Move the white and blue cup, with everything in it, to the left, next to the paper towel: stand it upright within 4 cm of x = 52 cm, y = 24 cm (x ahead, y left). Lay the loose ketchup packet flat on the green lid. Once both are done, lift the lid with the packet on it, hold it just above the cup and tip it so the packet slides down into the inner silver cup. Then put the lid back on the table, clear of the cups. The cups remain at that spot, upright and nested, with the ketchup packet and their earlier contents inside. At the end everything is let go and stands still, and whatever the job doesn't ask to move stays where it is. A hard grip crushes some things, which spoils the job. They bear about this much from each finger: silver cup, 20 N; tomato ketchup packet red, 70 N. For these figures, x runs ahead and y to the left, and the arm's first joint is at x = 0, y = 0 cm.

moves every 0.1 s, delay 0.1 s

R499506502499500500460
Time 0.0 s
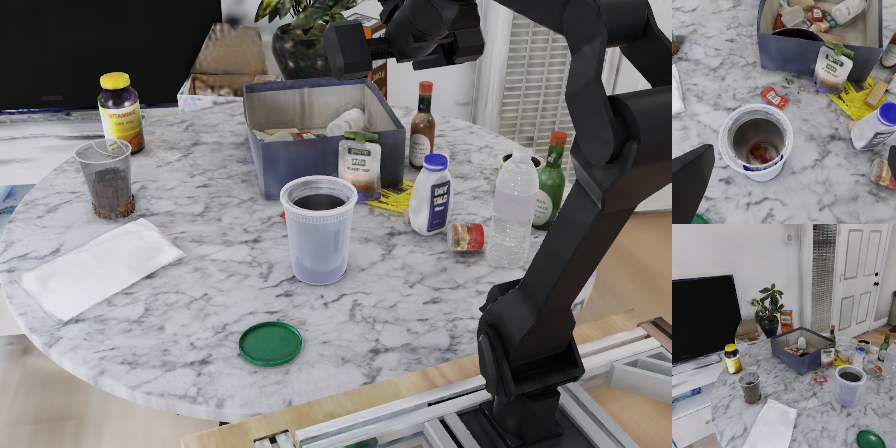C531 R515574464473566570593499537087

R499511504497500500460
R498523508495500499467
R497531512493500499488
R495542516491500499506
R494547518490500499500
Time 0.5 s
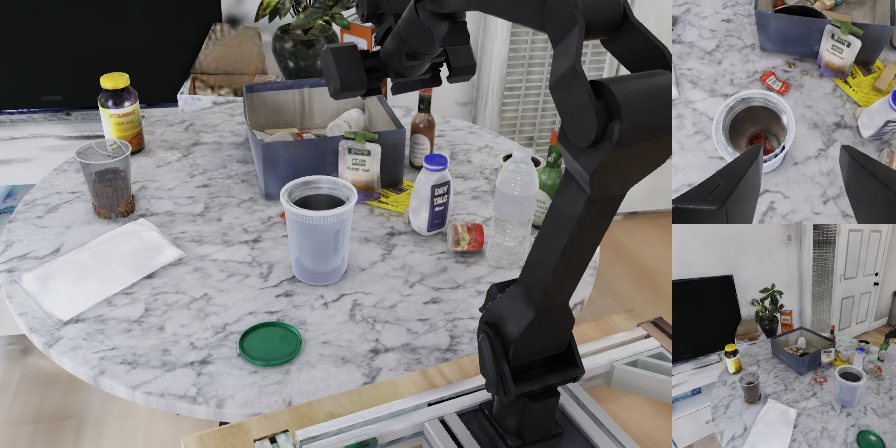C531 R514585467473572564593501537038

R494549518489500499500
R494549518489500499500
R495544516491500499500
R496537514492500499500
R496526510494499500500
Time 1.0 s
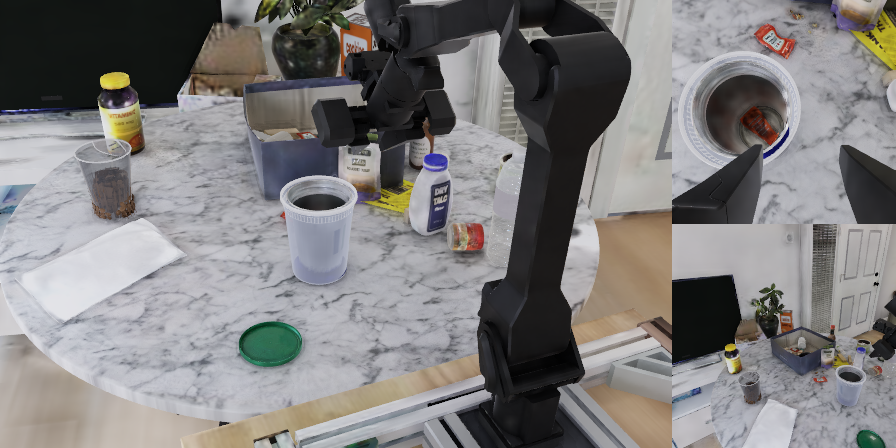C531 R511608475475583550593506536038

R498518508496500500500
R498510505
R499506503
R499504501499500500500
R499503502
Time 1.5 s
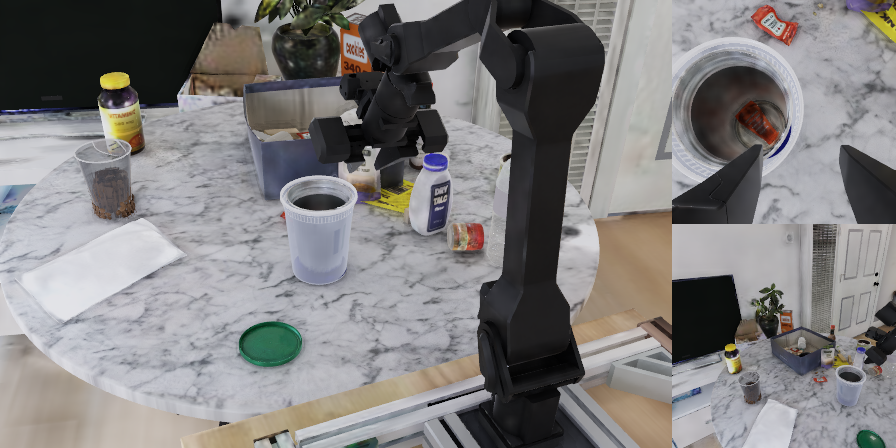C531 R510616478475586546593508536038

hold
hold
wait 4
R498505502
R497510505
R494520509501499500500
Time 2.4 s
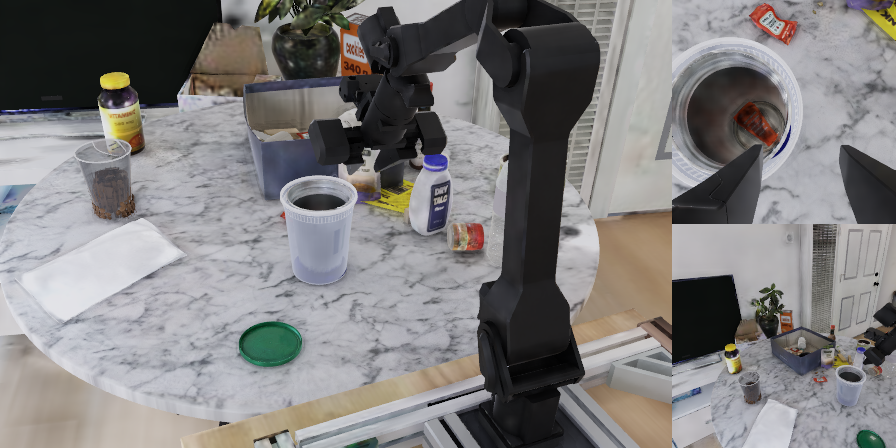C531 R510617479475586545593508536038

R493526512
R492528514
R492526515
R494522512
R495517510
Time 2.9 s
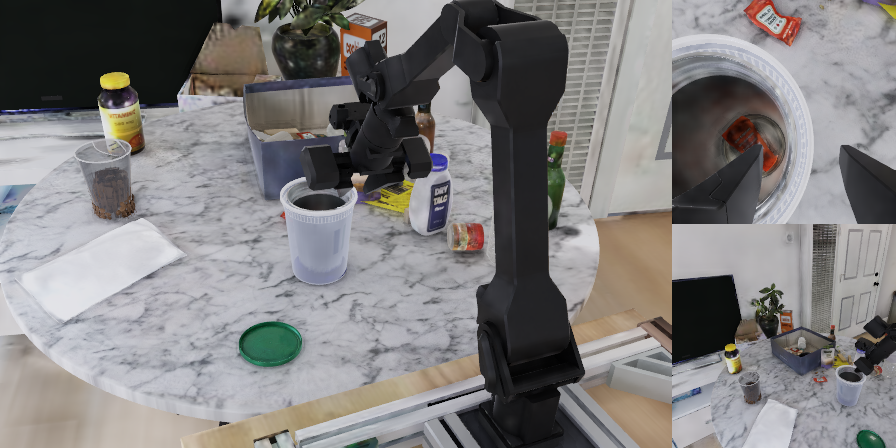C531 R506630485475586545593507537038

R496511507
R497507505
R498504503
R499503501
hold
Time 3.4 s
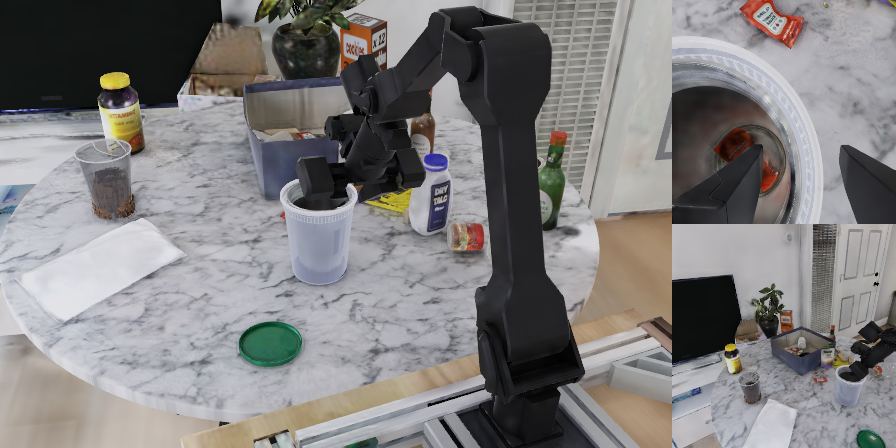C531 R505635487475586546593507537038

hold
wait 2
R500501500500500500495
R500501500500500500495
R500500500500500500494
R500500500500500500494
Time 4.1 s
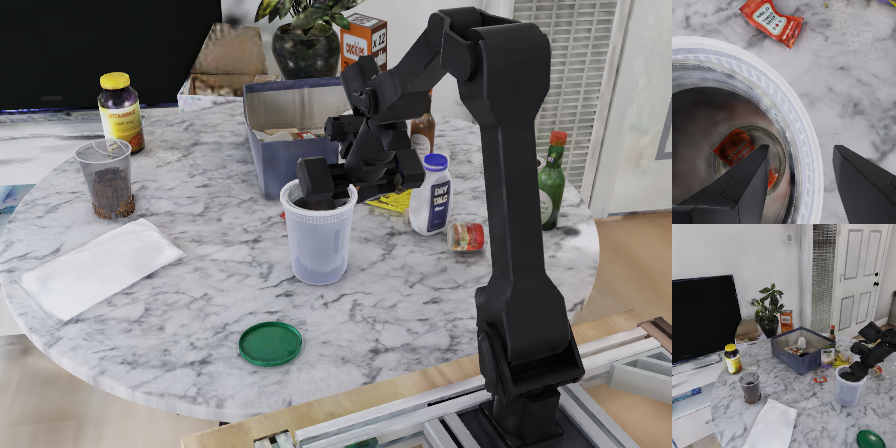C531 R505635487475585546593507537031

R499500500500500500494
R500500500500500500494
R500499500500500500494
R500500500500500500494
R500500500500500500494
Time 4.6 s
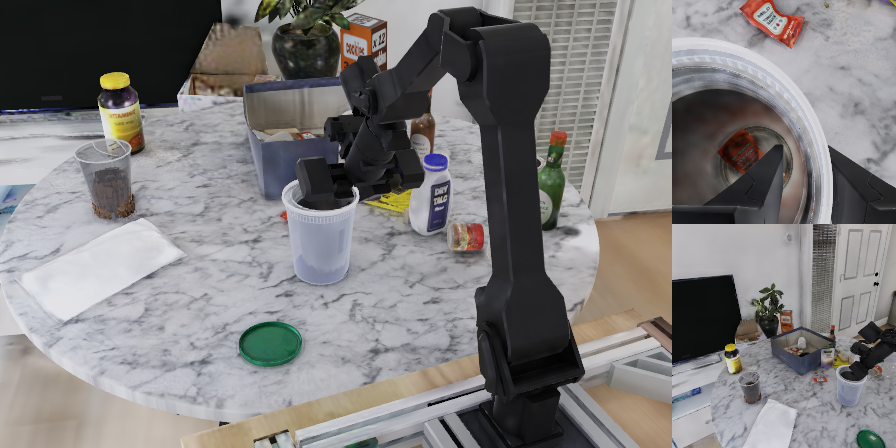C531 R505635487475586546593507537015

hold
hold
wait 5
R500493500
R500487500
R493479500500498500500
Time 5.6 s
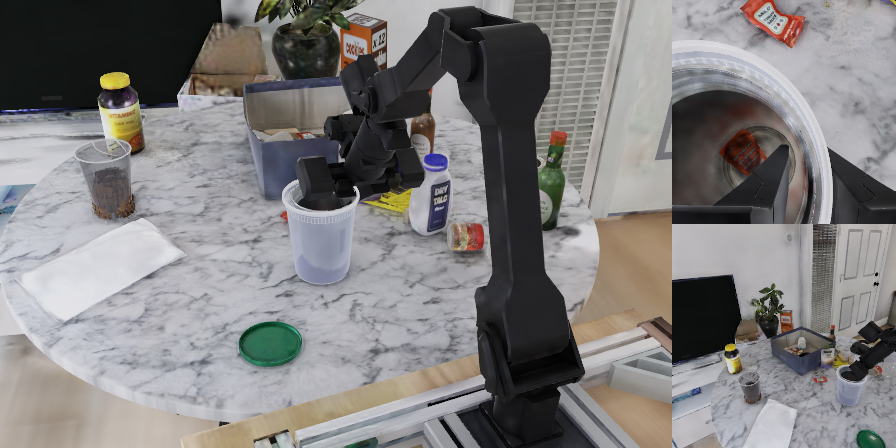C531 R505634487475586545593508537013

R485476500501497500500
R468483500501494501500
R458492501501493501500
R449497501500491501500
R447497501500490500500
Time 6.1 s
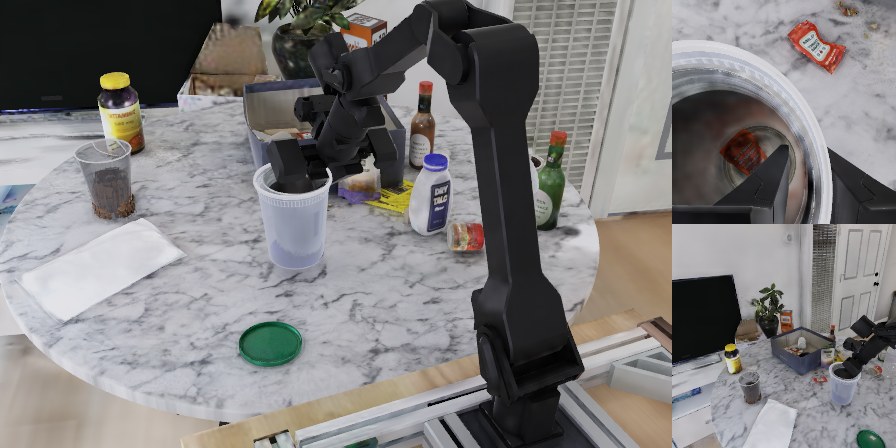C531 R491627487471585543589507544013

R446497501500490500500
R447496501501490500500
R447498500501490500500
R447498500500490500500
R456501500500492501500
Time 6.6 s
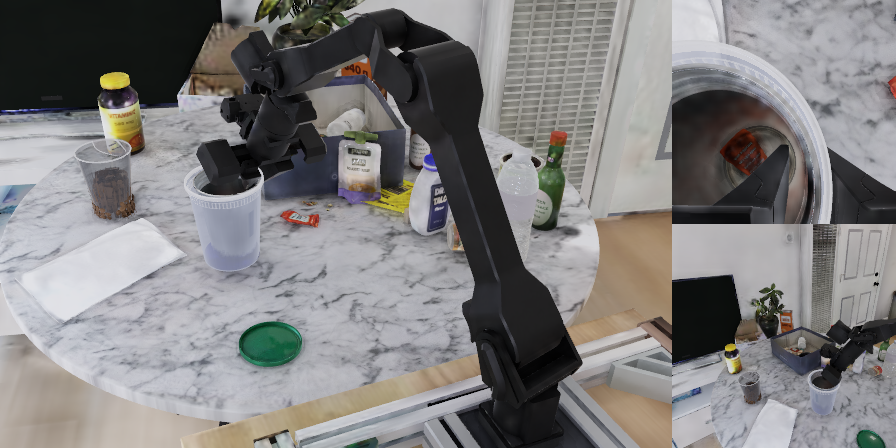C531 R465627487465586538580507559013

R465505500500493500500
R479511501500496500500
R489514501
R497513501
R499508501
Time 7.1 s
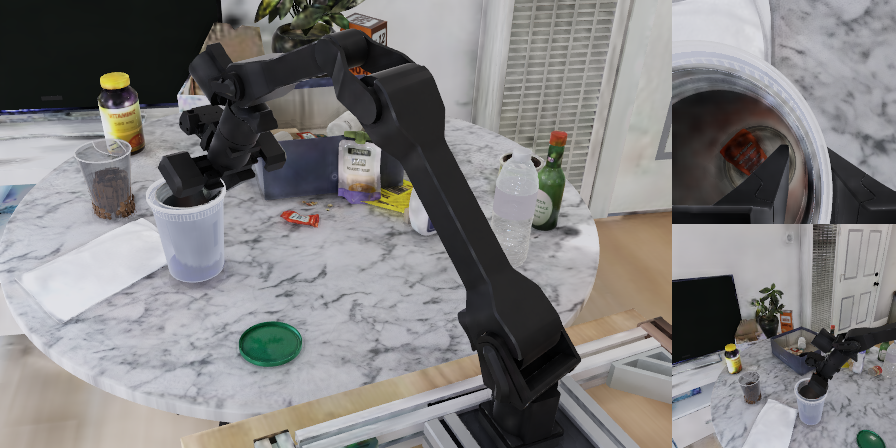C531 R452633487462586534575507565013

R500505500
R500503500
R499500500501499501522
R500500500500500501522
R500499500500500500510
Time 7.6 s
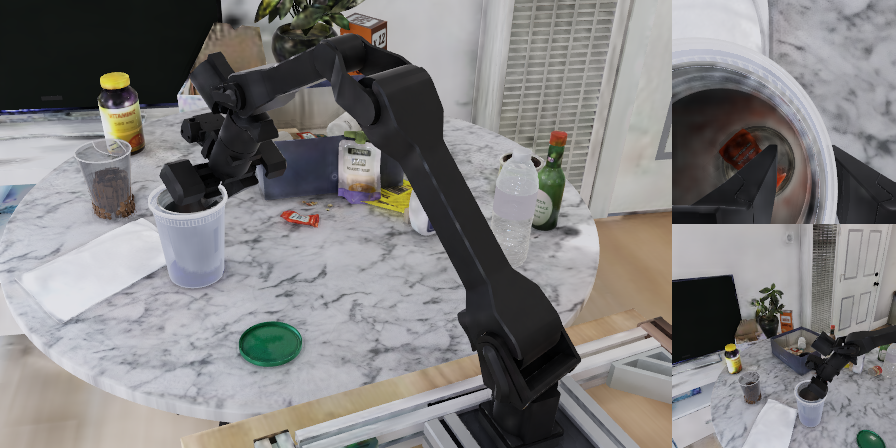C531 R452635487462586535575507565030

hold
hold
hold
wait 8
R501494499
R503486497
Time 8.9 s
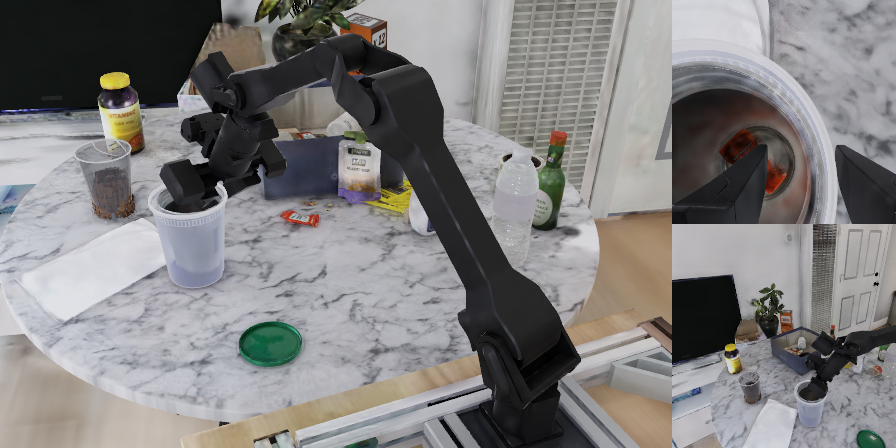C531 R452635487462586535575507565033

R506474495
R509463493
R514466499500503500500
R519473507501505500500
R527490521501511500500
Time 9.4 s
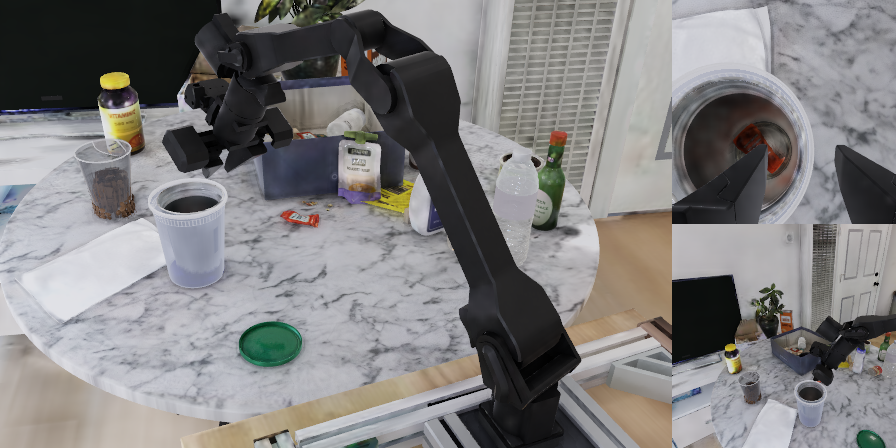C531 R457620486462585536576507564033

R534499532501516500500
R532509533501519499540
R527514530501519499540
R522519526501520499538
R521521525501520500517
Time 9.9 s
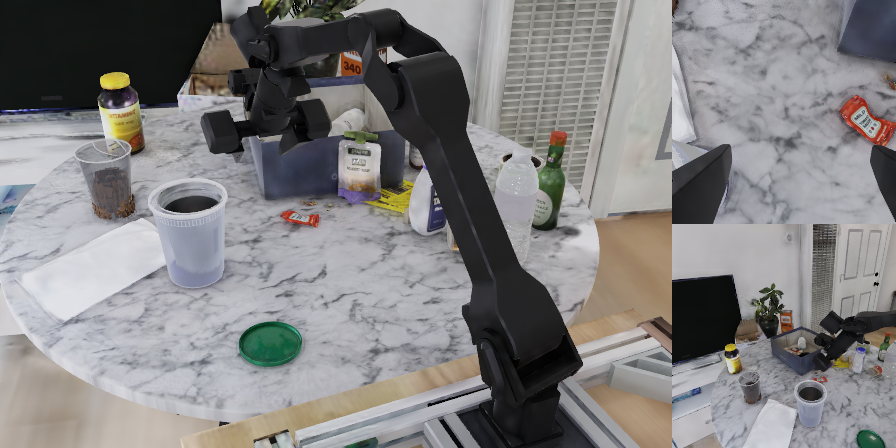C531 R471622501475585547592504540075

R519521523501520500505
R517524521501520500500
R515529518501521499500
R513530516502521499500
R510530512501518500500
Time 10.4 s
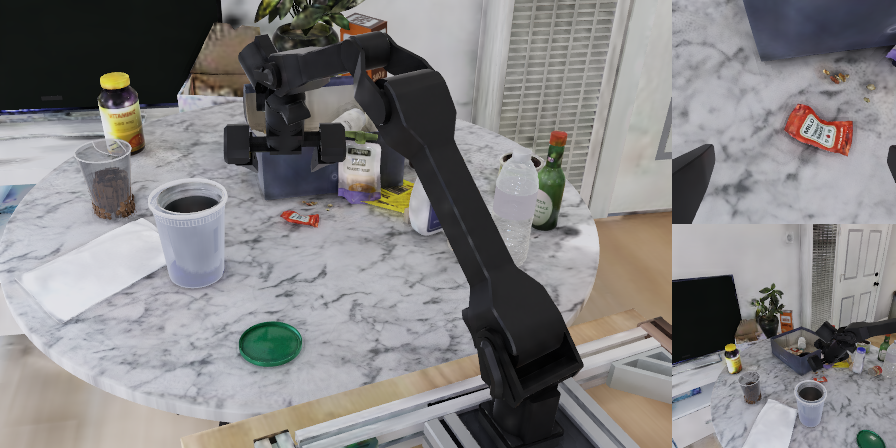C531 R480634511495584554600502506086

R509529511501517500500
R507522508501513500500
R505516505500509500500
R502510503500505500500
R501507502500503500500
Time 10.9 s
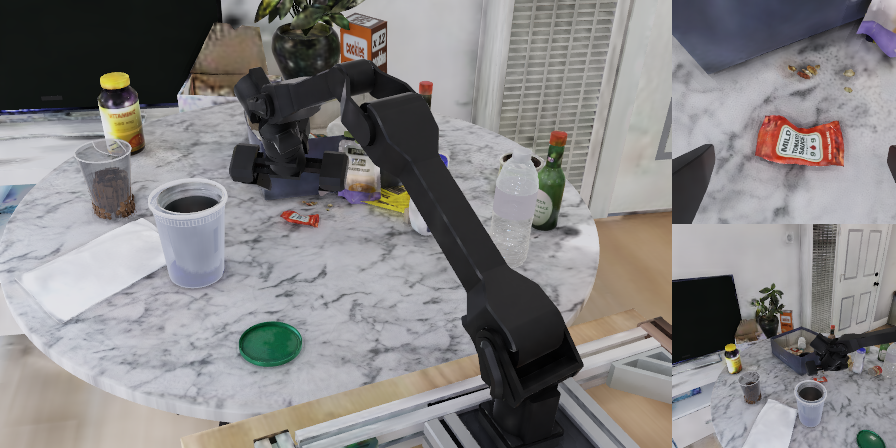C531 R484645515508583555598501483086

R501505502
R500503501500502500500
hold
hold
R500502499
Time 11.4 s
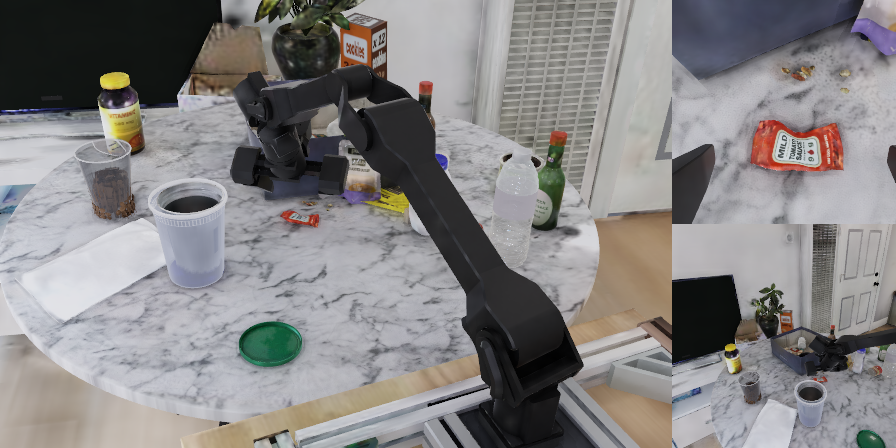C531 R484647516511582556598501479086

R500502499
hold
hold
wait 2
R501507502
R500512504
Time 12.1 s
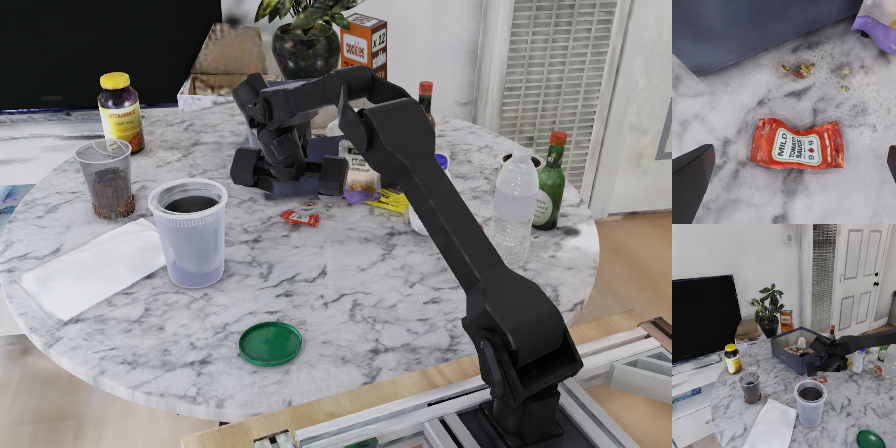C531 R484647516511583555598501479086

R501518506
R502523507
R500521507
R501519506
R500511505
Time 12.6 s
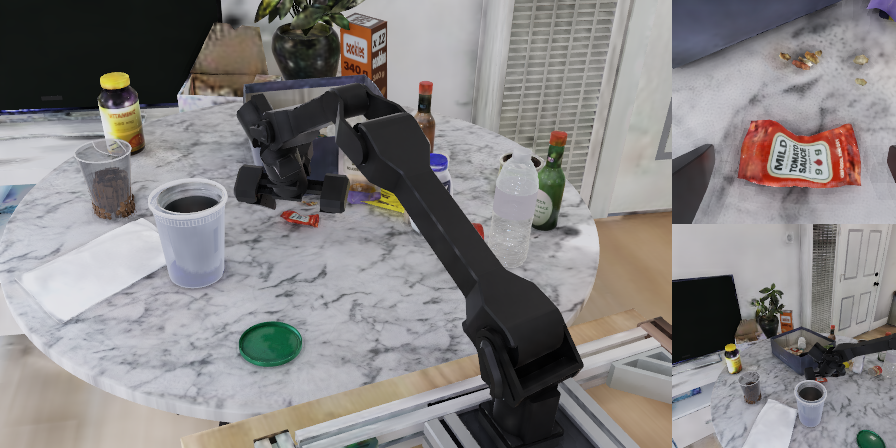C531 R485657518511583555598501479086

R500509503
R500505502
R500503501
hold
hold
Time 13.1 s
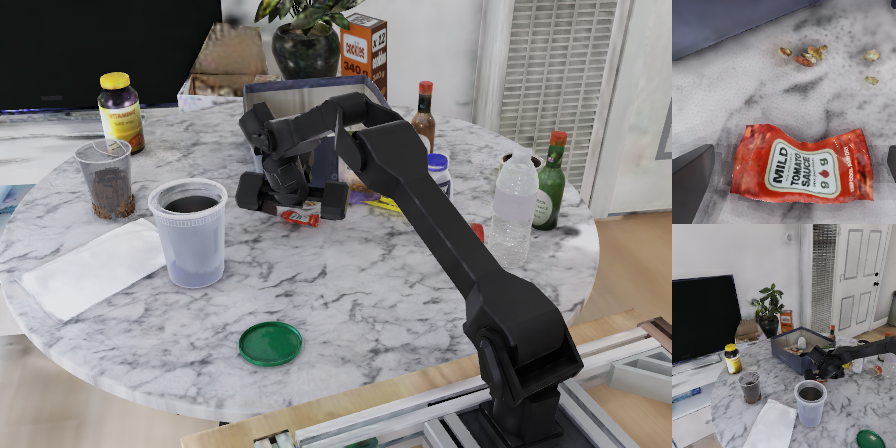C531 R485661520511583555598501479086

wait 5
R500500500499500500495
R499500501500499500495
R500500500500500500492
R501501500500500500492
R499499500500500500492
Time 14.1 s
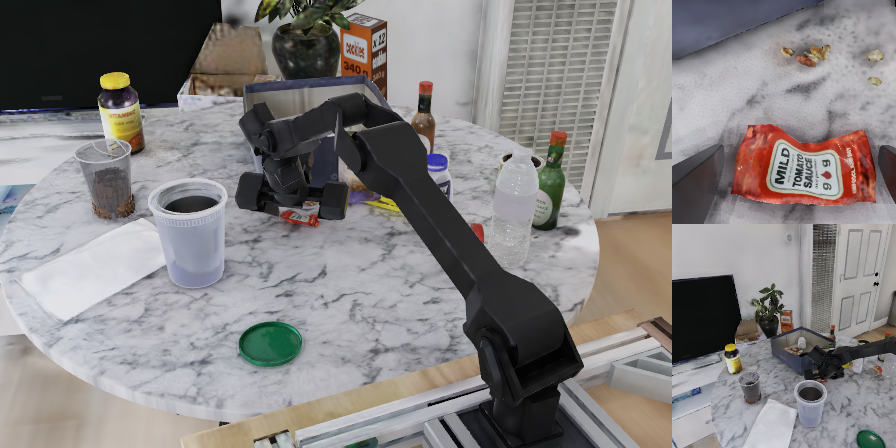C531 R485661520511583555598501480073

R500500500500500500492
R500500501500500500492
R501501500499500500492
R500500500500500500495
R500500500500500500492
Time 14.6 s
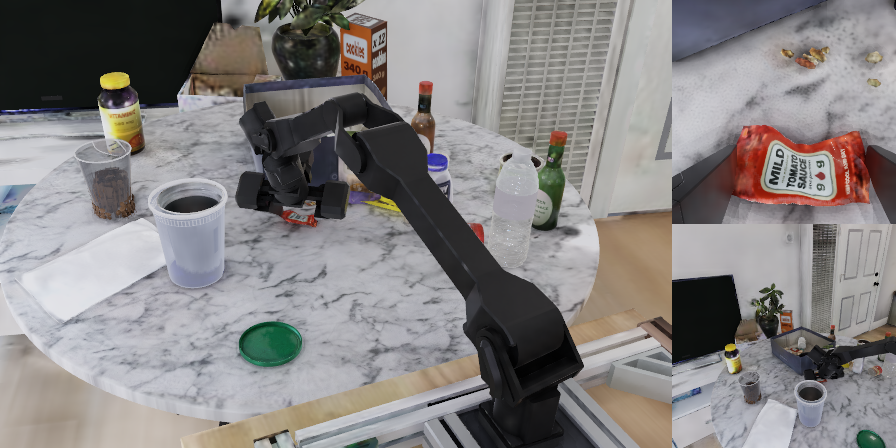C531 R485661520510583555598501480062

R500501500500500500495
R500500500500500500495
R501499500500500500506
hold
hold
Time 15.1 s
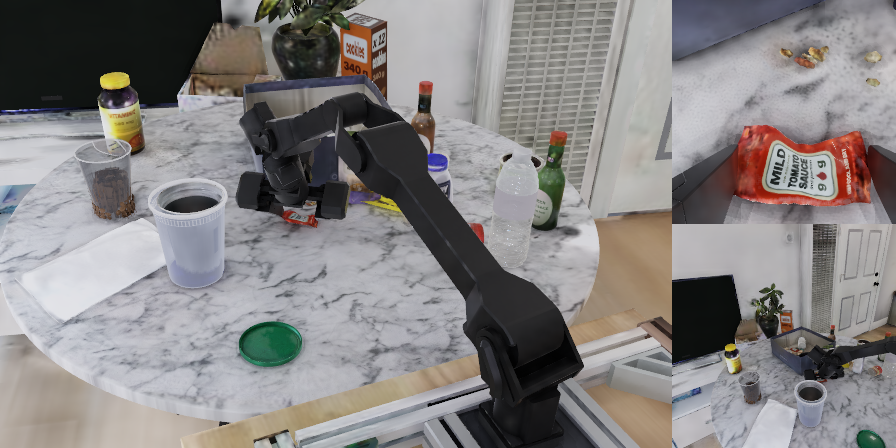C531 R485661520511583555598501480061

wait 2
R501495497
R502489494
R506478487
R508470480500498500500
R511477469500492500500
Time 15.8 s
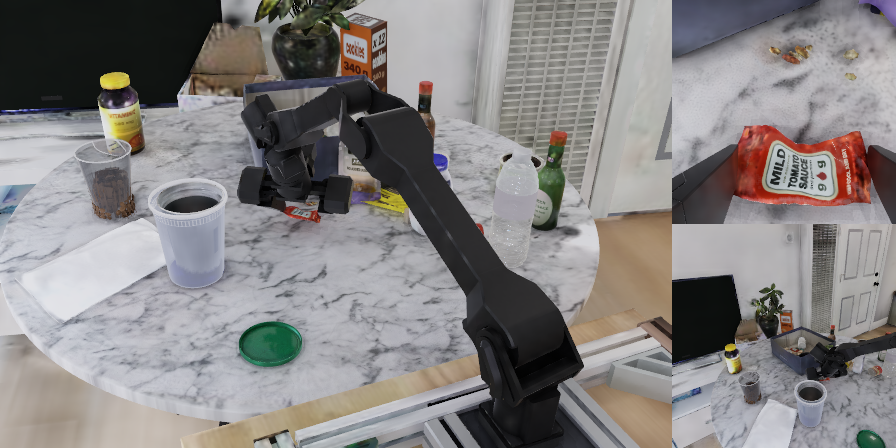C531 R487655516511583555598501480061

R513487461500487500500
R507498451500484499500
R502499446501484499500
R495501442500487500500
R491499442500489500500
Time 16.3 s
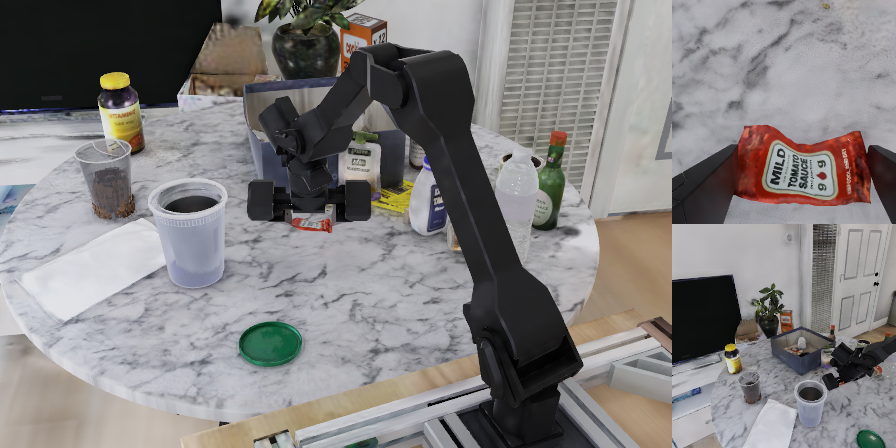C531 R490650493498583555600500503061

R490499443500490500500
R490500443500490500500
R492501443500490500500
R491499442500490500500
R490500442500490500500
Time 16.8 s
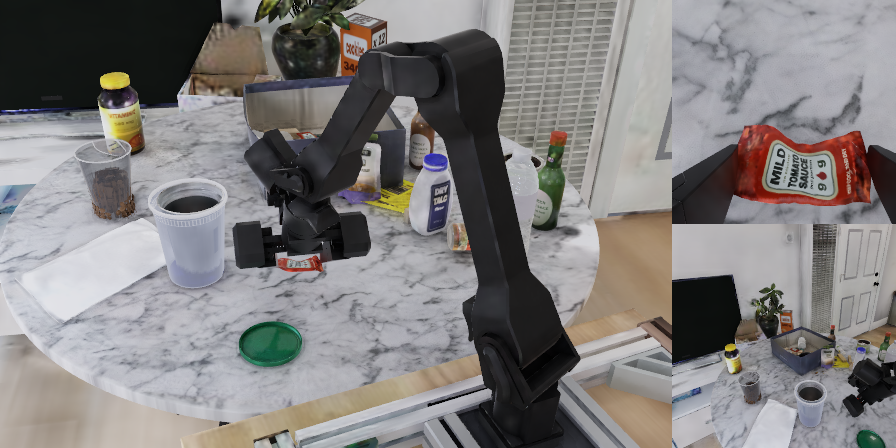C531 R486649464488584554598501521061

R491500443500490500500
R491499448500491500500
R492499452500492500500
R495500465500494500500
R497500475500496500500
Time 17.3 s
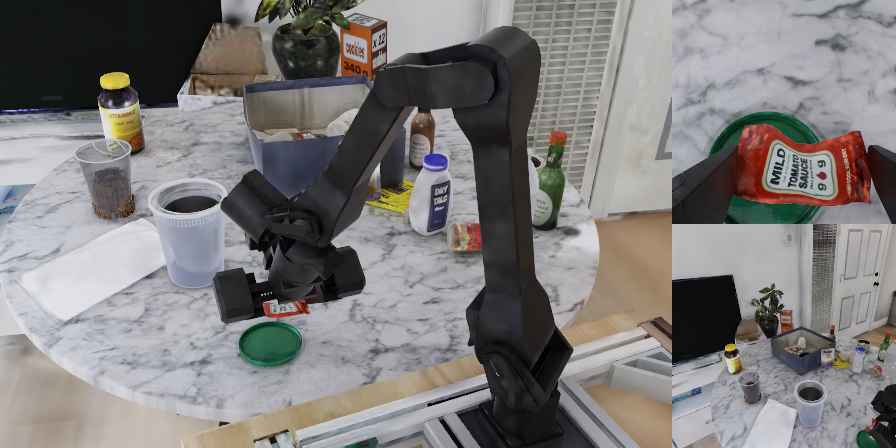C531 R482648438480584551593500536061

R497499485
R498499490500498500500
R500499495
R500499497
hold
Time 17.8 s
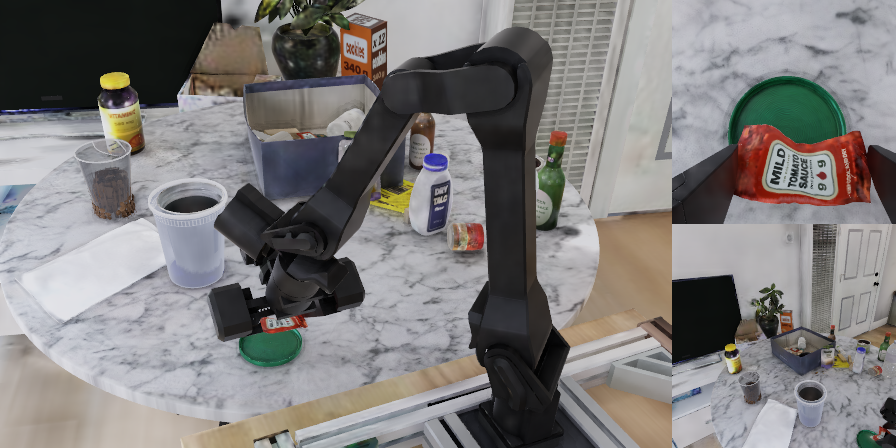C531 R481648432478584550592500539061

hold
hold
hold
R497503503
R495508506
R493514508501500501500
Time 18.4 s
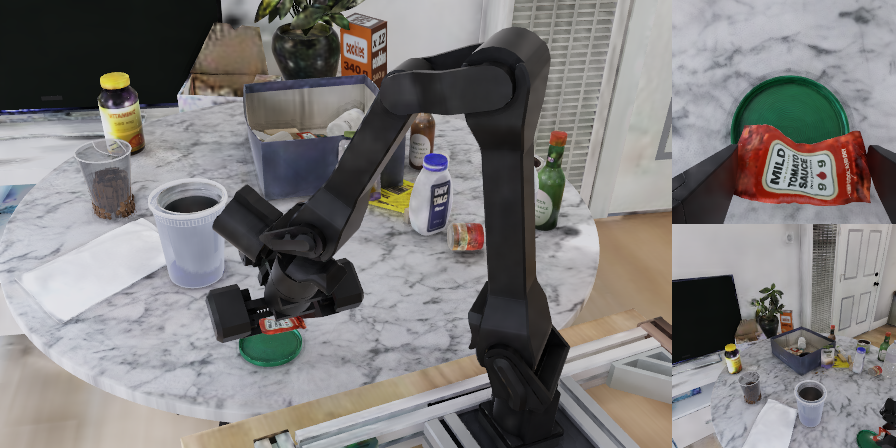C531 R481649432478584550592500539061

R492517508
R496517505
R498516502
R499512500
R500508500
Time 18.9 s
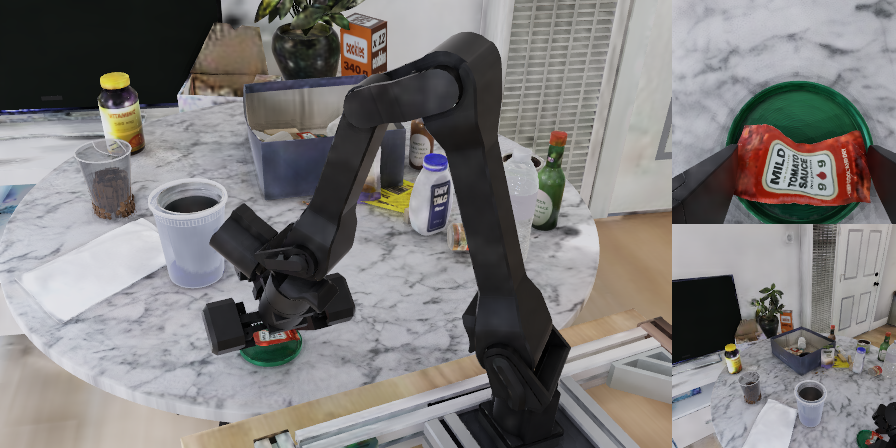C531 R478656435477583551592501539061

R501505500
R500504499
R501503499500500500514
R500501499500500500512
R500501499500500499506
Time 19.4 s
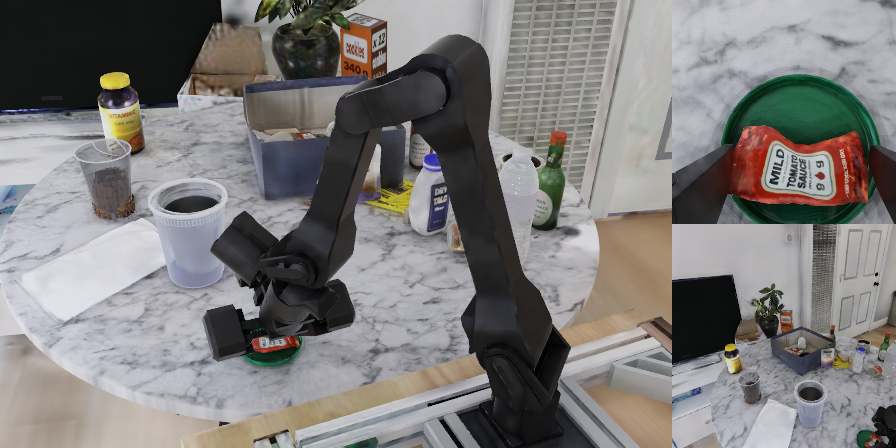C531 R478658435477583551592501539071

hold
hold
hold
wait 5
R500494500
R500488501
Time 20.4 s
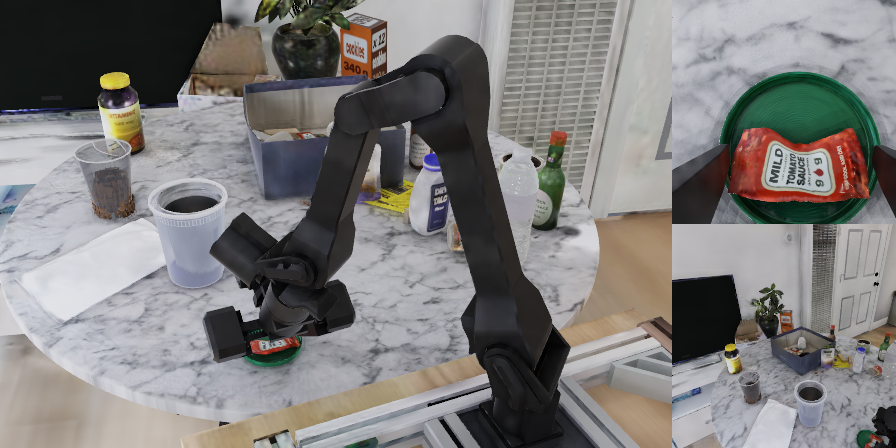C531 R479658435478583551592500539071

R499487502500496500500
R499489503500492500500
R499493505500486499494
R499497505500483498494
R499499505500481497488
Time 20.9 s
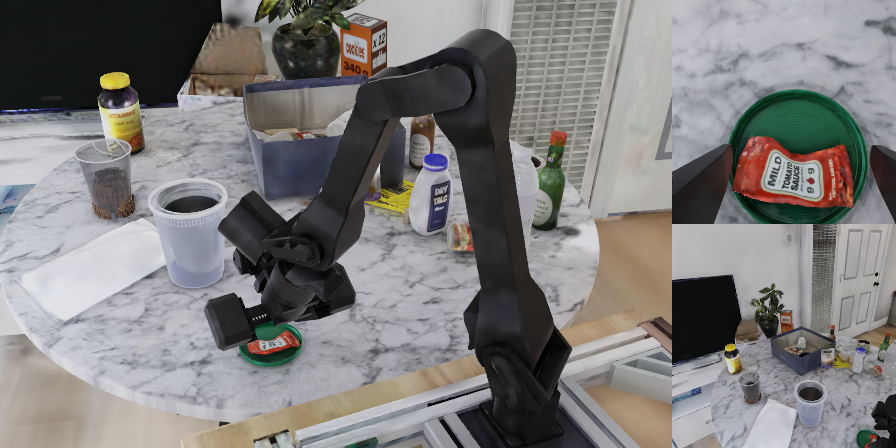C531 R478654436472584547586500551065

R498499506500480497488
R498500506499479497488
R498499506499479498488
R499500506499480498488
R498500506500480498488
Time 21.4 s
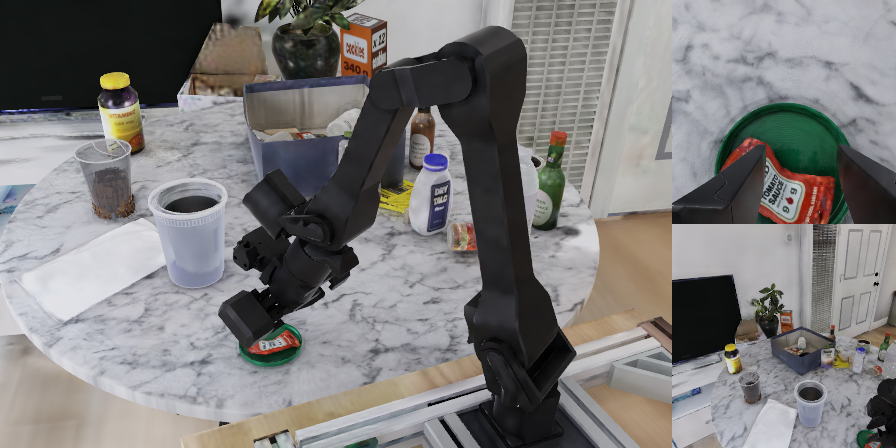C531 R477653439461586534563499577036

R498501506500480497488
R498500506500480497488
R499500506499480497494
R499500506499480498494
R499501505500480498500
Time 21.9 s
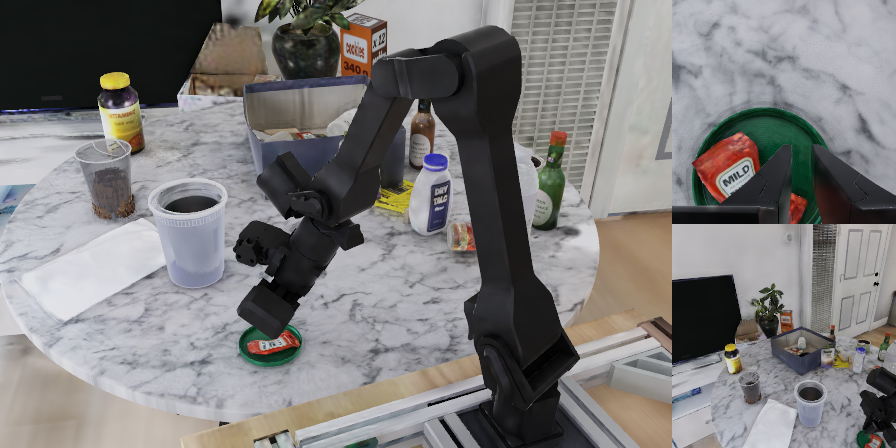C531 R477654442455588517533499594012

R498500505500480498500
R498500506500480497500
R498500507499480497500
R500502506499482497500
R499504504500484498500
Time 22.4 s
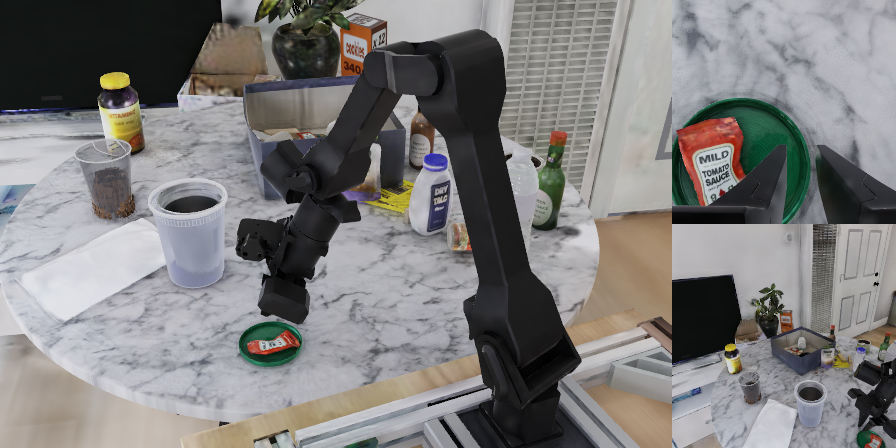C531 R476654444455589501502500600014

R499509502500490499500
R499512502500494500500
R500511501
R499509500
R499507500
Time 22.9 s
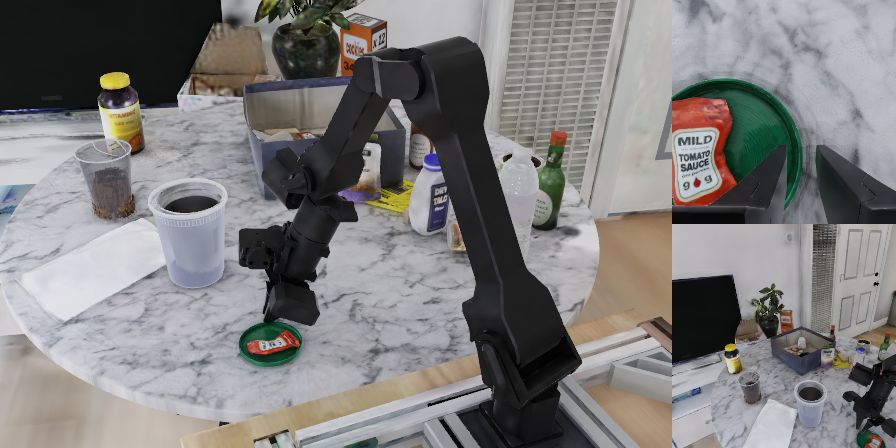C531 R476659445457590493486500599014

R499505500
R500502499
hold
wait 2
R500500500500500500495
R500500500500500500495
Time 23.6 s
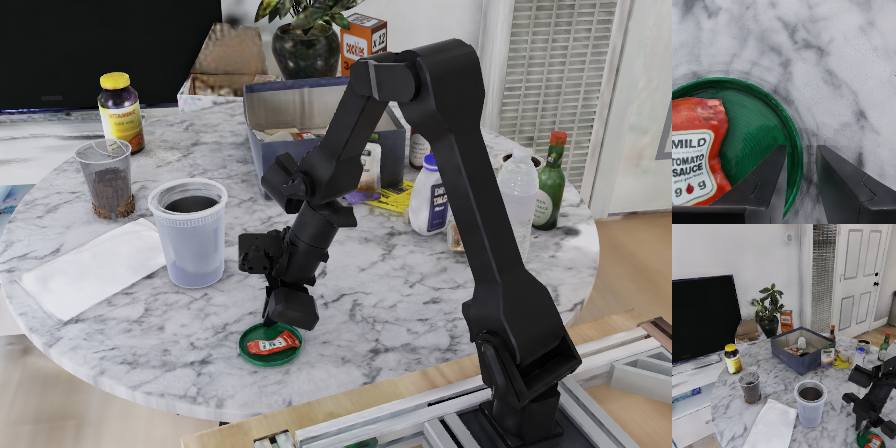C531 R476660445457590493486500599011

R500500500500500500495
R500500500500500500495
hold
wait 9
R500493500
R500486500
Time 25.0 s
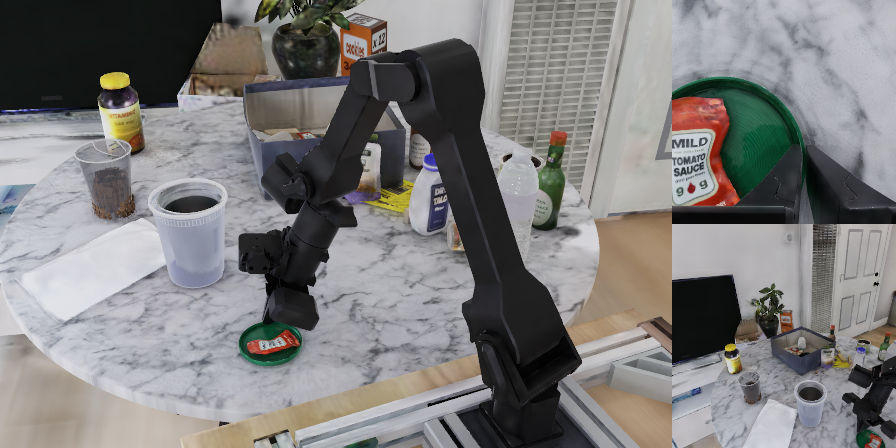C531 R476660445457590493486500599001

R500475505500503500500
R500468509500507500500
R500462517500513501500
R500462522500517501500
R501462526500520501500
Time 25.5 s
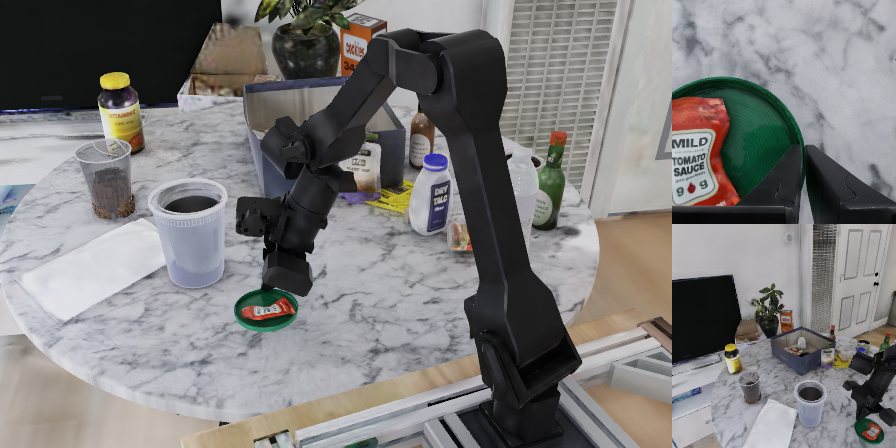C531 R476646450456590498498501600001

R501461526500520501500
R501461526500520501500
R501462526500520501500
R499465527500520501500
R498468528500520501500
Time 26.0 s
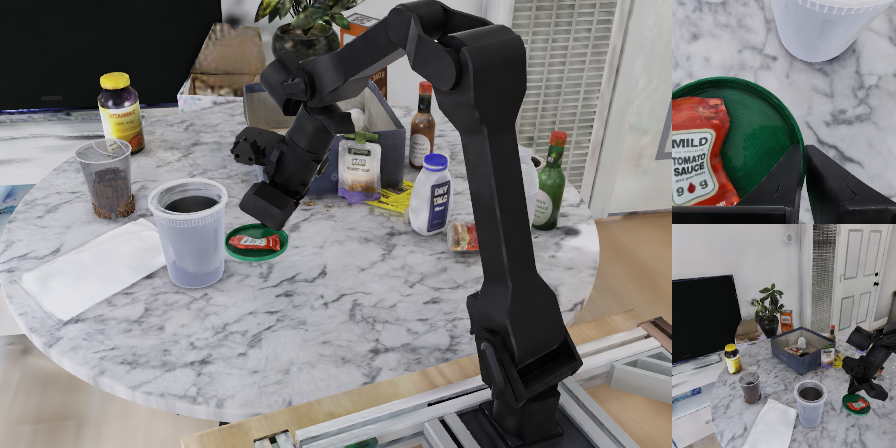C531 R475628464458590514532500595001

R495474531500520502500
R494480533500520501500
R491488536500521501500
R488493538500520501500
R487499537500519501500
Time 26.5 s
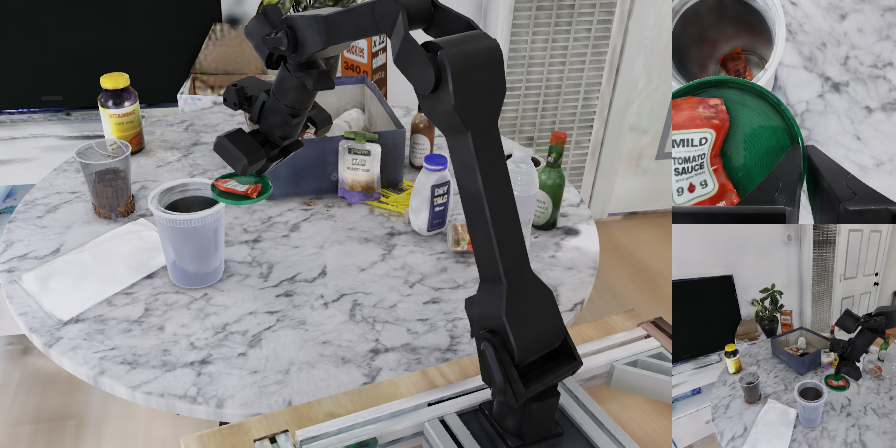C531 R473618478464589527560500580001

R486501534500517501500
R490502526500513501500
R493501519500509501500
R496501511500505500500
R498501508500504500500
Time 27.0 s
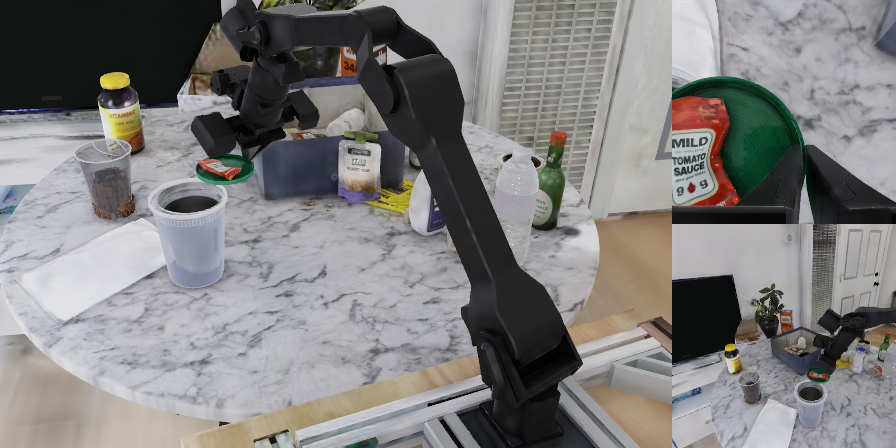C531 R466619494471589536579501561001

R498501504
R498500503
R499499502
hold
hold
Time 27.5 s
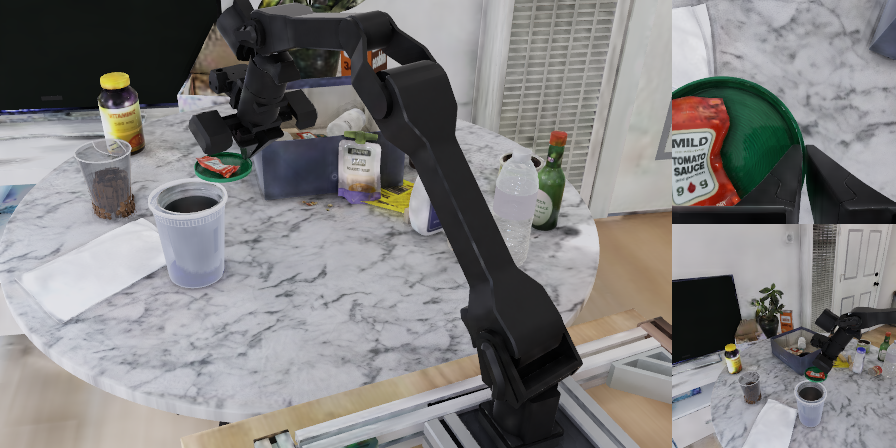C531 R466620495472589537581501559001

hold
R499499501501500499500
R498499501502499498500
R494497502505495495500
R493496503508493493500
R493493504510491491500
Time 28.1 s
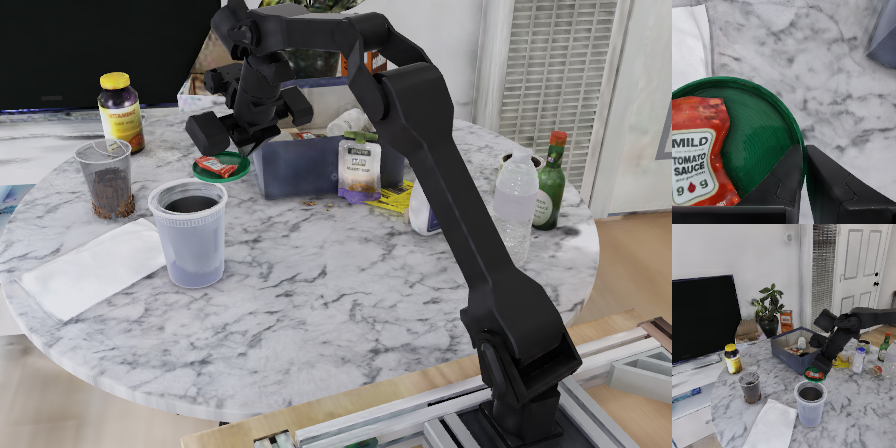C531 R464619496475588540578495562001

R491492504511490490500
R490490504511489489500
R490490503511488489500
R489489501512488490500
R488488501513489491500
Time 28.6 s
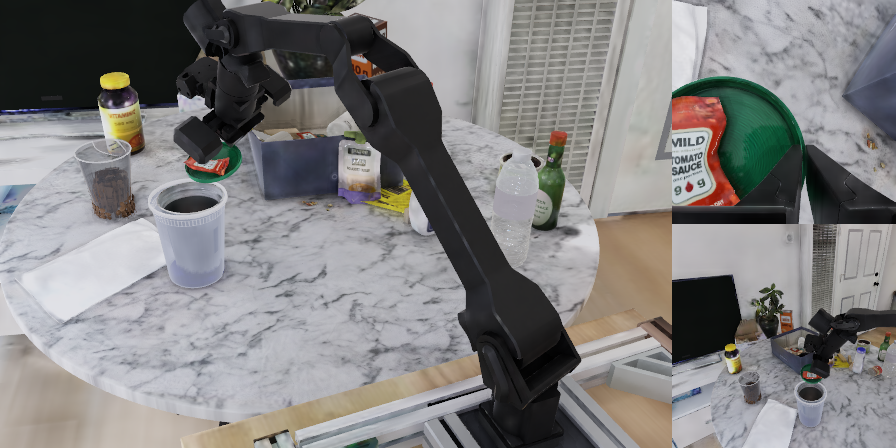C531 R459615498480583551562470573001

R488489499513490491500
R488490497513489491500
R488490495513489492500
R488491495513489492500
R490492495512490493500
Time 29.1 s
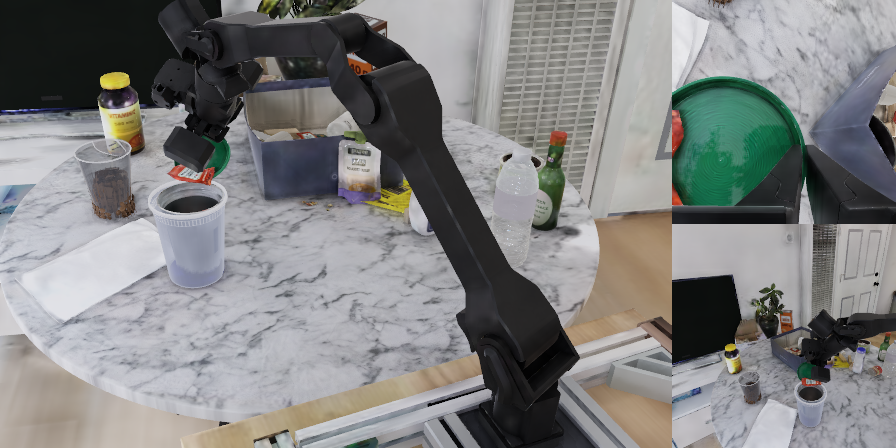C531 R453610497479573565541446574001

R492493495511491494500
R494495495508494496500
R496496496506496497500
R498497499504498499500
R498498498503498499500
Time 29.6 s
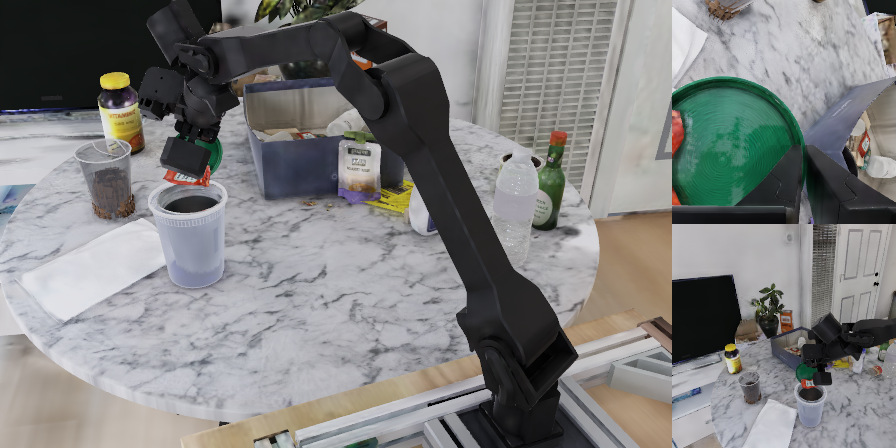C531 R450607494476565572527433569001

hold
hold
hold
hold
hold
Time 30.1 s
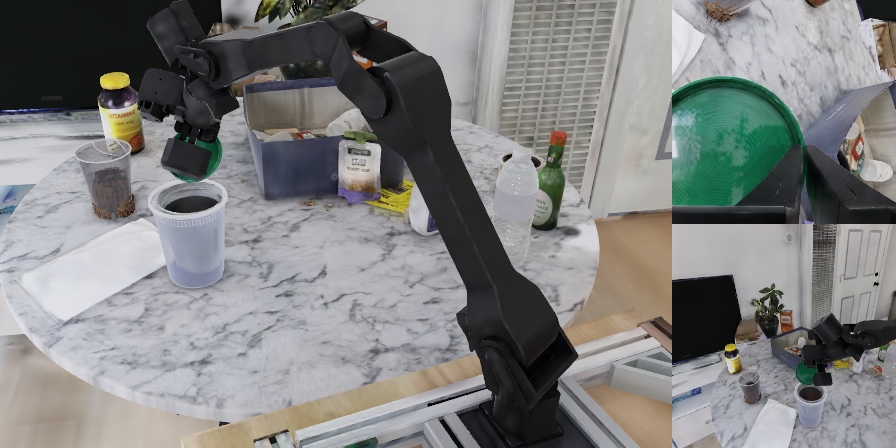C531 R449607494475563573526431568001

hold
hold
hold
R503502495499500501500
R505502490497501502500
R513504479494502504500
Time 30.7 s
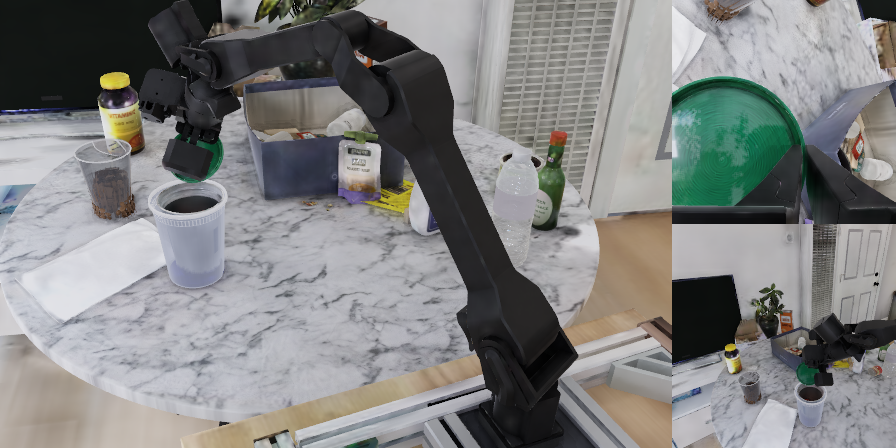C531 R450607493475564573526432568001

R520504471492504506500
R527508462489505507500
R529510457488506509500
R530518456487506509500
R528524458486506509500
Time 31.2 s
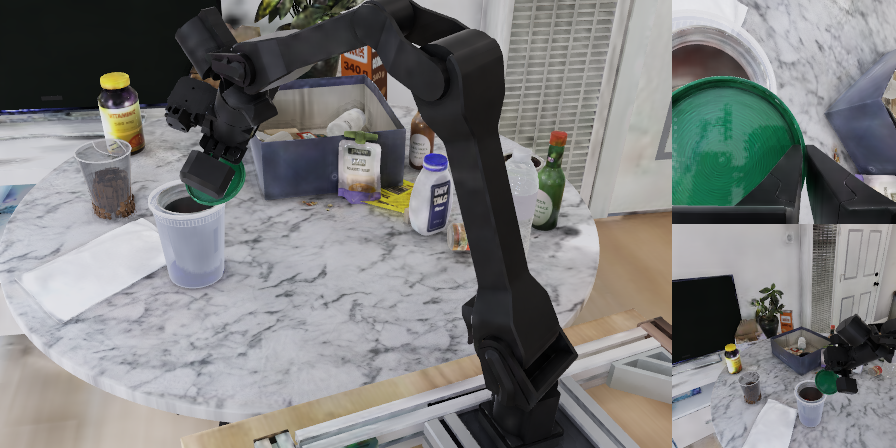C531 R461609478474571565538445575001

R525534464486506509500
R521540468487507510500
R519545471488506509500
R518546473488506509500
R517547474487506509500
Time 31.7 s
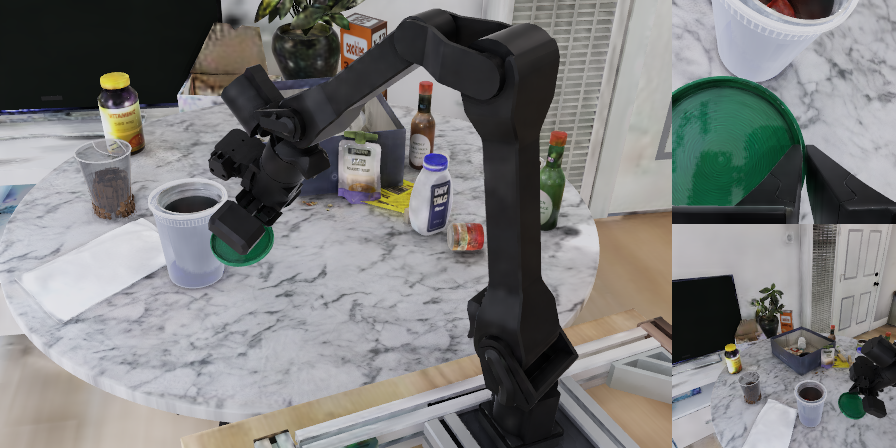C531 R474628459469580550555472579001

R517546474487506509500
R516544475488506508500
R515543476489505508500
R511536484492504506500
R507530489495503504500
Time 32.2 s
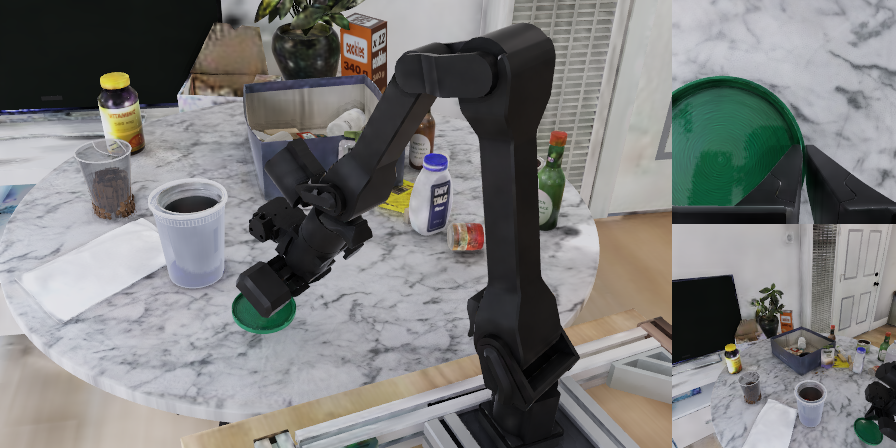C531 R482647447462584539565494576001

R503522496498502501500
R502519497
R500513499
R500510500
R500506500
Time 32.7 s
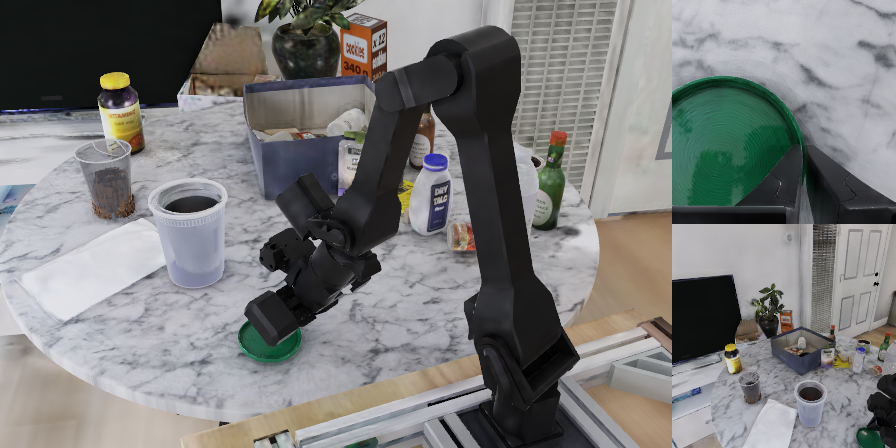C531 R484658444461585536567500574001

R500504500
R501503499
R501502499
hold
hold
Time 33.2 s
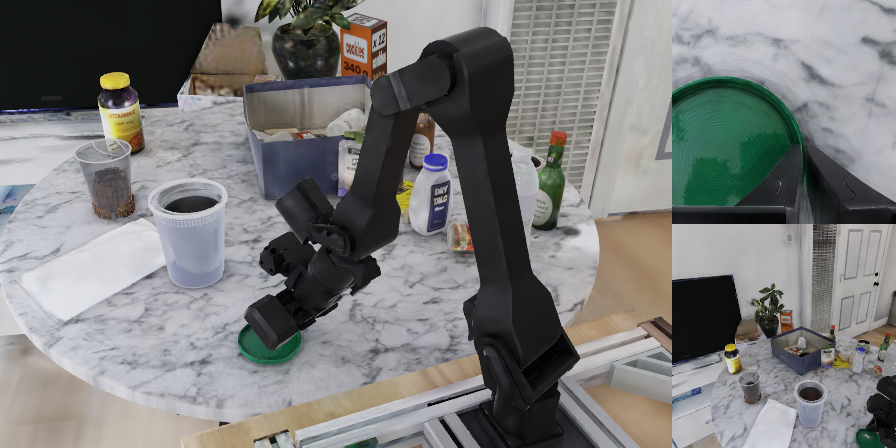C531 R484659444460584536567500574001

R500501500499500500512
R500501500499500500512
R499500500500500501510
hold
hold
hold
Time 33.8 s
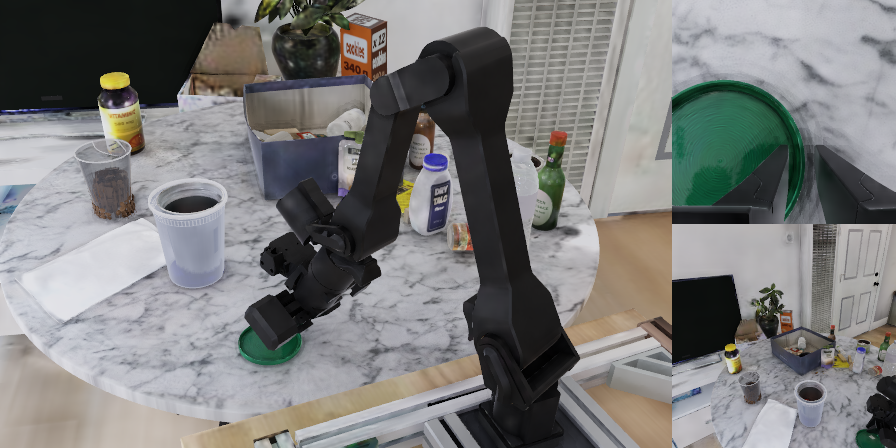C531 R484660444460584536567500574013

hold
R501494500
R500487499
R503476498
R505468495
R509464492500500500537
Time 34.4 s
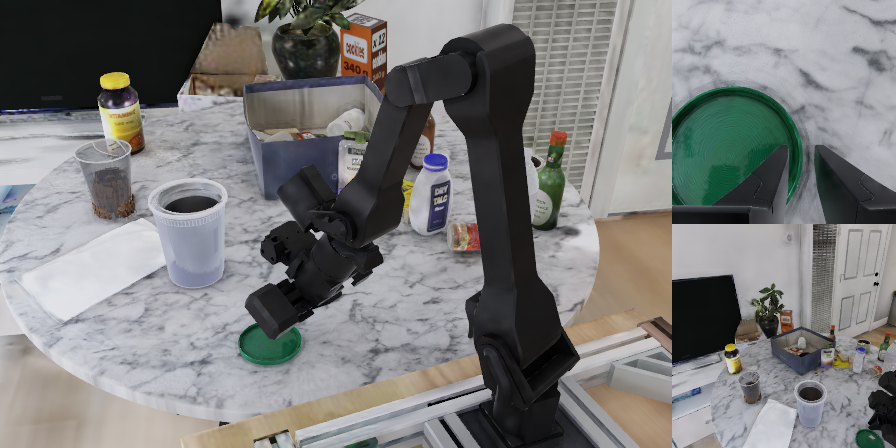C531 R485653443460585536567501574013

R511465489500499500537
R511473491500500500523
R509481493
R506488496
R503492497
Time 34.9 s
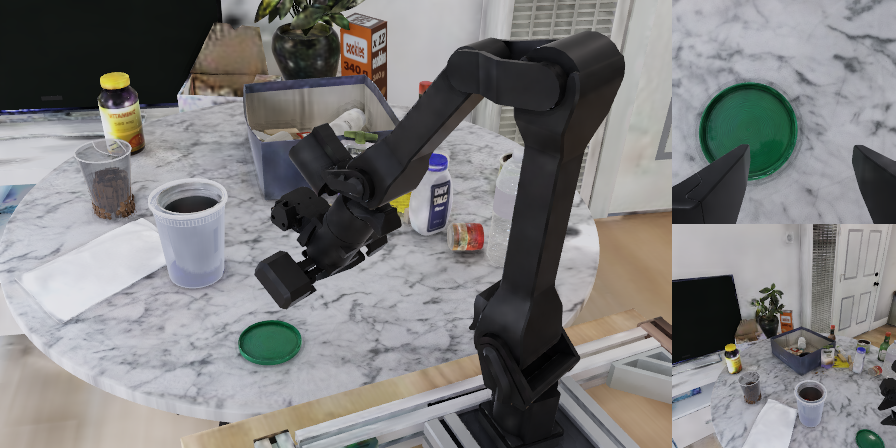C531 R489640440460585535567501574051

R501494499
R502496499
R500497500
hold
hold
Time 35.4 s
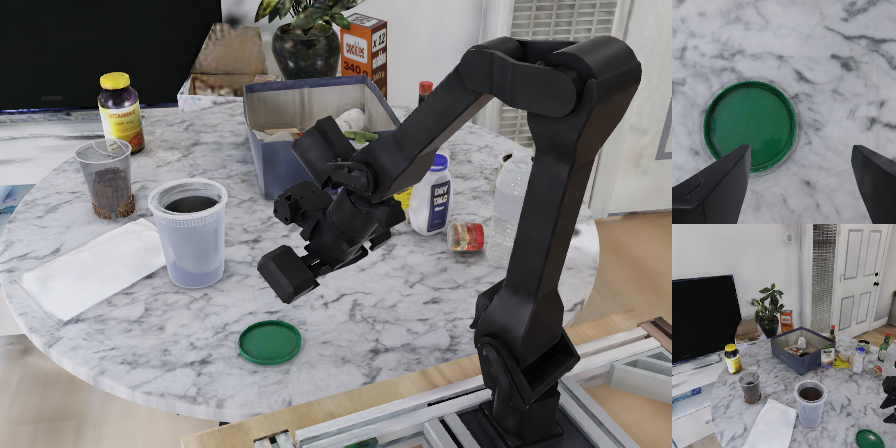C531 R490638439460585535568501574050

hold
hold
hold
hold
hold
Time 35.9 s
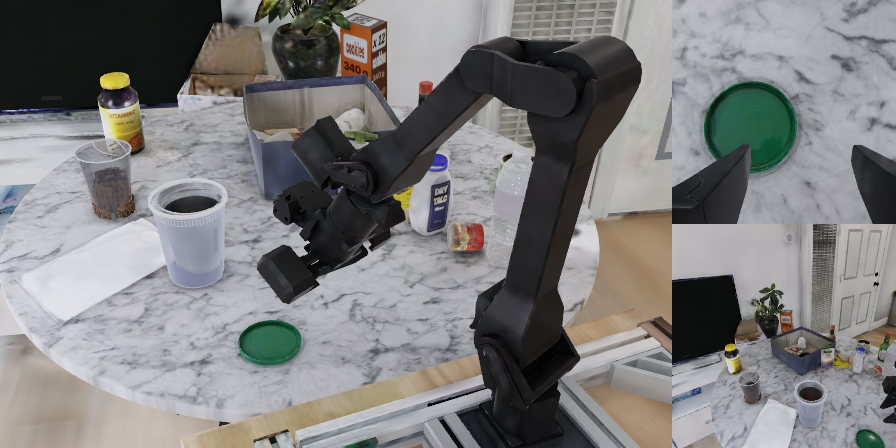C531 R490637439460585535567501574050

hold
hold
hold
hold
hold
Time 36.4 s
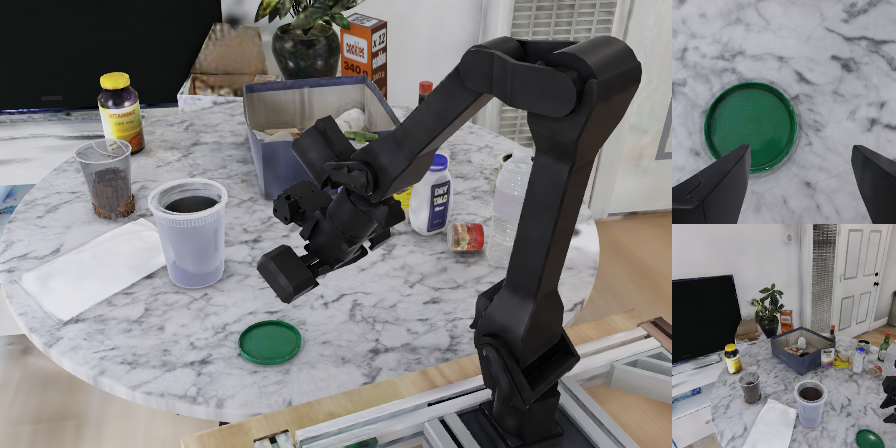C531 R490637439460585535567501574050

done
